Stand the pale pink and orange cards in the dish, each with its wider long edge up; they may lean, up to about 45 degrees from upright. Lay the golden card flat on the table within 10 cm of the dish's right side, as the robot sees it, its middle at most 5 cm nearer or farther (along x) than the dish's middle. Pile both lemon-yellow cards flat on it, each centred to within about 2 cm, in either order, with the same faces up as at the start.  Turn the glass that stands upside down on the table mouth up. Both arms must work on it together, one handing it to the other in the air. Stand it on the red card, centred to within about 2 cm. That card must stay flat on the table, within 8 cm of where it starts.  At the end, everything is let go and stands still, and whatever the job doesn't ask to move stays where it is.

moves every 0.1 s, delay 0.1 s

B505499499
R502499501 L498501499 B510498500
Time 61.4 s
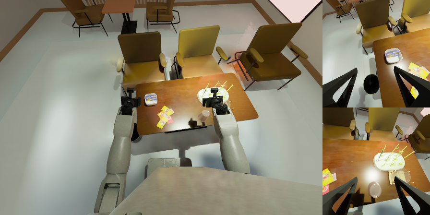C564 R591686359509564576599485502089e580651209 L441682360491562578599517498089e450651209 E500564

R502498501 L498501499 B514496500
R502498501 L498501499 B518495500
R501498501 B519495500
B520495500
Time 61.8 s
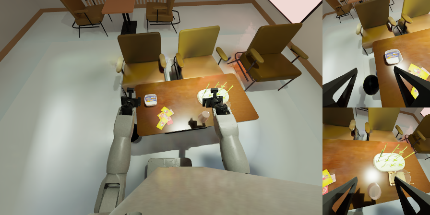C564 R590683360508564576599485502089e580648210 L441679361490562578599517499089e449648210 E500564

B520495500
B520495500
B520495500
B519495500
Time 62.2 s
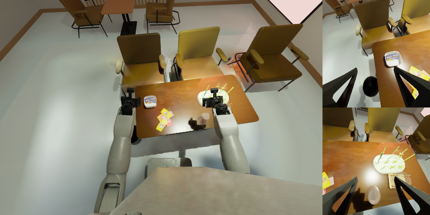C564 R591681356508564576599485502089e582646206 L442677357490562578599517499089e451646206 E500564

B519495500
B519495500
B520494500
B520494500
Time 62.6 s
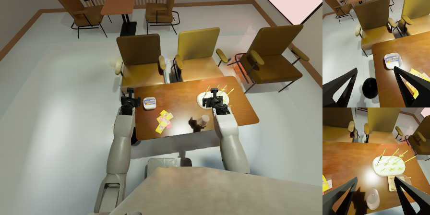C564 R585680355509564576599485501089e574645205 L436676357491562578599517498089e443645206 E500564

B520494500
B520495500
B520495500
B519495500
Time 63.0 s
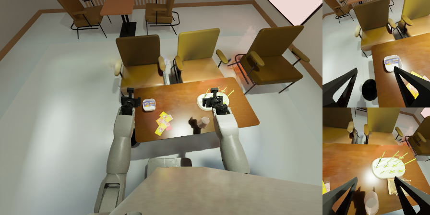C564 R592684361507564576599485503089e584649211 L442680360489562577599517500089e453649209 E500564

B519495500
B519495500
B520495500
B520495500
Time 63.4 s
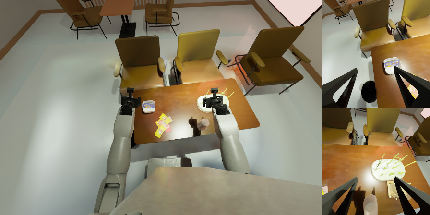C564 R590684362508564576599485502089e581649212 L441680363490562578599517499089e450649212 E500564

B520494500
B520494500
B520494500
B519495500
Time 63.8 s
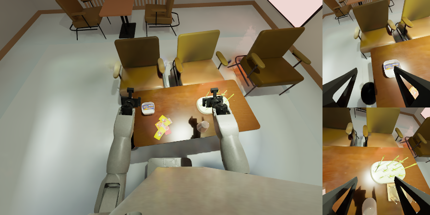C564 R587682362508564576599485502089e578647211 L438677362490562578599517499089e447646211 E500564

B519495500
B519495500
B519495500
B520495500
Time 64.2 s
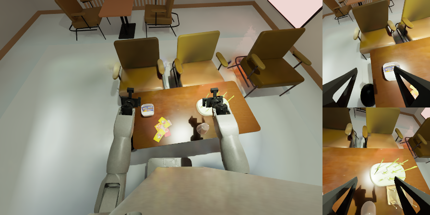C564 R588686359508564576599485502089e578651209 L439682360491562578599517499089e447651209 E500564

B520495500
B520495500
B520495500
B520494499
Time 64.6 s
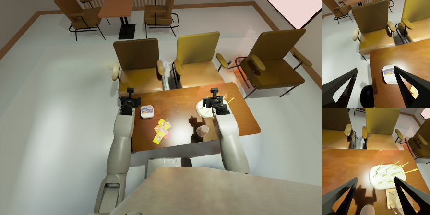C564 R590681363509564576599485501089e579647212 L441677364491562578599517498089e449646213 E500564

B520494500
B519494500
B519495500
B519495500
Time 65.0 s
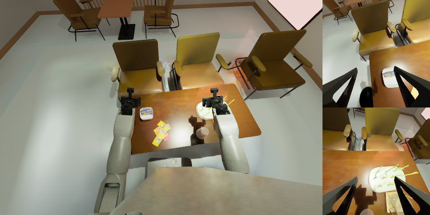C564 R586682360507564576599485503089e578647210 L437678360490562577599517500089e447647209 E500564

B520495500
B520495500
B520495500
B520495500
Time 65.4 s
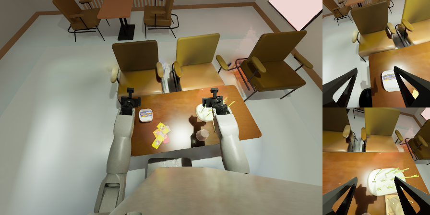C564 R590681359508564576599485502089e580646208 L440677360490562578599517499089e449646208 E500564

B519495500
B519495500
B519494500
B520494500
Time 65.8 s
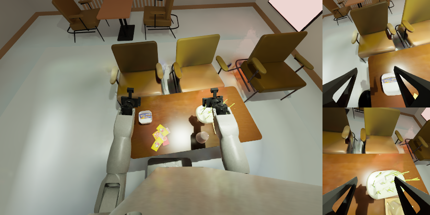C564 R588681360509564576599485502089e577646210 L439677362491562578599517498089e447646211 E500564

B520494500
B520495500
B520495500
B520495500
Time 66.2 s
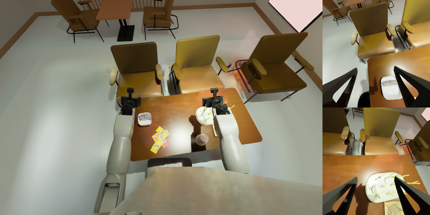C564 R590682355508564576599485502089e580647205 L441677356491562578599517499089e450646205 E500564

B520495500
B519495500
B519495500
B519495500
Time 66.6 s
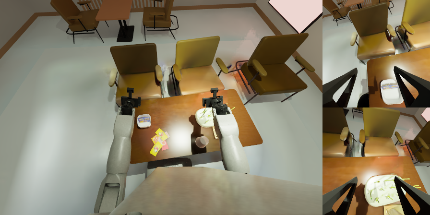C564 R590684358509564576599485501089e580649208 L441680360491562578599517498089e449649209 E500564

B520495500
B515496500
B510497500
B506498500
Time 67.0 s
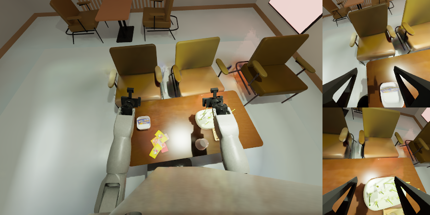C564 R590681361508564576599485502089e581646210 L441676361490562577599517499089e450645210 E500564

hold
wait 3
L502499501e500500500
L507499503501501498500e499500501
L515499505502502497500e497500503
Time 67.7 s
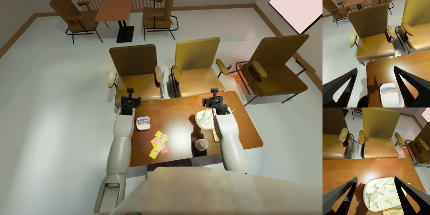C564 R591687363508564576599485503089e583652213 L442683363490562577599516499089e452652212 E500564

L523499507503502495500e495499504
L528498510503503493500e494499506
L533496512504503492500e493499508
L537496512504503491500e491499510
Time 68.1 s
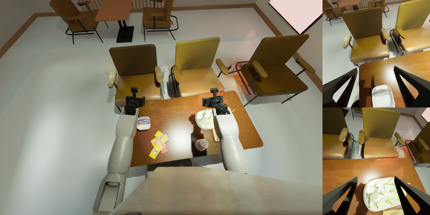C564 R591687363508564576599485503089e583652213 L453683365498560580600508496089e450652213 E500564

L542499510504503489500e490498510
L542501508503503488500e489498510
L542503506502502488500e488497511
L543505504500501487500e487497512
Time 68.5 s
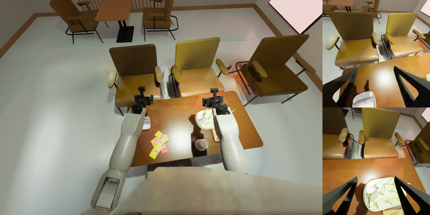C564 R591687363508564576599485503089e583652213 L471683369511556582599491492089e447651216 E500564

L542508500499500486500e486496513
L540511496497499486500e485496512
L535516492495498487500e484495512
L532522489493497488500e483495512
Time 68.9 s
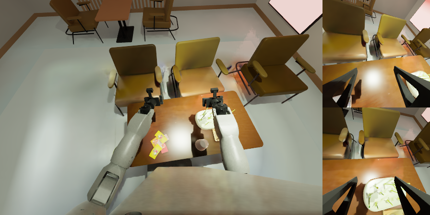C564 R591687363508564576599485503089e583652213 L490688367523555581595470493089e442650221 E500564

L527526485491495488500e483494513
L522531481489494489500e483494512
L516535476487493491500e482494511
L511539472485492493500e482493511
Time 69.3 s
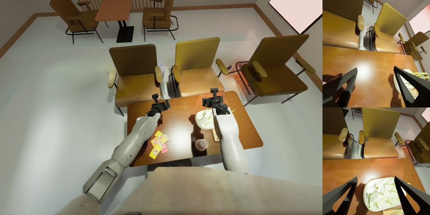C564 R591687363508564576599485503089e583652213 L503699359528561574588453505089e436648225 E500564

L505541469484492494500e482493511
L499542467483491496500e482492511
L493543464482490498500e483492510
L489543461482490500500e483492509
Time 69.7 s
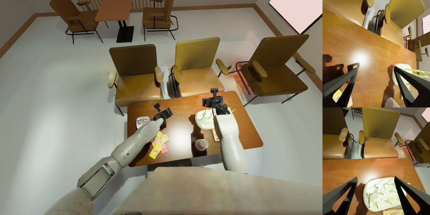C564 R591687363508564576599485503089e583652213 L508717344527575560582449528089e429646228 E500564

L485541460482490501500e484492508
L481539459482490502500e484492508
L479535460483490502500e485492507
L478531462484491503500e486493506
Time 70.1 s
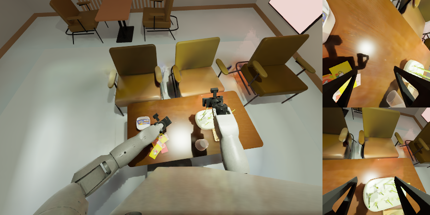C564 R591687363508564576599485503089e583652213 L504734325520589541576460551089e424643231 E500564

L478527464486492504500e488493506
L479522468487493504500e490494505
L481517473489494504500e491495504
L483513479492494503500e493496504
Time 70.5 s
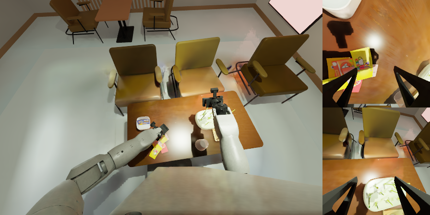C564 R591687363508564576599485503089e583652213 L497745309513596523571475566089e419641232 E500564

L487509486494496503500e494496504
L491505492496498502500e497498502
L496501499e499499501
hold
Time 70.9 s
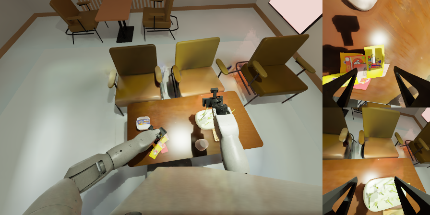C564 R591687363508564576599485503089e583652213 L493748303509598516569483570089e418640233 E500564

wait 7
L500504502496500501500
L500507503493500503500
L502510508489500505493
L508511511486500504493
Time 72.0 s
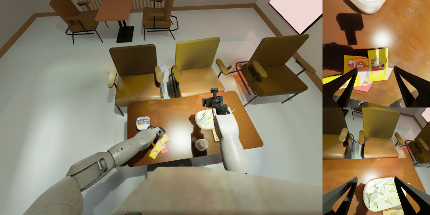C564 R591687363508564576599485503089e583652213 L490751304504600509568491572088e420640236 E500564

L509510511487500503493
L507508511490500503500
L505508506495501502500
L499509506
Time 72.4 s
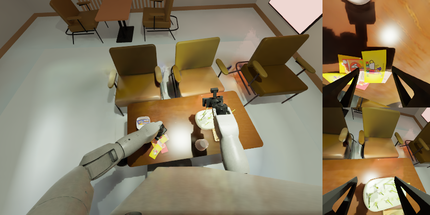C564 R591687363508564576599485503089e583652213 L493755306501600492568505573079e428641246 E500564

L498506506
L501507498
L502508495e509507489
L504507496e510508488
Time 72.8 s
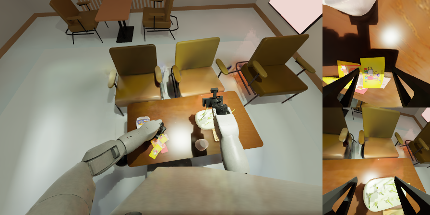C564 R591687363508564576599485503089e583652213 L491756310499600493568506573079e430641249 E500564

L505507491
L504507490
L501504495499501499469
L501503497500500500469
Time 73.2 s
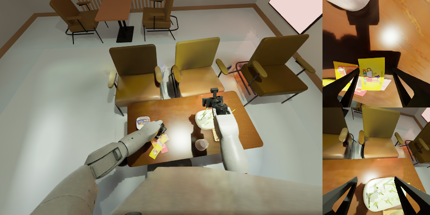C564 R591687363508564576599485503089e583652213 L492758309499600492568506573073e433643246 E500564

L501502497500500500482e504503494
L502501497500501500491e504503494
L502502495499501500491
L503502495499501500491
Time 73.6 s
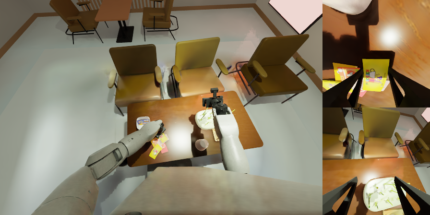C564 R591687363508564576599485503089e583652213 L492758309499600493568505573058e433643245 E500564

L504489498500502499490
L505477499500504499490
L514480510501510499490
L516487531504515501490
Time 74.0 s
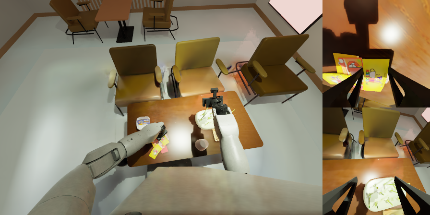C564 R591687363508564576599485503089e583652213 L495756303500599490572507569058e431641248 E500564

L527490542506518499490
L538493533505519497490
L539496527504519498490
L534499524503519499490
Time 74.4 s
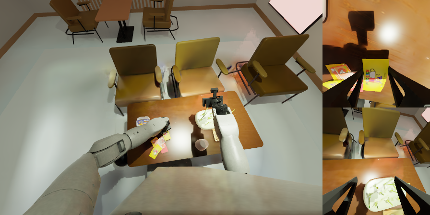C564 R591687363508564576599485503089e583652213 L505753316500600496587502550058e437639258 E500564

L520498518502511500490
L521496519502511499490
L524497524503515499490
L520505523503514500490
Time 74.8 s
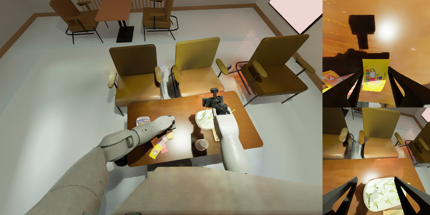C564 R591687363508564576599485503089e583652213 L514754320500600497595501531058e446638263 E500564

L521510518503509499490
L512510509502504500490
L503506504
L499502501500500500517
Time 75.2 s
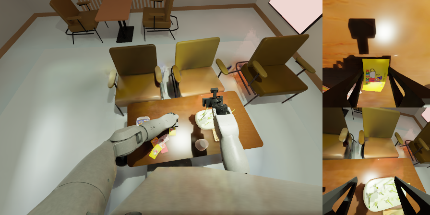C564 R591687363508564576599485503089e583652213 L521757327501600501598498520058e456637268 E500564

L497500501500500500517
L498499501500500500513
L498500501
L497489498
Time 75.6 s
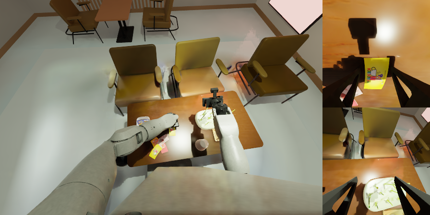C564 R591687363508564576599485503089e583652213 L520757327501600501598499521074e455637268 E500564

L497478496
L492473493
L488474490
L490485492
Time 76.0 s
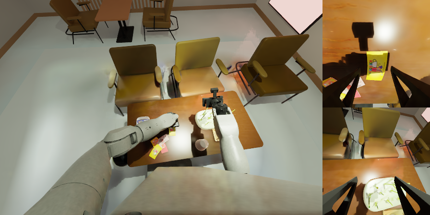C564 R591687363508564576599485503089e583652213 L519750325501600501598499520074e448637267 E500564

L495496496e491496503
Le500497505
L501499501
L501497505
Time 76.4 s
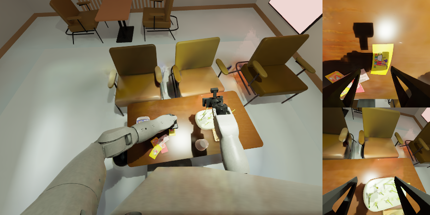C564 R591687363508564576599485503089e583652213 L517749321500600500598500519074e443636267 E500564

L501497505
L501499502
hold
hold
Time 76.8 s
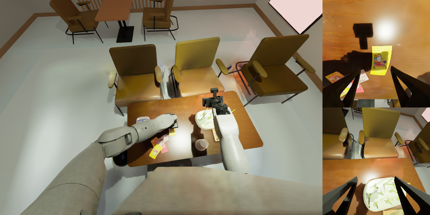C564 R591687363508564576599485503089e583652213 L517748322501600500598499520074e442636267 E500564

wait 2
L492499490500505501500
L485498480501510501500
L478498471501513500500
L472499469500513500500
L472499470500512501500e465490496
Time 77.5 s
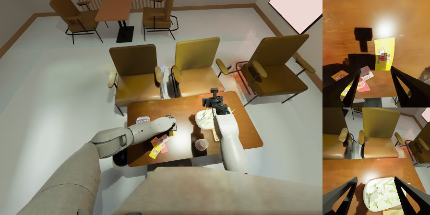C564 R591687363508564576599485503089e583652213 L513746316501600502600499507074e435634265 E500564

L475498470501512501505e468490496
L476497470501513501505
L478496473501513500500
L477496472501513500500
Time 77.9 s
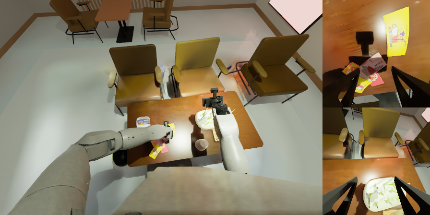C564 R591687363508564576599485503089e583652213 L504747302501600503599500490078e423631262 E500564

L475497470501513500500e471495480
L476497470500512500500e473498476
L476499468500512501500
L475502459499514501500
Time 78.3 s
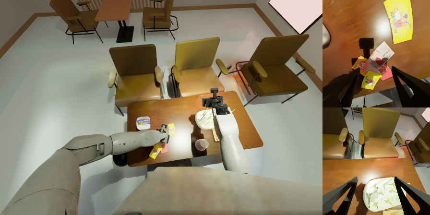C564 R591687363508564576599485503089e583652213 L496744295501600507596500472078e413629257 E500564

L478499463499513501500
L477497471500511501506e477497472
L481498476501510500506e480500468
L483500473500509500500e482500470
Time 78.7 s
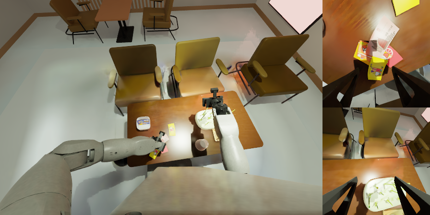C564 R591687363508564576599485503089e583652213 L489743284502600508590502456081e405626251 E500564

L483504465497508501500
L488502476498506501500
L492502488500504500500
L495503497501503500500e497503486
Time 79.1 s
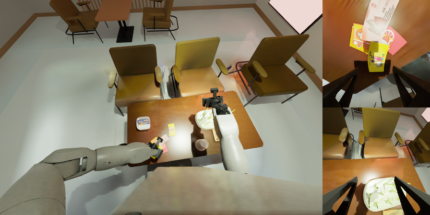C564 R591687363508564576599485503089e583652213 L484745272502600505585501448083e400626243 E500564

L495504495e499505484
L495506490499502501500
L494509480497503501500
L494507488499503500500
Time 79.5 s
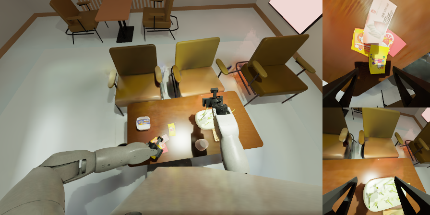C564 R591687363508564576599485503089e583652213 L484745273503600507583501445083e400627241 E500564

L495505496
L495503497e499502492
L496501498e500502492
L498501496
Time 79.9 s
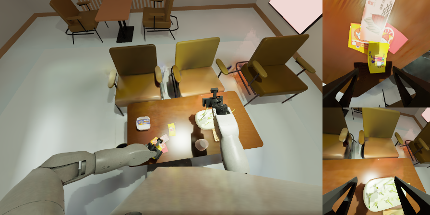C564 R591687363508564576599485503089e583652213 L483747273504600507583501444083e399627239 E500564

L498502492
L499501494
L498500497
L499500498
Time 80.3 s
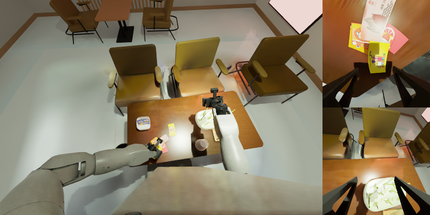C564 R591687363508564576599485503089e583652213 L483747272503600507583501444083e399627238 E500564

L499500498
hold
hold
hold
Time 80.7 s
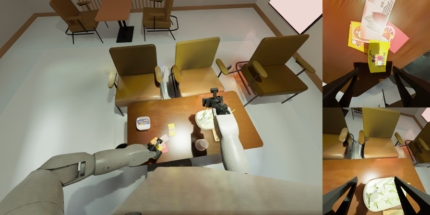C564 R591687363508564576599485503089e583652213 L482747271503600506582501443083e400627238 E500564

hold
L501508498500501501500
L503515496
L504520494500502501500
L509519493
L507516497
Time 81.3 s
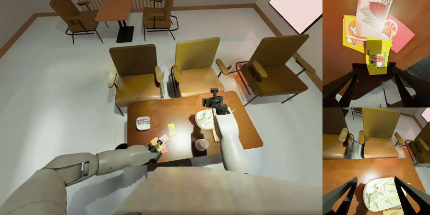C564 R591687363508564576599485503089e583652213 L482753269501600506581502442083e402629238 E500564

L504513500
L502509501e507506494
L501507502e505506493
L502506498
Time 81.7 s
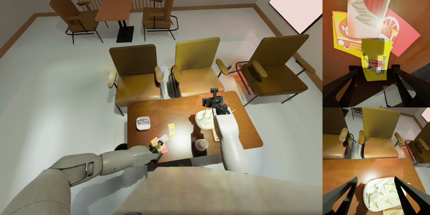C564 R591687363508564576599485503089e583652213 L483757270502600507581503442083e405631238 E500564

L502506497
L502504499
L502504501
L502503500499501500465
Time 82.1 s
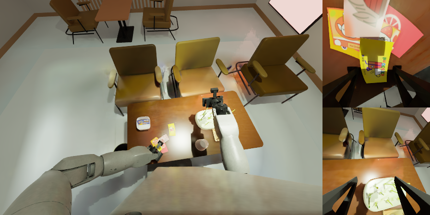C564 R591687363508564576599485503089e583652213 L483759269502600506581502442083e406632237 E500564

L502503500500501500465
L499502503501500501478
L497501503501500501490
L497501503501500501490
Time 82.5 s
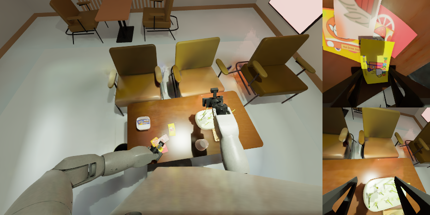C564 R591687363508564576599485503089e583652213 L485759268503600504581500441059e407633237 E500564

L497501503501500501490
L498490507501498501490
L500478512501497501490
L509481521500492500490
L520490527500489499490
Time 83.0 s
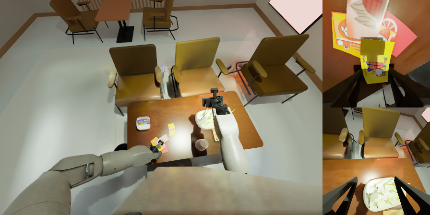C564 R591687363508564576599485503089e583652213 L484755270501600504583501444059e406632237 E500564

L528497531500488499490
L531498529499488499490
L530499528499488499490
L528499529499488500490
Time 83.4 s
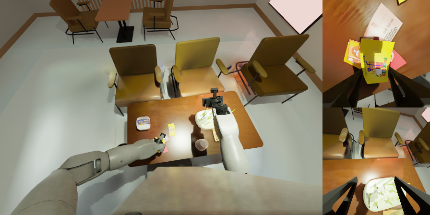C564 R591687363508564576599485503089e583652213 L493753283501600504591501459059e413636239 E500564

L519500517499492500490
L520499518500492499490e518505512
L520500522500490499490e521505515
L523499532500488500490
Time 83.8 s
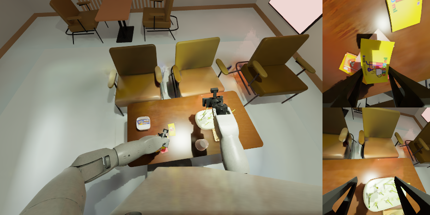C564 R591687363508564576599485503089e583652213 L500754289501600501596499471059e421639242 E500564

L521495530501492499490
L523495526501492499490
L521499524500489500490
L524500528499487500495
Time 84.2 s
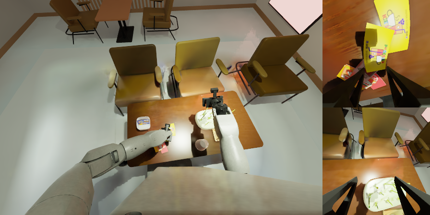C564 R591687363508564576599485503089e583652213 L507752301501600503599500484050e430641247 E500564

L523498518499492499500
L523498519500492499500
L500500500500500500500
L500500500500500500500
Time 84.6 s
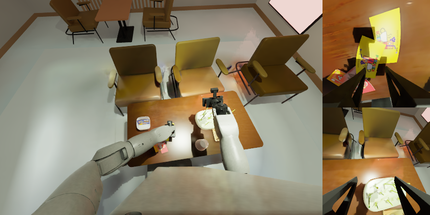C564 R591687363508564576599485503089e583652213 L514753306501600501600499495048e439643249 E500564

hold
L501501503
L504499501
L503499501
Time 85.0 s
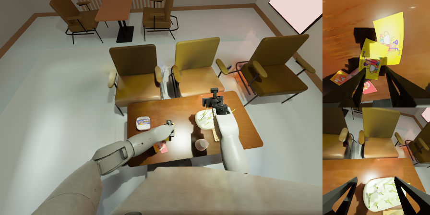C564 R591687363508564576599485503089e583652213 L512753307500600501600500495048e438643249 E500564

L502499501
L502499501
L500500499499503499509
L497501498497507499509
L492502497496512499523
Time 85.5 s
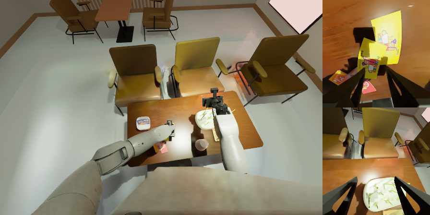C564 R591687363508564576599485503089e583652213 L514753306502600500600498493053e438643250 E500564

L487502501496513500519
L484502505497511501521e489488522
L486502505498509500512e490487523
L492503507499505500507
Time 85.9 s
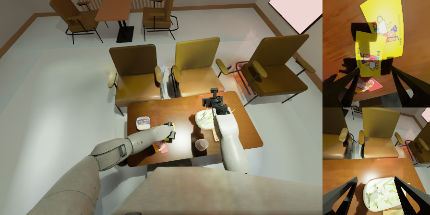C564 R591687363508564576599485503089e583652213 L511755302503600493597496476080e436641254 E500564

L495505509
L497508503
L501506500e503496509
L502505499e502495511
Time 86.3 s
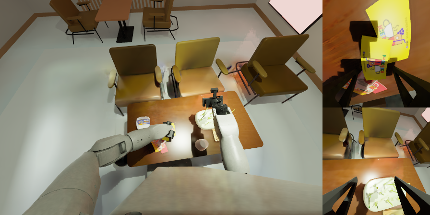C564 R591687363508564576599485503089e583652213 L509757304502600492596496474084e436639258 E500564

L499504503
L499502508
L498504505
L498503502501500500464
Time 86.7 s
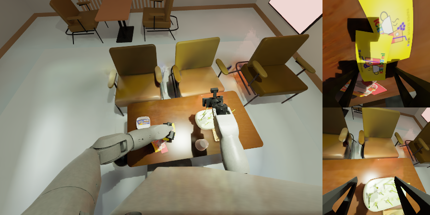C564 R591687363508564576599485503089e583652213 L509758303502600491596496473084e437638260 E500564

L500502501501500500464e500496507
L503501500500500499477e500496507
L506500500500500497491
L504499501500500499491
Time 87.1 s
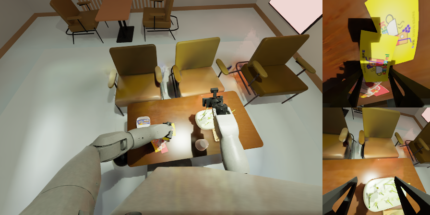C564 R591687363508564576599485503089e583652213 L508759305501600492596497473058e437637262 E500564

L500500501500500500491
L501491501500498500490
L503480502
L511482508502492500490
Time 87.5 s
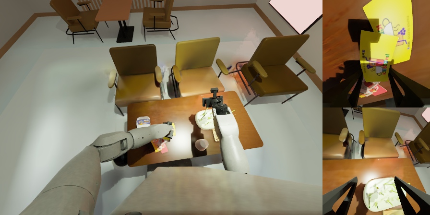C564 R591687363508564576599485503089e583652213 L510757305502600492597496474058e437637262 E500564

L516491514503486500490
L521497516503483501490e519503504
L526498512502484500490e524503506
L526497515502485501490
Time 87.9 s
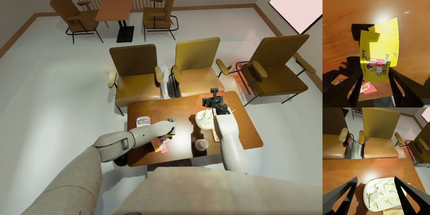C564 R591687363508564576599485503089e583652213 L515753310502600497600497493058e440638262 E500564

L523497519503484501490
L517507512502489501490
L512515506501494500490
L504515500e514499506
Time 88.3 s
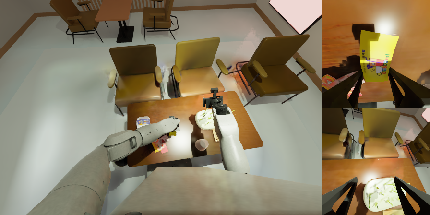C564 R591687363508564576599485503089e583652213 L523753317501600500599499511058e449639263 E500564

L501508498e505497507
L498502502500500500517
L499497509501499500517
L499497508501499500513
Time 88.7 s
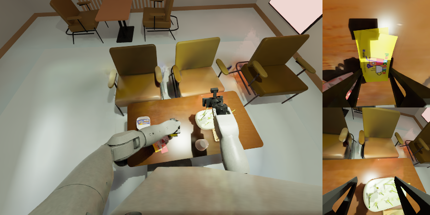C564 R591687363508564576599485503089e583652213 L524758314501600499599499512066e452640263 E500564

L499499504
L496489500
L495478498
L491472495e468491506
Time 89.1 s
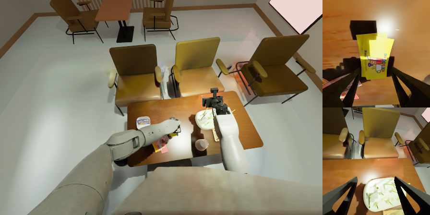C564 R591687363508564576599485503089e583652213 L524755314501600500599499512073e450639264 E500564

L486473494e466489507
L489483498
L493493502
hold
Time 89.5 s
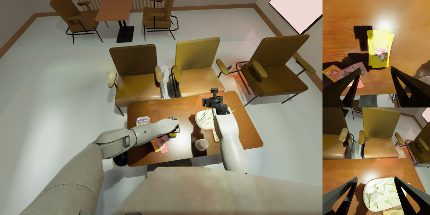C564 R591687363508564576599485503089e583652213 L520747312501600500599499513073e440636265 E500564

hold
hold
L498499497500505500500
L495499495499509500500
L491498492499515500500
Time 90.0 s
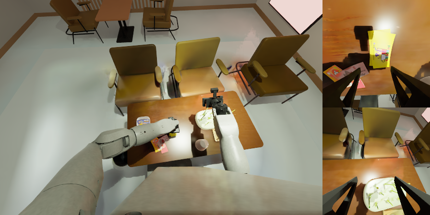C564 R591687363508564576599485503089e583652213 L520747312501600499600499510073e439636266 E500564

L486498493500517500500
L484497493500519500500
L485496493500519500500
L486496493500519500506
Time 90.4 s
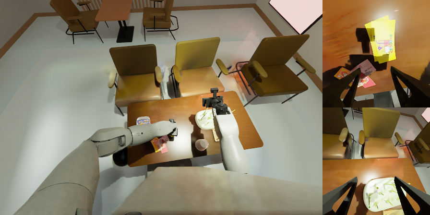C564 R591687363508564576599485503089e583652213 L515747307501600498599499485073e434633267 E500564

L487496494500518500506
L487496493499518500505e486496497
L487496493499519500500e486498495
L486498490499518500500
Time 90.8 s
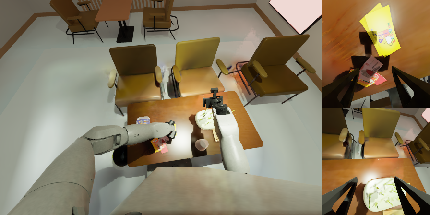C564 R591687363508564576599485503089e583652213 L511745305500600498591499459079e429630269 E500564

L485500484498519500500
L485498487499519500500
L486496493500518500500e486494499
L487494499501517500500e487495498
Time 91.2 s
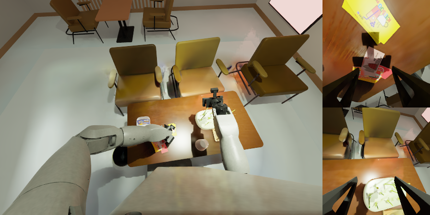C564 R591687363508564576599485503089e583652213 L506746298500600495577497436080e424628269 E500564

L488498494500515500500
L489501489498512501500
L493502495499507501505
L497503499500504500505e499505491
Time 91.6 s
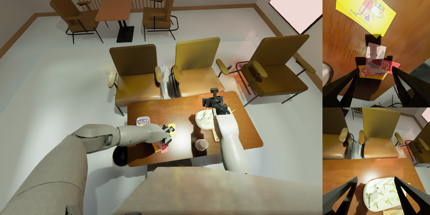C564 R591687363508564576599485503089e583652213 L502746295499600495564497423081e421626270 E500564

L498504503500503500500e500508489
L497507498500502500500
L493512487498503501500
L497508491
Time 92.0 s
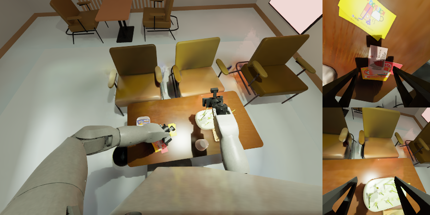C564 R591687363508564576599485503089e583652213 L502746297499600496561497420084e421627268 E500564

L498503499
L501500502e500504495
Le500504494
hold
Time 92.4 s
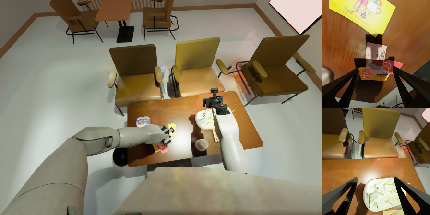C564 R591687363508564576599485503089e583652213 L502747297500600496560497420084e421627267 E500564

L497503494
L499501498
L500499502
L500499503
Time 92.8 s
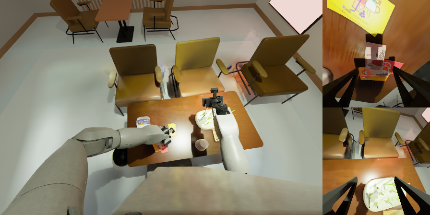C564 R591687363508564576599485503089e583652213 L501748295499600496559497419084e421628267 E500564

hold
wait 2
R492502494497496502500 L499506499500502501500
R484505488493493503500 L498513499500504501500
R477505482490489504492 L498517499500505502495
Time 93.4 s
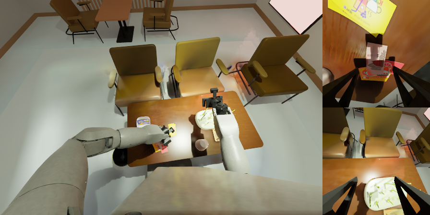C564 R589687362505567575599487506089e584652213 L500749295498600495558497419084e422628267 E500564

R473507477488487505492 L501516500500504501495e511508495
R483504484492491503500 L503509502e507509491
R486504485492492502495 L501507502
R477506481490489504495 L499510494
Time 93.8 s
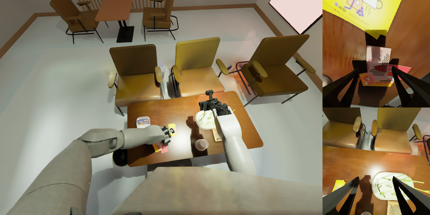C564 R580690355490576564597494522080e591651212 L501754297497600496555498416079e425630266 E500564

R480504485492491504500 L499508496
R484503486492491503495 L502505500
R479505482490489504495 L502504501e510500491
R484501485492491503500 L502500501e506501489
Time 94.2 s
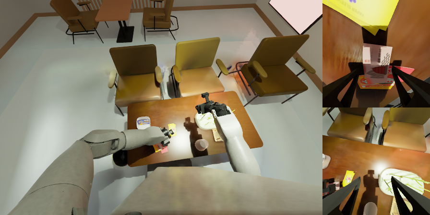C564 R570693348477582553594504535072e599649212 L499758296496600495555498416079e427632265 E500564

R488502483490490502495e586462529 L502501495
R482505477487486504495e589456539 L499505493
R485505480488488503500e574460537 L500503497
R480507474485485504495e568457543 L501501501
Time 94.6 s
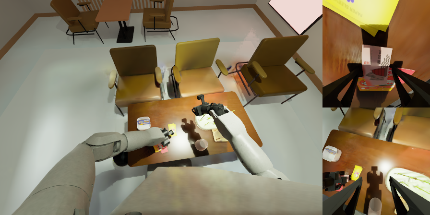C564 R557690340468584543589512543066e611638214 L494756291497600495555497416079e423629258 E500564

R479509472484484504495e561456548 L500502500
R487505480487488503500e547463541 L500502501e502504493
R488503483488488503495e535467541 L501502501501501500469e502504492
R485502485489487503494e525471542 L501503498501500500469
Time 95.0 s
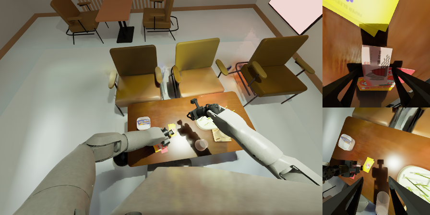C564 R546694329457587521580526554060e626628226 L494756291496600494554497416073e423630258 E500564

R489499493493491503500 L500503495501500500482e500502495
R483499491492490504495e508483532 L499501499501500500491
R477502485489488505495e505482536 L499501500501500500491
R482502488491490503500e505482533 L500500500501500499491
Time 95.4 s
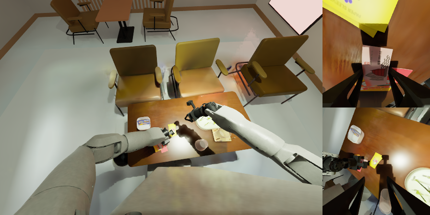C564 R539696322450587504570537561051e631621238 L494756291497600494555496416058e423630257 E500564

R482499492492490504495e500485534
R479498492491489505495
R485498498494493503500
R481501494494492503495 L500488500501501500490
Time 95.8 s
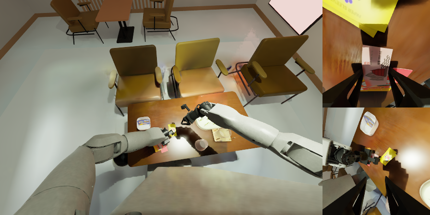C564 R531697315446582484557550564045e631616249 L494756291497600494555496416058e423630256 E500564

R473504482490488505495e488489534 L500476501
R480506485492491503500e491486533 L498479500501501500490
R478499493492491504495e487487536 L498476502505505499490
R474496494491488505495 L499470501509509499490
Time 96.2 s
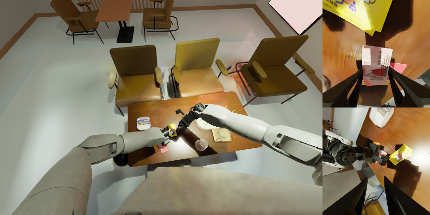C564 R523701305446576465546562564039e627615258 L494751290497600497553499415058e418629256 E500564

R481497501495492503500 L500475499506508499490
R482498499497495503500 L498477503508508499490
R487502492496495503500e490491520 L498476506512511499490
R493505492495495501500e491488522 L501470503514514498490
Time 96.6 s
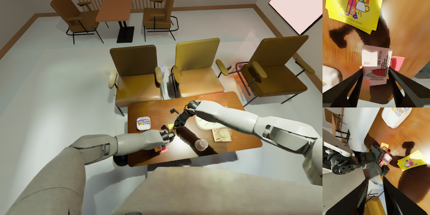C564 R515699304446570454535569563035e620613268 L494742289498600509541509409058e411626255 E500564

R492500498497496501500 L500472501513514499490
R488494507499497503495 L500471503513513499490
R489496501498497503495 L501470505513513498490e480489494
R492501497497497501500e491495512 L500470505513513498490e479490491
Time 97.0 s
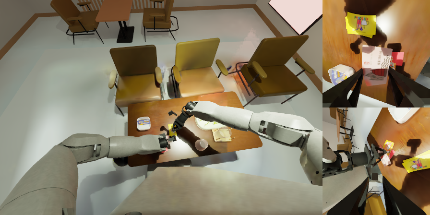C564 R513700301447566447530573561031e617611273 L495732289504596528523526406058e404621256 E500564

R494503494497497501500e491496510 L498472501513513498490
R493500497498497501500 L498476493512513499490
R492497501499498502500 L500475498512512499490
R495498502 L501480505508507499490e488496488
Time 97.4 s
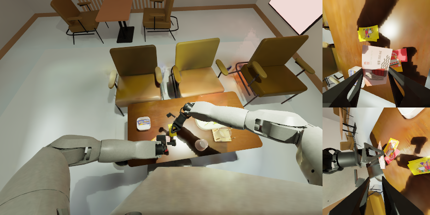C564 R510702298448563442527576559030e614611276 L495723287512590542505542409058e397617253 E500564

R497500500499498500500 L501481511507506499490e488498485
R498502498 L499484505507506499490
R497501498499498500500 L496492487504507500490
R497499499 L498491492504505500490
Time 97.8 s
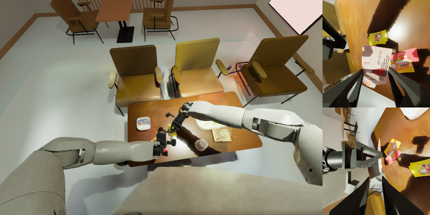C564 R509702298449562440525577558030e612611277 L496716291518584552497553415058e393615250 E500564

L500490502503503499490e493501484
R499501501500499500500 L501489505503503499490e493503481
R498501499499499501500 L499490501504503499490
R496500499 L497497487501504500490
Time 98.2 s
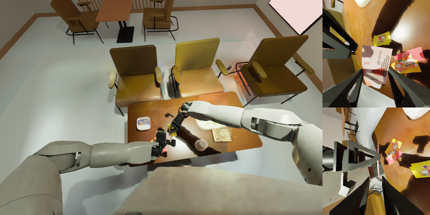C564 R508702297450561439524578558030e611611278 L496712294522579557493559420058e391615247 E500564

R496499498499499501500 L499494493502504500490
R498500498 L500492502503502500490e496501489
L500494506e498502489
L499497502
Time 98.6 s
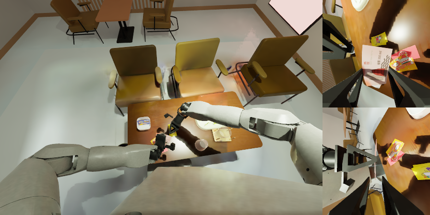C564 R507702296450559437523579557030e610611278 L496710292525578558490561422058e389615244 E500564

L499503491
L499501496
L499498501
L500498501
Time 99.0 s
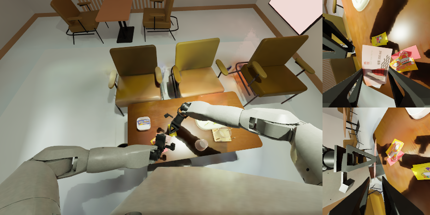C564 R507702297450560437523579557030e610611278 L496711290525578557490561421058e389616242 E500564

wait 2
R493504493500501500500
R486510485501502500500
R483515479
R483515474 Le499505483
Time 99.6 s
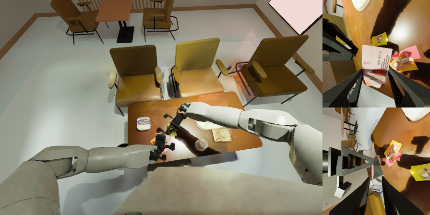C564 R505705296449562440524577559030e609613277 L496711290525578557490561421058e389616242 E500564

R489509483498500501470 Le499507479
R495503494499501500470 L499501496
R499499500500501500484 L498506488497501500490
R500497503 L498502496
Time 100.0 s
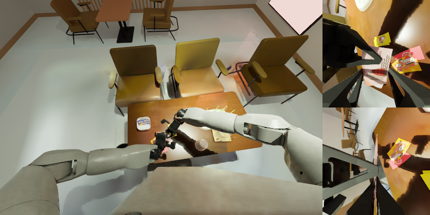C564 R501709287450560438523578558002e606617275 L496710292525577559491562422058e389617238 E500564

R499495507 L498500500
R499495507 L498500500
R500495506 L499500499500500501515
R500496505 L499500498499500500515
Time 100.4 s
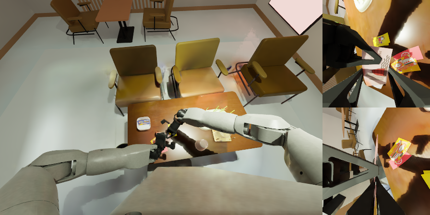C564 R501709288450560438523579557001e606617274 L496710292526577558490562422059e388617238 E500564

R500497503 L500500497499500500511e500503489
Le500503490
L495491489500499500500
L491482481498498500500
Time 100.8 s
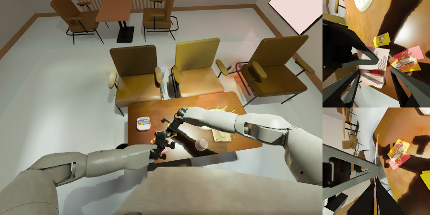C564 R501708289449559438523579557001e606616275 L496709291525577558490562422072e388618235 E500564

R495504506506499500499 L482491480495492498500
R489505508509497500499 L476505486494486495500
R479507507513494500499 L473511495495482495500e495503462
R471508506516492501499 L473513494495482495500
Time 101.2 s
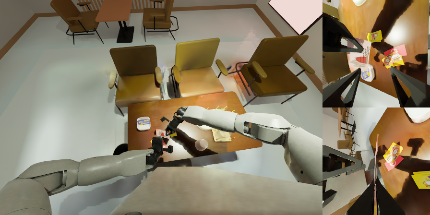C564 R499709294449566444523573565001e605616275 L489709282521583552503553415072e384616227 E500564

R468507507517491501499e478508502 L474515490494482495500
R469506506517491501499e479509500 L473516490494482495500
R469508504516492501499 L473514493495482496505
R469509502516492501499 L473513495495482496505
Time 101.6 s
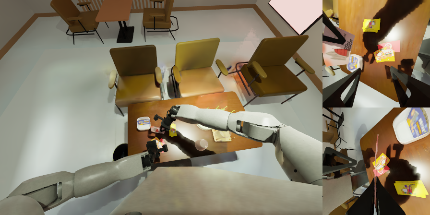C564 R489712302453578459515552584001e598618278 L480717276515587547529542414073e383617215 E500564

R469510503517491501499 L473513494495482496505
R470509505517492501499 L472514494495483496500
R471508508517492500499e478511495 L472514494495483496500e496495487
R471508508517492500499e477512492 L471514495495482496500e495494490
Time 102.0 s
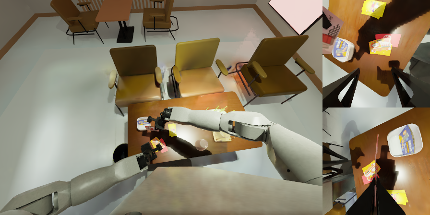C564 R478715307456587476505529596001e590620279 L471723270510591540552529420078e383617206 E500564

R469511503516492501499 L470513498495482496500
R470513499516492500499 L469511504497482497500
R470512502517492500499 L470513497496483497505
R469509505517492501499e475512490 L471514493495483496505
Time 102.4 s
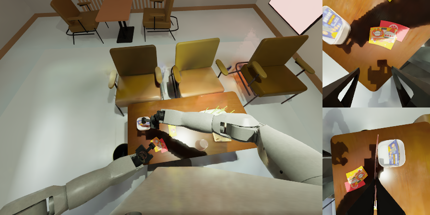C564 R467718314456590496496503600001e582622278 L461730266508594532573517433079e382615202 E500564

R480506499509494500499e483512487 L481508499498490498500
R482509494507496500499 L481506504499491499500
R483512494509495500499 L481505505498489499500
R484511500511495500499 L480505507498489499500
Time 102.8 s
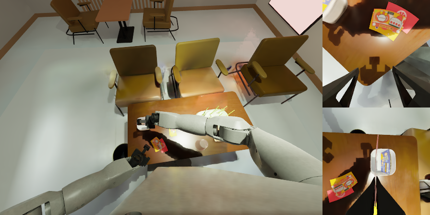C564 R459720319455589509490485598001e575625276 L454735260507597525583508445082e381614197 E500564

R487506494505496500499 L486502508501494500500
R491507492e490510487 L490501506502496500500
R495511493500498499499e490511484 L491500507501496500500
R496516489500499499499 L490500510501496500500
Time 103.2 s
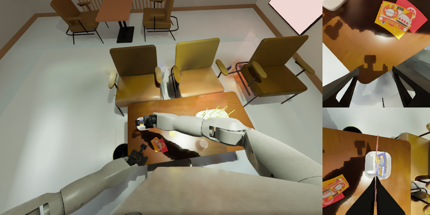C564 R455721322454587516486475596001e571627274 L450737259507597522588504453082e381614196 E500564

R497517485 L491499512502497501500
R496512489 L491498511502497501500
R494509492501498500499 L491499510502497501500e498498503
R495509493e492506490 L492499510502497500500e498498503
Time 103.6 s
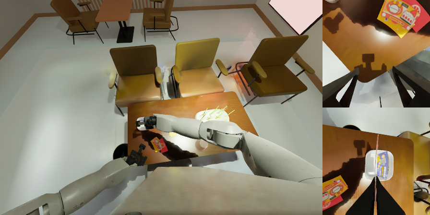C564 R455726321455588516486475596001e568629271 L449738258508598520590502457082e381614195 E500564

R496509491e493506489 L492498512
R496508487 L491496517504499502500
R497505487 L492496516504500502500
R497503489 L495496514503500501500
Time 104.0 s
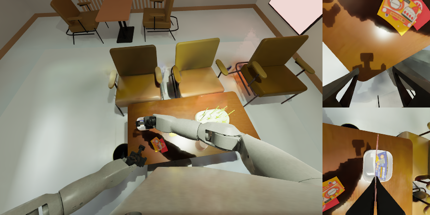C564 R455727322455587517486474595001e567630269 L448739256508598519591501458082e381613195 E500564

R497502490 L494496515503500501500
R498502490 L494496515504500502500
R498502492 L496496512503500501500
R498501494 L499498505
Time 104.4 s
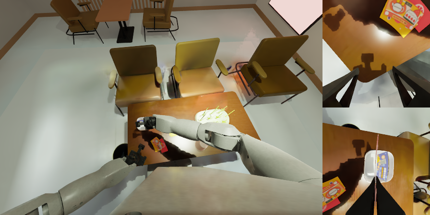C564 R455728321455588517485474595001e566630269 L447739259507598521591502458082e381613195 E500564

R499500497 L499498502
L499498502
L499499501
hold
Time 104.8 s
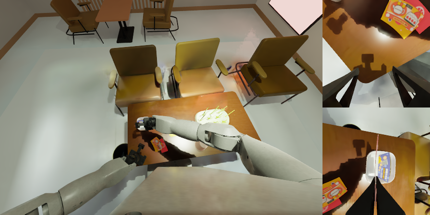C564 R454728319455588516485475596001e566631269 L447739259507597521591502458082e381614196 E500564

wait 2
R502507504496501499499 L503500502498495500500
R504514509491501497499 L507501503497491500500
R504519513490502497499 L513502505495486499500
R501517515493502498499 L520503503494484498500
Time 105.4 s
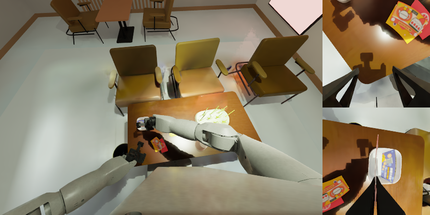C564 R456734319458590508484483597001e562630269 L447738263505598521594503467082e383616195 E500564

R498515511497501499499 L521504500493482498500
R498516505 L521504500493482499500
R498520503 L520504501493482498500
R499525501 L521504502493482498500
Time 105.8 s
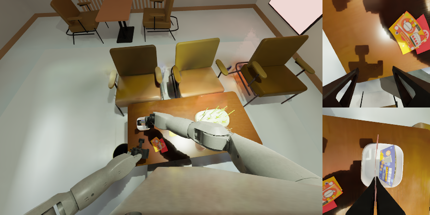C564 R456740324459591505484487598001e552629269 L452739266501599514600500491082e392623193 E500564

R499521498 L520504502493482498500
R497514497 L521504503493483498500
R497505500499500500514 L522504502493483498500
R499501501500501500511 L521504503493482498500
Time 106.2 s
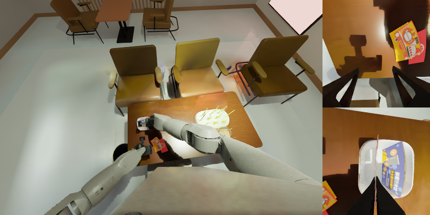C564 R456747323459591504484488598002e544629266 L458741268500600505599499516082e402630191 E500564

R499499502500501500509 L522503504494481498500
L522503504494482498500
R502492499 L520503502494484498500
R502484495 L518503502495486498500e461485565
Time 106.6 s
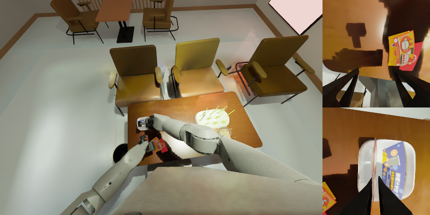C564 R456748323459591504485488598012e543629266 L464743270501600497591500540082e412636192 E500564

R501477493e539507504 L512499502496490499500e445479575
R503479495e538509503 L499495511497491501500e443480573
R511488499 L485494518498490503500e454481563
R508495499 L485496514499492503500e467484548
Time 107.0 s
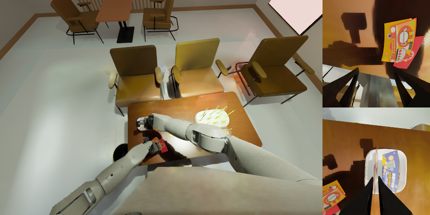C564 R454740321459591505485488598012e552631267 L471745267505599491587500549082e408635202 E500564

R502494498 L491498509499494502500e479489533
R498493498 L494499510500496501500
R498492498 L499499508500497500500
R500493499 L505501501499497499500
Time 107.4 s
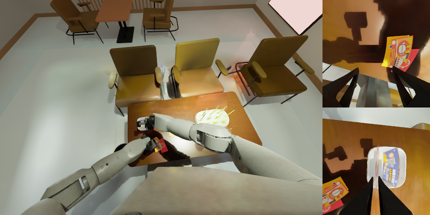C564 R455737319459591504485489598012e557631268 L468743272503600491583502555082e400631214 E500564

R503494500 L506502498498497499500e498499511
R504495501 L505502498e497499514
R502497501 L502501501
R501499502 L497499511
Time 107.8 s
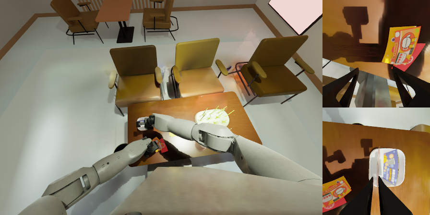C564 R456735318459591504485489598012e559631268 L470744268505599487582503557082e400631216 E500564

L499500506
hold
L501502499
L501502499
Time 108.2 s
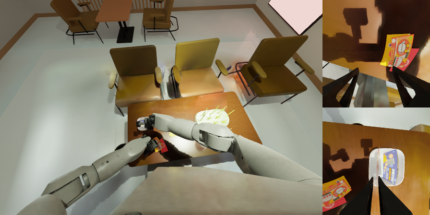C564 R456735319459591504485489598012e560631268 L469744271504599489581503558082e400631217 E500564

L501501499
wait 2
R513497504496501500500 L507504507501499501500
R525492508492502500500 L514506513502498502500
R537489516490504500500 L520507518502498502500
R541489521491504499500 L523506519502499501500e517509520
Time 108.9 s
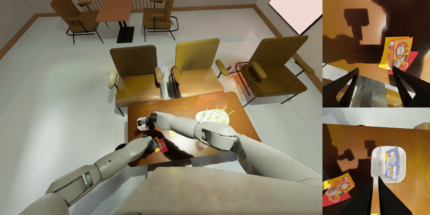C564 R460732319459591497486497599012e563630270 L471746273503600490580504560082e403632218 E500564

R539489517490504499500 L520505521503499501500
R524493509494502499500 L510503518503498501500
R522493509494502500500 L511504515
R524490508491502500500 L512506515502499501500e512505516
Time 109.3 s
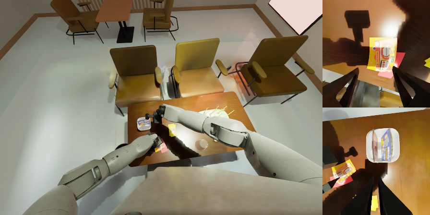C564 R475728326460591489491508599012e572627274 L478747279502600493579503561082e409635224 E500564

R532489510489503500500 L516508517502498502500e515505519
R527493514494503499500 L514503516
R529493516494503499500 L512506514
R530492511491503500500 L508512509501500500500
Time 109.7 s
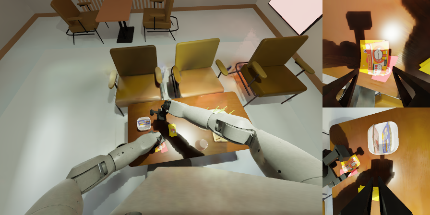C564 R484724329460589479494521598012e577624277 L483750284500600495578503562082e413636229 E500564

R524493508492503500500e510498502 L503513505
R525495509494503500500 L503511502
R526496506493503500500 L503511500e504501507
R520498500493503501500 L501510500e503501507
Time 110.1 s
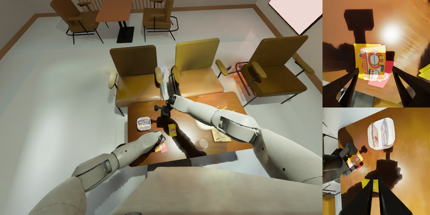C564 R492720333458586470497531595012e581623278 L484754285499600496578503563082e417637230 E500564

R514501498495503501500 L499507503
R507502494496503502500 L499505506
R504503489496503502500 L500505505
R501505485496503502500 L500506505
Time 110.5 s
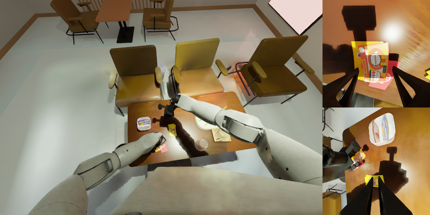C564 R498719332456583467500537593012e584622278 L484756284499600494578505562082e418637232 E500564

R498505483496502503500 L500508505
R498506483497503503500 L500507505503499499467
R497506483498503503500 L499507505503499499467
R496506482498503504505 L497505505503499500480
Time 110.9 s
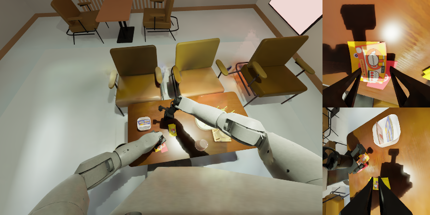C564 R497720327451580465502541591012e587624274 L486756285500600494579503562063e418638232 E500564

R496507481497503504505 L495503504502499501492
R497507482497503503500 L495503504502499501492
R496507482498502503500 L495503504502499501492
R495506483498502503500 L494490503
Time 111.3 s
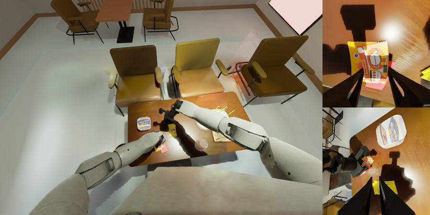C564 R496721321446576464504545589017e589627270 L486756286500600495578503562057e418638232 E500564

R495506483498503503500 L492476501503499500490
R495506483498503504500 L490473503509496497490
R496506482497503504500 L491477505515493495490
R497507482497503503505 L490487501516492495490e472490481
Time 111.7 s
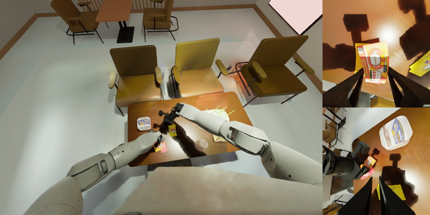C564 R494722316441573464505547588017e591629266 L484748289503600505575495566057e411635229 E500564

R496506483498503503505 L491492497515493495490e477492481
R495506483498503503500 L492492502516493494490
R496506482498503504500 L493491505517492494490
R496506482498502504500 L493492502516492494490
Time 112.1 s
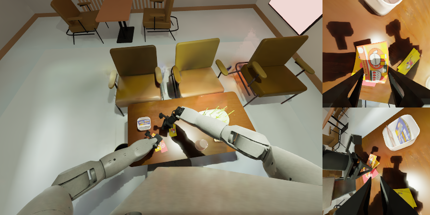C564 R492723310437569465507550586021e592632261 L481743291509595529566472570057e403632221 E500564

R496506482497502503500 L493493499516492495490
R496506484498503503500e500509484 L494493499516492495490
R495504486498503503500e500509483 L494493501516492494490
R496505484498502503500 L495493501516492494490
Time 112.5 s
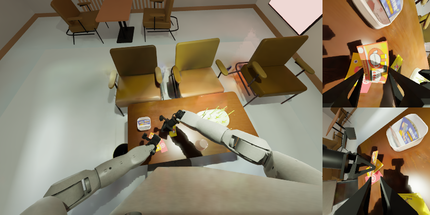C564 R491724306432565466508553585021e593634256 L479739294511584553555450567057e401631213 E500564

R498507485498501502500 L494494500514492495490
R498505490 L497498497508495497490
R499504493499501501505 L499499497507496497490
R498503494500501501505 L498497501509495496490
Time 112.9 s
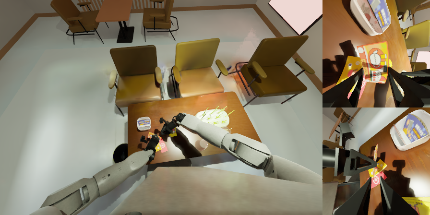C564 R490726301431563465508555583022e593636253 L477736295511572568546435561057e401632205 E500564

R498502494 L496495504510494496490
R498502494 L498500498505496498490
R498503493499501501500 L499501497506497498490
R498503494499502502500 L498497501509496496490e514507479
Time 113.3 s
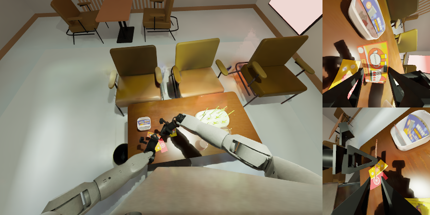C564 R490726300430563466508555583025e593636251 L476733297510562577540426555057e404633201 E500564

R498503495 L497499500505496497490e512506481
R499503495 L502504493
R500502498 L506506491
L502502499
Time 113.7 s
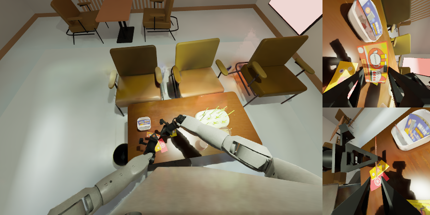C564 R490726299428561466509556583025e594636250 L475732297508557582535422551057e407634196 E500564

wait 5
R500502499
R500502499
hold
R490506497501497498500
R480510495502494496500
R475513494502495497500
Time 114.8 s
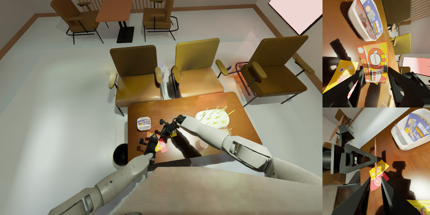C564 R489728298430562466508555583025e592637250 L476732297509557582535422551057e407634196 E500564

R472511495
R485509497500499500475
R496507498500499499475 Le505502493
R501502501500500500488 Le505503493
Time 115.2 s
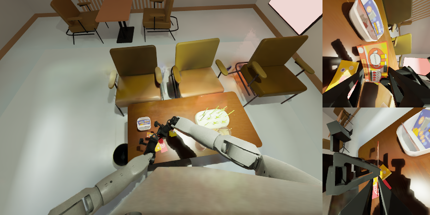C564 R480731296432564465506554584007e584638252 L475733297508558581535422552057e407634195 E500564

hold
L501501498
hold
L500501500500500500516
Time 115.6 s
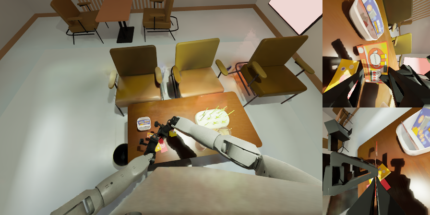C564 R481731296432564464506553584002e584638252 L476733296508558581535422552057e408634194 E500564

L499501500500500501516
L499501501500500501513
R501502500
R501502500 L498493489
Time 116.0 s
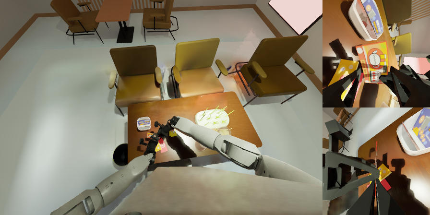C564 R481731296432564464506554584001e584638252 L476733297509558581536422552072e408634194 E500564

L497485477
L497492473494505504500
L496505476488510507500e480489500
R495500506505499498499 L496509486486511509500e483492510
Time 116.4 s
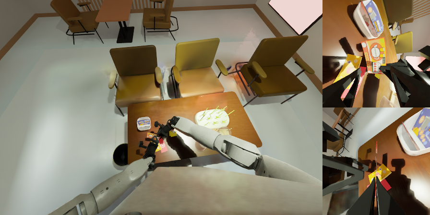C564 R481731296432563464506554584001e584638252 L476730288510563577540426555072e403631192 E500564

R490498512509497496499 L494506498488510509500
R482493518514495495499 L499506498488511509505
R476489523517494495499 L499508497487511509505
R472487525518493496499 L498508497487511509505
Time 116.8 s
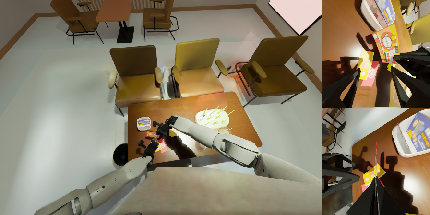C564 R478731300438573471506541591001e583637254 L475735283511578561557445561075e398629197 E500564

R473488524517493495499 L498508498487511508500
R475489524518494494499 L498508498488511508500
R475489524518494494499 L498509497487511509500
R474489524518493495499 L498509496487511509500
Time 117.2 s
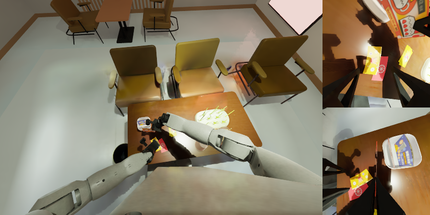C564 R469728310446583486501517599001e578635260 L475739279510590542571464560078e396628205 E500564

R475490524517494495499 L499509497487511509500
R482492516510496497499 L499506501493507505500
R486494513509497497499 L501505501494506504506
R488497513510496496499e488500504 L500506497492506505506
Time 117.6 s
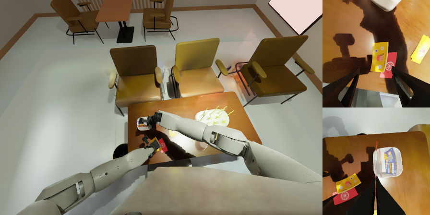C564 R461724317451587499494498600001e572633265 L474741278505596527582480554079e397629211 E500564

R489498514510497496499 L498508495491506506500
R490498508506498498499 L502504500496504503500
R491502504504498499499 L501502502497503502500e500500515
R496507504503499499499 L500503499497502502500e499499515
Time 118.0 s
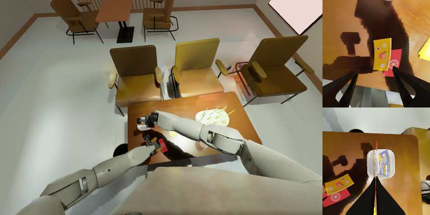C564 R458724321455589507490487599001e568633266 L474743276502598518586489550083e399630215 E500564

R498510503 L498503501497502502500
R497509502501499500499 L496502505499502503500
R497508502 L497502501498502503500
R496507501502499500499 L499503498497502502500
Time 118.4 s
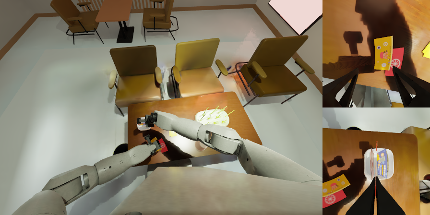C564 R457727323456589509490485598001e566632266 L474744275500599515588493548083e398629219 E500564

R496507501 L500503498497502501500e500500511
R498505500 L500503500e499499511
R499503499 L498501504
R499502499 L497500506
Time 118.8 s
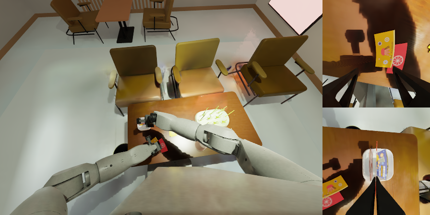C564 R457728324456589510490484598001e564632266 L475745273499599511589496545083e399629221 E500564

R499502499 L498500503
R499502499 L498501501
R499501499 L498501501
hold
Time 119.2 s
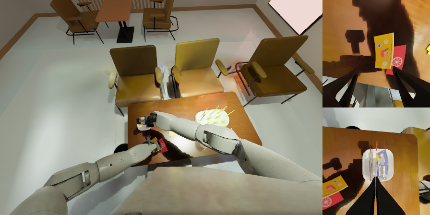C564 R456728324456589510489483598001e563632266 L474745274499599511589496546083e399629222 E500564

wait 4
R499507500501498501499
R499513500501496503499
R501517501
R502517502
R500519502
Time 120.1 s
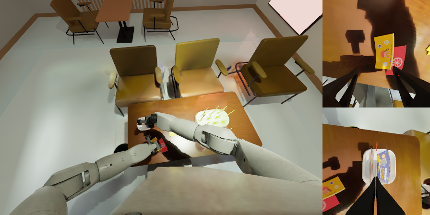C564 R456733324453588509486482597001e561633265 L474745274499599511589496546083e399629222 E500564

R498521501
R498524501
R498525501
R499519501
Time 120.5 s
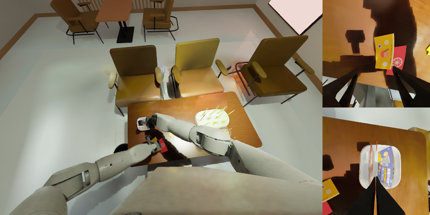C564 R456741325453588509486482597001e554633264 L474745274499599511589496546083e399629222 E500564

R498513500
R498506500500500500514
R501503502500500499512
R501501501500500499509
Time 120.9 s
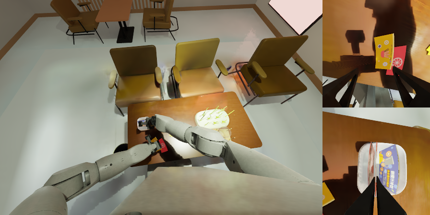C564 R455745324453588509486482597008e548632263 L474745274499599511589496546083e399629222 E500564

R502501502
R502491499
R502481498
R502475496
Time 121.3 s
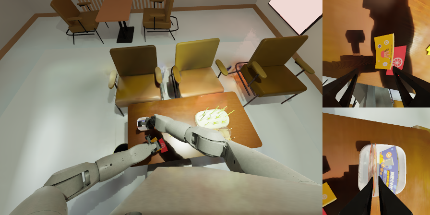C564 R454743323454588509486483597013e550633263 L474745274499599511589496546083e399629222 E500564

R506476499
R506486501
R502494503
R501499503
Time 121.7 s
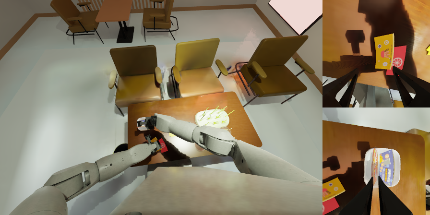C564 R456736322454588509485483597013e559633264 L474745274499599511589496546083e399629222 E500564

hold
hold
R512498508496503500506 L504505506498499499500
R525496515493505499506 L508509512496499498500
R536495520491506499513 L511511517495499497500
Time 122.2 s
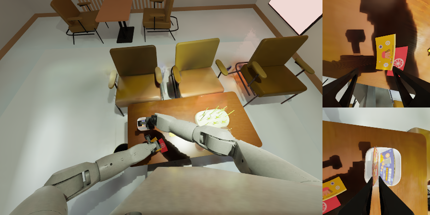C564 R457735322454589506486486598016e561633265 L473746275498600509588497547083e399629223 E500564

R544496521491507498510 L515510518496499496500
R544497516491507497506 L514510516496498496500e513505521
R529499509494505498500 L510508510497499497500e508502519
R527498502494505499508 L506507510
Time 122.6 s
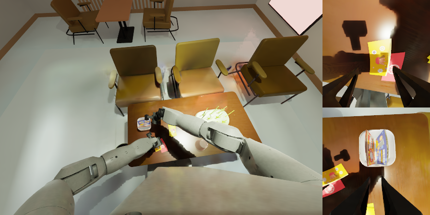C564 R473734329457590499495499600027e569631268 L477750280502600503587497549083e404632228 E500564

R530497494491505499508 L504508510500500499500
R537497492489506499505 L505512503
R535502498493506498500 L506509502
R534501497493506498509 L506507500
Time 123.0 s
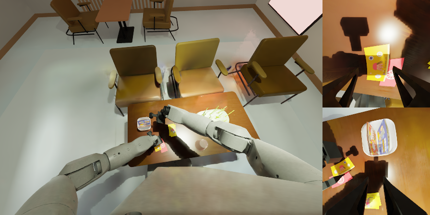C564 R483732328458590491501510599035e576631268 L477753283502600502587497549083e407632231 E500564

R534499492490506498509 L504506499
R535496490489506499505 L503507500e503501506
R529499496493505499500 L503506499e502500507
R533501496493506498508e519502491 L503504501
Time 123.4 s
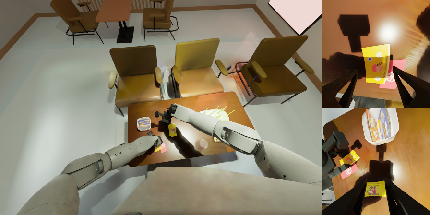C564 R495730325459590483509522597043e585630267 L478756282502600501587497549083e408633232 E500564

R534499491492506498508 L503503504
R536499487491507499505 L503504502
R529501490494505498500 L503503500
R532502489496507498507 L503503500
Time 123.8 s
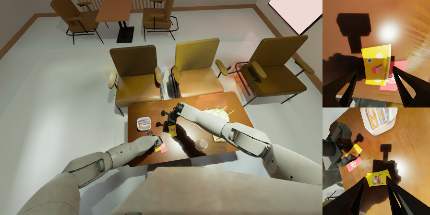C564 R507729323459589477517532593050e593630263 L478757283502600501587497549083e409633233 E500564

R531498486497508499507 L503504500
R533497481497509500500 L503504500
R530503484498507498500 L503504500
R530504481500508498506 L503505500
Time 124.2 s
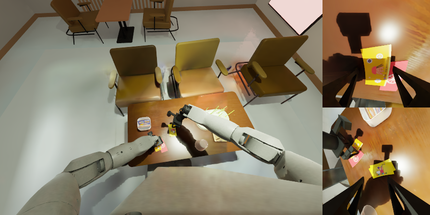C564 R518728319458588478528535590057e603630257 L478757283502600501587497549083e409633233 E500564

R528500479503510498506 L503505500
R528498472503511500500 L504506501
R526505473501508498500 L503506502
R528506472501508498506 L504506502501499498465
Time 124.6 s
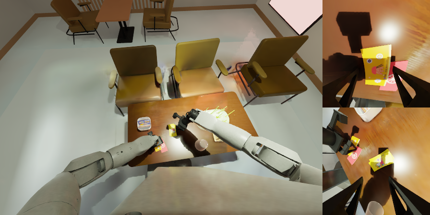C564 R528726313457590488540530586062e614630245 L478757283502600500587498549083e409633233 E500564

R526500476504510499506 L503505502501499499465
R526496473505511500500 L501504500501500499478
R500500500500500500500 L500500500500500500491 B500500500
R500500500500500500500 L500500500500500500491
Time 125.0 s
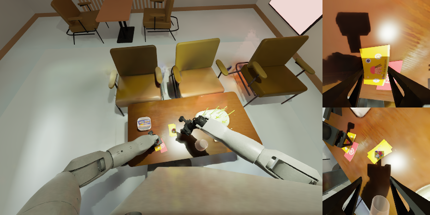C564 R537726306458591498551526582067e622630232 L479756284504600501587496549057e409633234 E500564

R492492516503500501500 L501500500500500500491
R495489516504501502500 L501502499
R501499503
R503503498 L502501499
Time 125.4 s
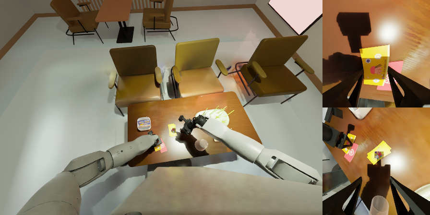C564 R535724309457590500551524583067e622630233 L478756284503600501587497549057e409633234 E500564

R502503497 L502500499
R502503498 L502500499
R502502499
hold
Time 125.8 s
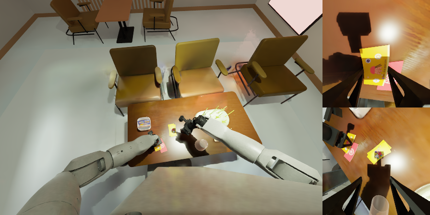C564 R536724309457590500551524583067e622630232 L478756284503600501587497549057e409633234 E500564

hold
hold
hold
R507500493501504499500 L501502500500500499514
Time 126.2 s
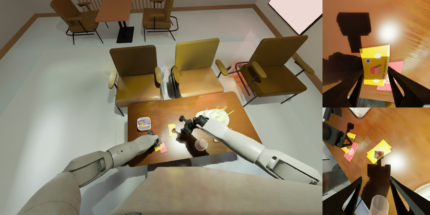C564 R536724309457590500551524583067e623629231 L478756284503600501587497549057e409633234 E500564

R516500486503507499500 L501502500501500498512
R525502473504509499508 L500503500501500498509
R530503468504510498508 L498504499
R526503470503509498505 L499504499
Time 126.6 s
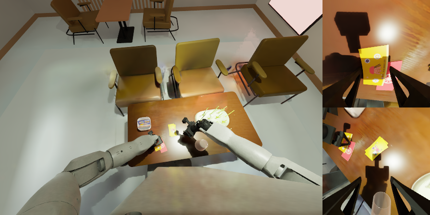C564 R543723304459591509560519578072e626628223 L479757284505600502587495549068e409633234 E500564

R523501471503509499500 L501503499
R525500473504510499500e519487466 L500503499
R523499476504509499500e518486471 L500503500
R528501474504508498507 L500504500
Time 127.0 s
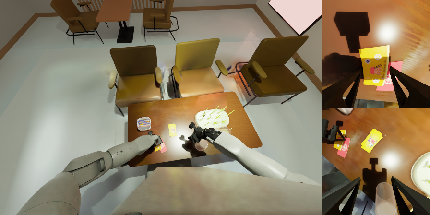C564 R553723295463591520570514570075e633624208 L479757284505600502587495549068e409633234 E500564

R529500474504510498507 L500504500
R524499475504509499500 L500504500
R523501471503509499500 L500504500500500500480
R525500472504510499500 L500504500500500500480
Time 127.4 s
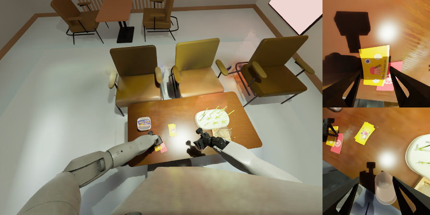C564 R563723287468590530579508560081e639618197 L479757284504600501587496549064e409633234 E500564

R524500475504509499500 L503503501501500499489
R518502477502506499505 L502503500501500499491
R513501484502505499505 L502503501501500499491
R510498492502504499500 L504491505501502499491
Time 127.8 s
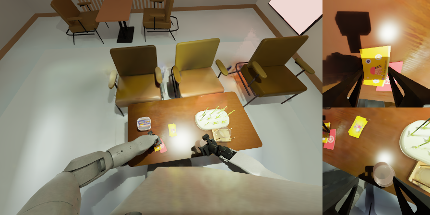C564 R572723278473589537586504551084e642613187 L478757284504600501587496549058e409633234 E500564

R508498494502504500500 L505480511502504499490
R506499495502503500500 L508483524502508500490
R505500496 L507492536503511501490
R504500496501501500500 L510497546505512502490
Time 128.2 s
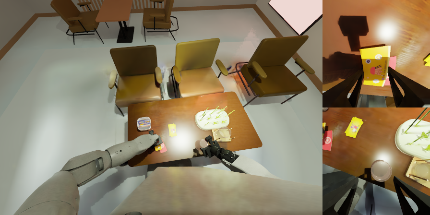C564 R575722276476588541588503547085e643611184 L480753287504600502591495542058e408632236 E500564

R503499499 L511497533504508501490
R504499500501502500500 L511498529502507500490e512496527
R504499500 L508499533500509500490e513495532
R504499499501502499500 L505500539500511502490
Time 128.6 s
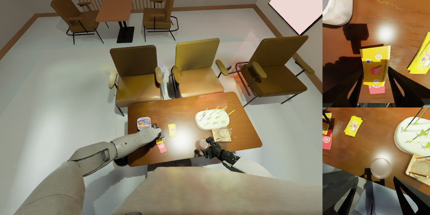C564 R577722274476588541589503546085e643609183 L483753299503600505595495530058e413631246 E500564

R502500498 L505495539502506501490
R501501499 L509494538501506500490
R502502500501501500500 L507498534498508500490
R503502501502502500500 L504500537497509502490
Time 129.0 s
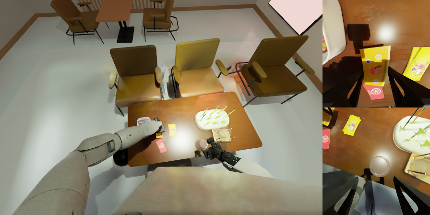C564 R578722273477588542589502545085e643609182 L484752313502600504598497520058e419629255 E500564

R503502500 L504498529499505501490
R504505499501502500500 L506504527500504500490
R504506500 L505513522499504500490e527499518
R504507501501503500500 L500514514499503501490
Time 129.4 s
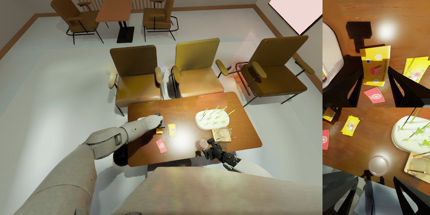C564 R579723273478587544590501543085e643609181 L485754323502600501599498512058e426629262 E500564

R504507501501503499500e493506494 L504505508
R502505501 L505500504500500499517
R500503500 L501500501500500500517
L500500500500500500513
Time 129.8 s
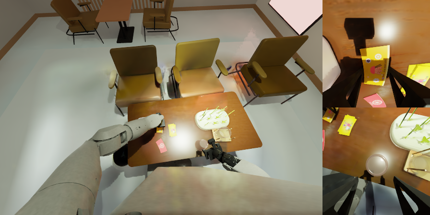C564 R580725273480587545592501540085e641610180 L486756325501600501600498510066e431629264 E500564

hold
L501492500
L503485500
L504483499
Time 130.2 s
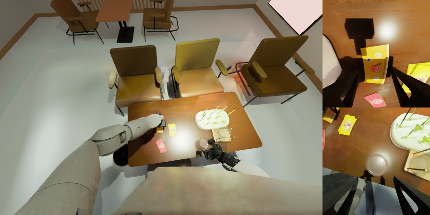C564 R580725273480587545592501540085e641610179 L486755324501600500600499510073e430628264 E500564

L505486499
L504489500
L505492500
L505493500
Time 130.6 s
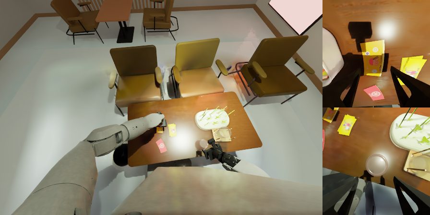C564 R580725273480587545592500540085e641610179 L488750323502600500600498510073e426627264 E500564

L505493500
L505493501
L504493501e497496506
L503495501e497496506
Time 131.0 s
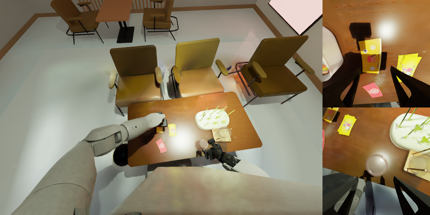C564 R580725273480587545592500540085e641610179 L490747323502600500600498510073e425627264 E500564

L501496503
L499498503
hold
hold
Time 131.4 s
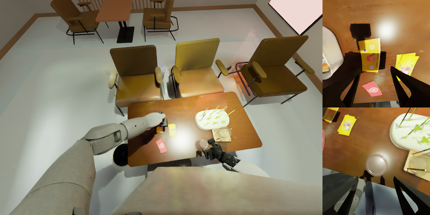C564 R580725273480587545592500540085e641610179 L490746323502600500600498510073e425626265 E500564

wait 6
L511500496
L522499493
L534497488499501500507
L544495486499502499507
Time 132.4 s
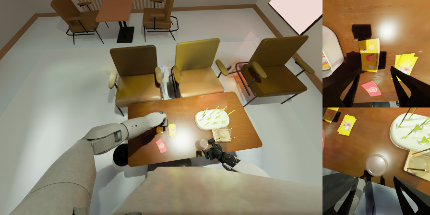C564 R580725273480587545592500540085e641610179 L492745323500600501599500510074e426626266 E500564

L541496488
L535498488500502499505
L528500488
L523501490
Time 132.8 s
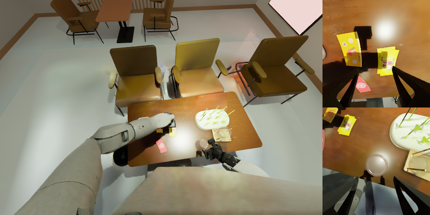C564 R580725273480587545592500540085e641610179 L507743320501600501600499508082e433628267 E500564

L520501491
L517501492
L510502494
L507505495
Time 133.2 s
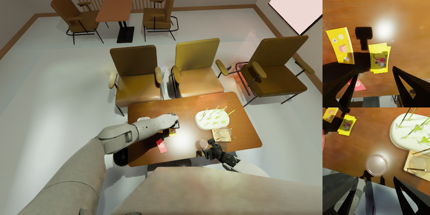C564 R580725273480587545592500540085e641610179 L514742318501600501600499508083e437629266 E500564

L506507496
L506508495
L507509494
L507508495
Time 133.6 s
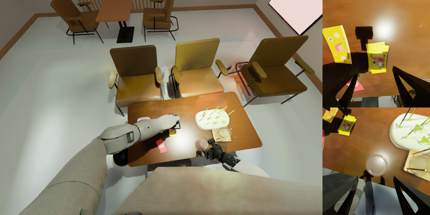C564 R580725273480587545592500540085e641610179 L515743317501600501600499508083e439630266 E500564

L507508496
L505506497
L503505497
L501504497
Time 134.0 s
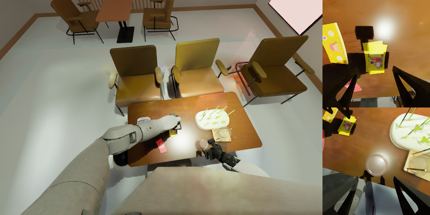C564 R580725273480587545592500540085e641610179 L517745316501600501600499508083e441630266 E500564

L500503498
L500503498
L500503498
L500503498
L501502499
hold
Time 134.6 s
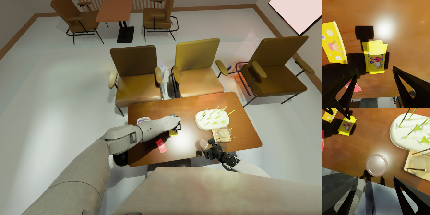C564 R580725273480587545592500540085e641610179 L517745316501600500600499508083e442630266 E500564

hold
hold
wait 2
L499508500
L498516499500501500500
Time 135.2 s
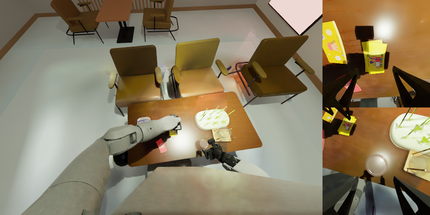C564 R580725273480587545592500540085e641610179 L518746316501600501600499508083e442631266 E500564

L498521497499502500507
L498521495499502501507
L500517497
L502513498
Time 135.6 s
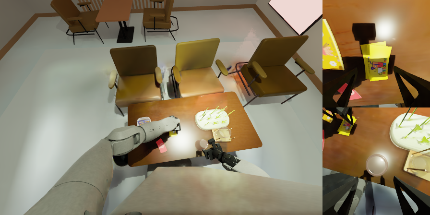C564 R580725273480587545592500540085e641610179 L516753316500600501600499507089e446632265 E500564

L502509499
L501507499
L500507498
L500507498
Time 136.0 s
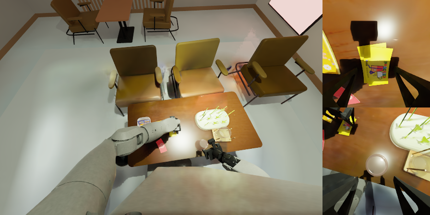C564 R580725273480587545592500540085e641610179 L517756316500600501600499507089e450632265 E500564

L501506498
L501505498
L501504498500500499460
L501504497500500499460
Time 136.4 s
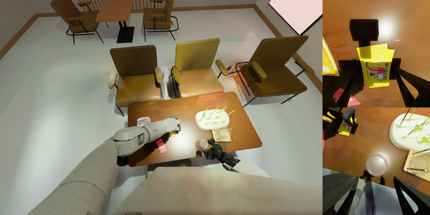C564 R580725273480587545592500540085e641610179 L517757316501600501600499506083e451632264 E500564

L498503497500500500472
L500503497499500500490
L500503496499500500490e501504495
L500503496499500500490e501504495
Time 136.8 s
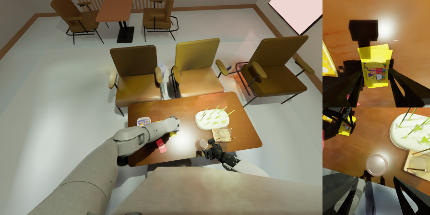C564 R580725273480587545592500540085e641610179 L517757316501600501600499506059e451633264 E500564

L498504496
L499503497
L496492498
L492481500
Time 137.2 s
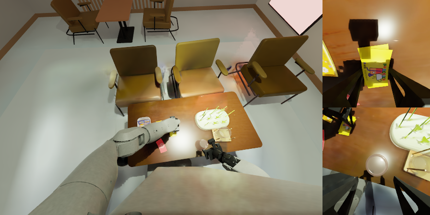C564 R580725273480587545592500540085e641610179 L517757316501600501600499506059e450633264 E500564

L484475504
L478475512
L483484511
L493491510
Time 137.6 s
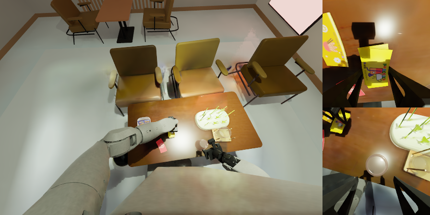C564 R580725273480587545592500540085e641610179 L512751313501600499600499506059e441632263 E500564

L502495506
L504496504
L504497504
L502498503
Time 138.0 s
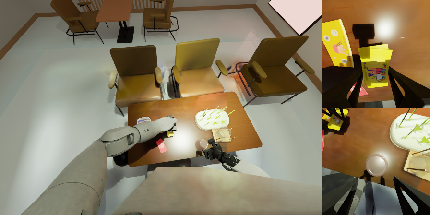C564 R580725273480587545592500540085e641610179 L510750315501600499600499506059e439631264 E500564

L501499503
L499500502
L499500502
hold
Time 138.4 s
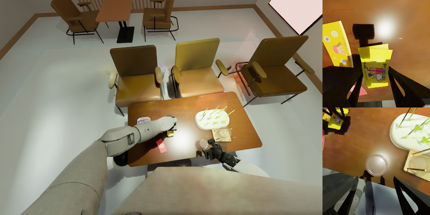C564 R580725273480587545592500540085e641610180 L511749315501600500600499506059e439631264 E500564

hold
R499505504 L490502505
R498509508 L480503509
R496512512501499501500 L467504513500501500490
R494514513 L460505515
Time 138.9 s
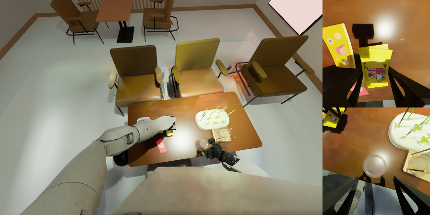C564 R581727275481587545592500540085e640612180 L508749317502600499600498506059e437630264 E500564

R495513510 L464504514501501501490
R495514510 L464505513
R494514510 L464506512500502501490
R494514508 L468506511
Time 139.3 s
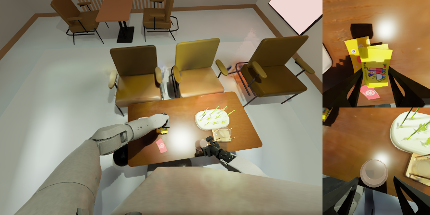C564 R580732279480587546591500541085e637616183 L495750322502600500600498504059e431628265 E500564

R494512508 L475512509
R495512507 L482519506
R496511507 L491516501
R495510506 L501509498
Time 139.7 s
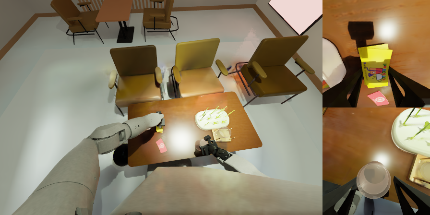C564 R579737281480587546591500540085e633620185 L485754327500600501600500504059e430627266 E500564

R496506504500500501478 L503504498499501499519
R497503502500500500478 L503503498500501499519
R499501501500500500488 L498503499500501500515
R499501501500500500488 L498503498
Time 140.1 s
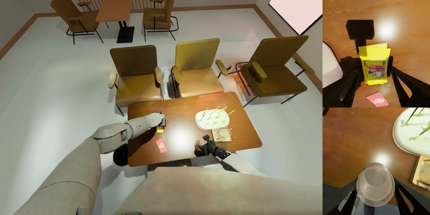C564 R577739282479587545591501541076e632622186 L487755326501600500600499503075e431627267 E500564

R499501501500500500488 L499494498
L498488498
L497486499
L498492501
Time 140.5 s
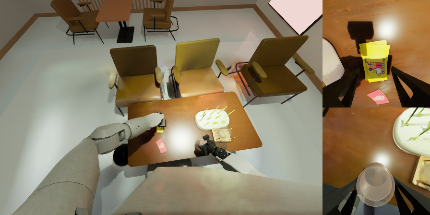C564 R577739282479587545591501541076e632622186 L486752325501600500600499502077e429627266 E500564

L499493501
L499493500
L501492499
L498492501
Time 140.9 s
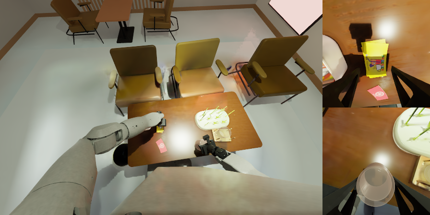C564 R577739282479587545591501541076e632622186 L486749325501600500600499502077e426626266 E500564

L498493501
L499493501
L500494501
L500497501
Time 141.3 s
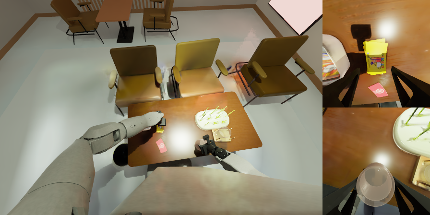C564 R577739282479587545591501541076e632622186 L486746325501600500600499502077e424625266 E500564

hold
hold
hold
R498488500499500502490 L500498496503501497500
R496474500498500503490 L501496493505503493500
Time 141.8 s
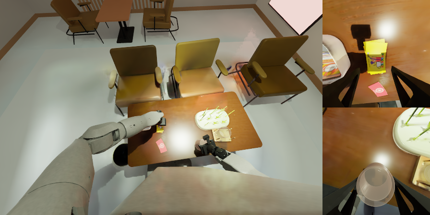C564 R577739282479587545591501540076e632621186 L486745325502600501600498502077e422624266 E500564

R486474501496501510490 L500494488508506489496
R482482504493502515490 L497494484510507487500
R479490504491502517490 L496494481511507486495
R475490506492502517490 L496495479510507486500
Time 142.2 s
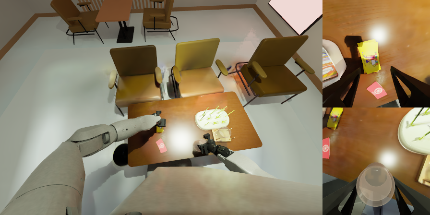C564 R572732281468587537591518538076e634619186 L489740324519597513598482492072e412621262 E500564

R476490508493503517490 L498494480510508486500
R477491508492504518490 L499493481510508486500e474498475
R477491507492503518490 L499493482510507486494e477500473
R476491507492503518490 L500495478510506486494
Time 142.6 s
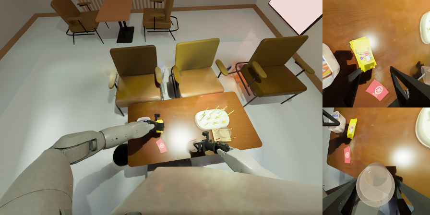C564 R562729282448581528585543530076e632622188 L490736318541588524591464477069e400619255 E500564

R476491507492503518490 L500496475509507486494
R476490507492503518490 L500494478510508486500
R476490507492503518490e485514505 L500493482511507486500
R476490508491503518490e484514506 L500493482510507486500
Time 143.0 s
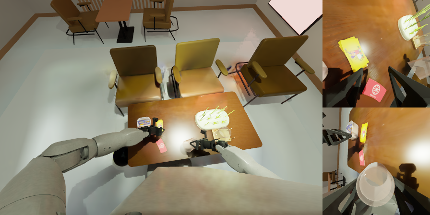C564 R553726283431570521573566520076e629625191 L491732311561573531578451462062e394618247 E500564

R474491507491503518490 L501494481510508486495
R474489507492503518490 L501495480510508487495e496507480
R474489507492503518490 L499495481510507487494e499508480
R474490505491503519490 L499496478510506486500
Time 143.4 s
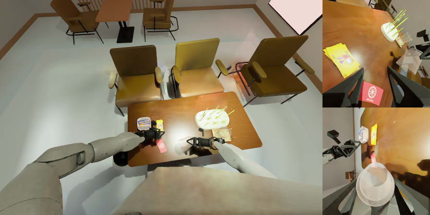C564 R544722285418554516556583508076e623630194 L494727306578553534562443446056e392619242 E500564

R474490505491503519490 L500498476510507486500
R474489506491504519490e491509517 L501496479510508486500
R474489507491503519490e492508519 L502495481510508486495
R478489508493502517490 L505494483510507487495
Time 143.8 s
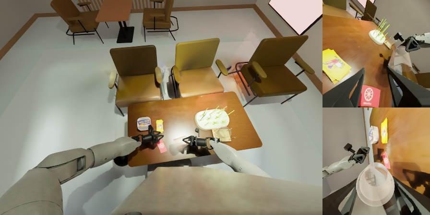C564 R533720284407534513534594493076e617634198 L493723298590530531543442431053e393621237 E500564

R490492511496503511490 L503499488506504492500
R489492508496503510490 L503500488504504493500
R487492503495502511490e500502514 L503497490505504492500
R487493504496502510490e502501516 L502498491505503493500
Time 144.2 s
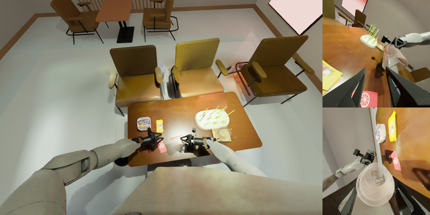C564 R528718286403521514519597484076e614636202 L494720294595515527530444423049e396624235 E500564

R490492506498501508490 L502500491504503495500
R499493511499502506490 L502501493502502497500
R497494508499502506490 L501500495502501497495
R493494504498501507490e504500512 L502498495503502495495
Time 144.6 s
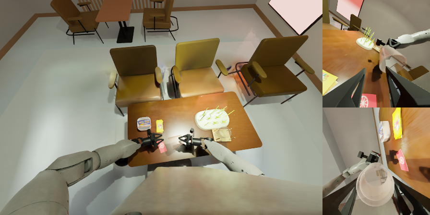C564 R525717286402514514511597480076e614637206 L495719291597507524524446419048e398626234 E500564

R491492503497501508490e505499514 L502499493504502495500
R494493505498501506490 L502501492503502495500
R501493510499502504490 L502502493501502497500
R501495507 L501503496
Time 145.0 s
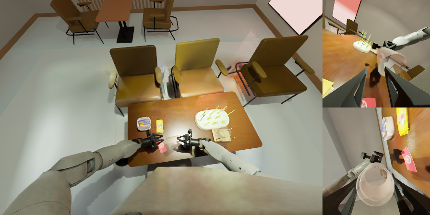C564 R521716286401507514504597476076e613637209 L495717290598500521518449416044e400627234 E500564

R500496503 L501502498
R500496502 L501502498
R500496502 L500502498
R500497502 L501502498
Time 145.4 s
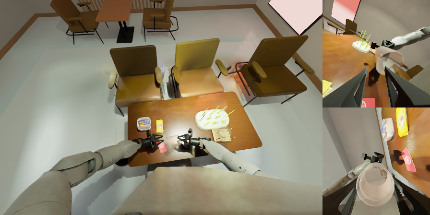C564 R522716286401507514503597476076e613637209 L495717289598499521517448416044e400628234 E500564

R500498501 L500502499
hold
hold
hold
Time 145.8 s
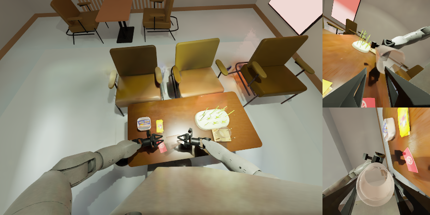C564 R521715287401506515502597476076e613637210 L495718289598499521517448416044e400628234 E500564

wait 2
L509503498500498501500
L517505496500497501500
L523504497501498500500
Re508497509 L526501497501499499500
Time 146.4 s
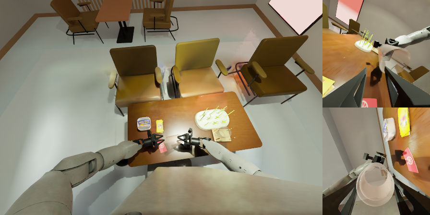C564 R521715287401506515502597476076e614637210 L498720290597501524522449417044e402629234 E500564

Re510496512 L524500502
R502502502 L521499504
R504500506 L513499503500501500460e507506496
L505500501500501500460e504505494
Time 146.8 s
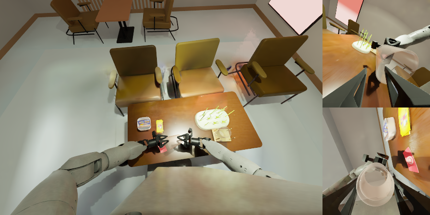C564 R521714287401505515502597476076e616636212 L506720289597501525522449417037e406631234 E500564

R498503496e507497508 L500500501500499499471
R498502497e506498508 L500503496499500500491
L500502497
hold
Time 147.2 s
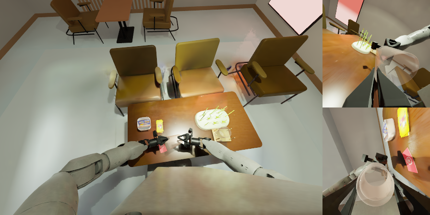C564 R522715287401506515502597476076e617635214 L507719290597500526522448417005e406632232 E500564

L500501498
hold
R500501501501501501515 L500501498
R501500502501501501515 L500502498
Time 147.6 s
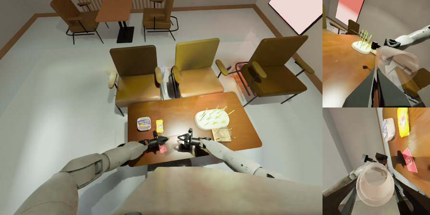C564 R522715287401506515502597476077e617635214 L507719290597500526522449417005e406632232 E500564

R500500502500501500512
R500503500e503499504
R509502498e509496504
R518500499
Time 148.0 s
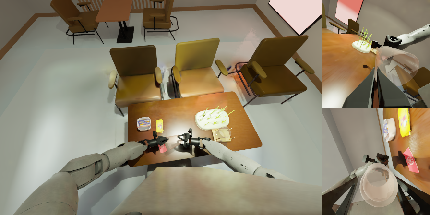C564 R521714287401505515501597476090e618634214 L507720289597501525522449417005e406632232 E500564

R527501496 L492500499499499502496
R532503495 L482501496498499505496
R529504493 L480502495495500512496
R524505492 L482505499493499517496
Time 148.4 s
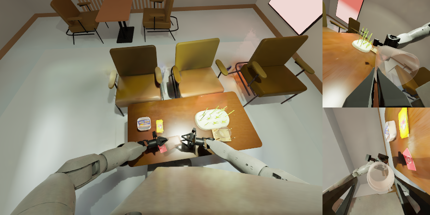C564 R530712287401503516499597477090e623632215 L505721287597507525525448419005e403630232 E500564

R515506491e513492504 L488499505494499517496e472480502
R508506492e510494506 L492494508495499515496
R506504495 L493496505494500516496
R508501500 L492498502493500517496
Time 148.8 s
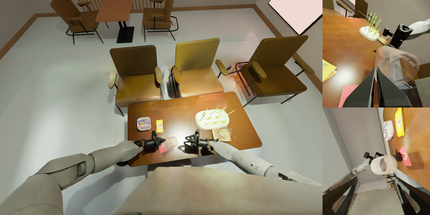C564 R535713285401504515500597475090e627629216 L499723287591534524540447425005e392622232 E500564

R507500498 L491498502493500517496
R509502495 L491498503494499516496
R510502494e510493504 L492498505494499516496
R510502494e511492505 L493498504493499516496
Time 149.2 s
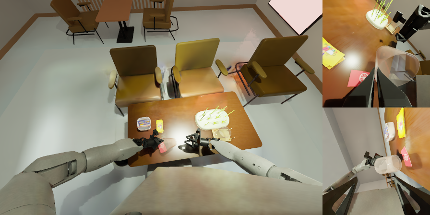C564 R537711286401503516499597476090e629627216 L494725286578559520554452431005e386616234 E500564

R511502494 L495497503493500516496
R512500497 L495497503493500516496
R512500496 L494498504493499516496
R512500495 L495499504493499516496
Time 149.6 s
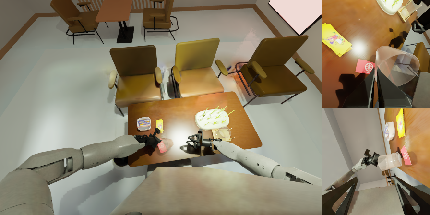C564 R540709285401504515500597476090e632625217 L490726286560579512566460436005e385614237 E500564

R511501495 L495499503493499516496
R511501494 L498498503493499516496
R510503493e509493504 L499498503493499516496
R509503493e509492505 L498499503493500516496
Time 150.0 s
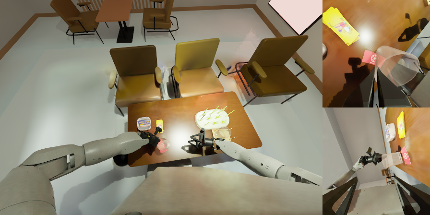C564 R543707285401503516499597477090e635622217 L485728286538592504576471442005e387614241 E500564

R509503495 L498499503493500515496
R508501499 L498499502493499516496
R506503498 L500502503496499510496e513503519
R505504496 L504505502498500504496e509499520
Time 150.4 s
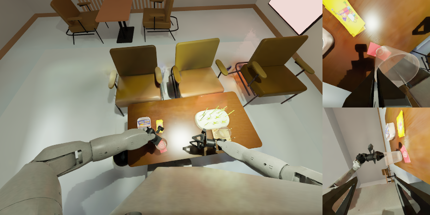C564 R546706284401504515500597476090e638620218 L483728285516599495582484444005e392617245 E500564

R504504496 L503506504498500501496
R504504496 L499505511500499503496
R504505496 L498506507500499503496
R503505496e503497505 L502504501e504500508
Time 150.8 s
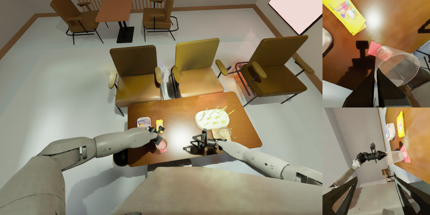C564 R546706284401504515500597476090e638619218 L482731286512599493582486445005e394617249 E500564

R502505495e503498505 L504501499e502499507
R502505498 L502499503
R502504499 L502498507
R501505496 L501499505
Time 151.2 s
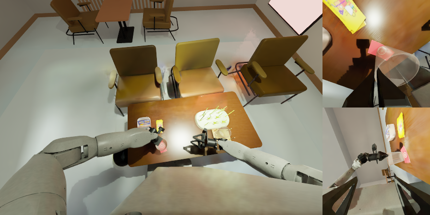C564 R547705285401504516500597476090e639619219 L482732285511599492582487445005e395617251 E500564

R500504495 L501500503
R500503497 L501500502
R500502499 L501500502
hold
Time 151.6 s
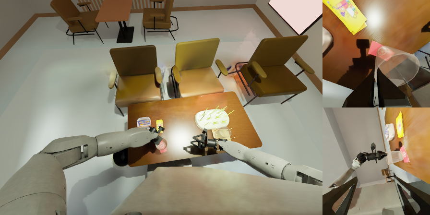C564 R547706284401504516500597476090e639619219 L482731286511599492582487445005e395617251 E500564

hold
hold
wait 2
L499507497502500502496
L497514494504500504496
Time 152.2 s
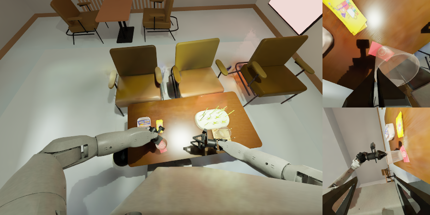C564 R547706283401504516501597476090e639619219 L483731286511599493583487445005e395617251 E500564

L498516492503500503496
L500514492
L499509493
L499504498
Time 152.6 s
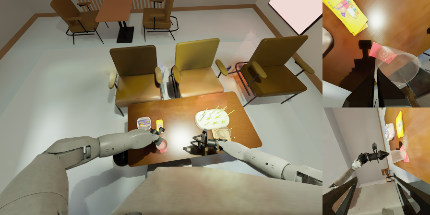C564 R547706283401504516501597476090e639619219 L482735285508600496583491445005e397619250 E500564

L499502499500501500524
L499502500501501500524
L499501500501500501519
L498502499
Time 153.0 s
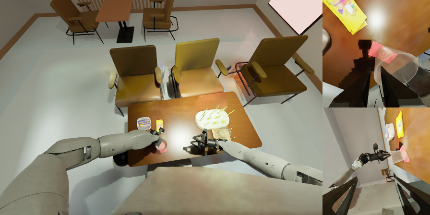C564 R547706284401504516501597476090e639619219 L482736285508600496583491445026e397619250 E500564

L498492498
L498482499
L498470500
L494466502
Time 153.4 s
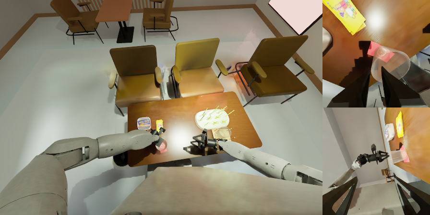C564 R547706284401504516501597476090e639619219 L484731284509600496583490445027e395618250 E500564

L496468503
L497473503501500499500
L497486500e492491504
L496496499e496494505
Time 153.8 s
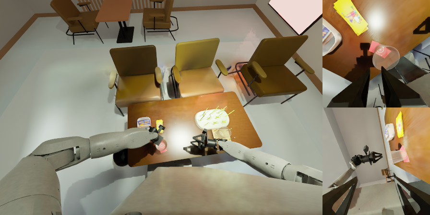C564 R547706284401504516501597476090e639619219 L483719285510599497583490445027e390613249 E500564

L497501501
L499501503
L499501501
L499501501
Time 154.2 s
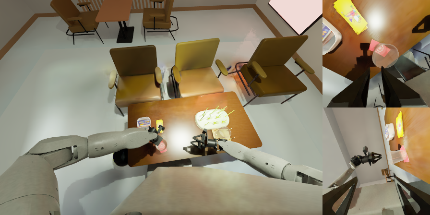C564 R547706284401504516501597476090e639619219 L482718284510599496583490445027e389612250 E500564

L499501501
L499501501
L499502501
hold
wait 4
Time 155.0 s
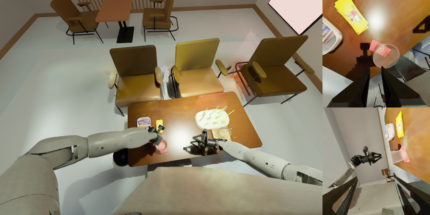C564 R547706284401504516501597476090e639619219 L482718285510599497583490445027e389612250 E500564

hold
hold
hold
hold
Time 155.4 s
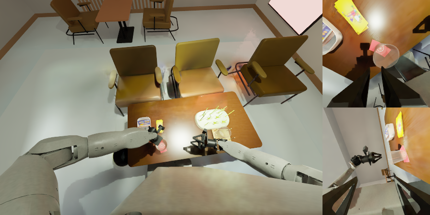C564 R547706284401504516501597476090e639619219 L482718285510599497583490445027e389612250 E500564

hold
hold
hold
hold
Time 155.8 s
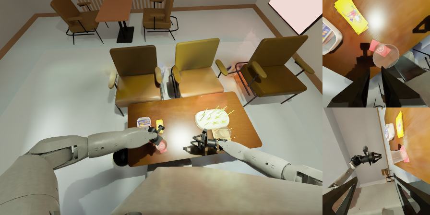C564 R547706284401504516501597476090e639619219 L482718285510599497583490445027e389612250 E500564

done
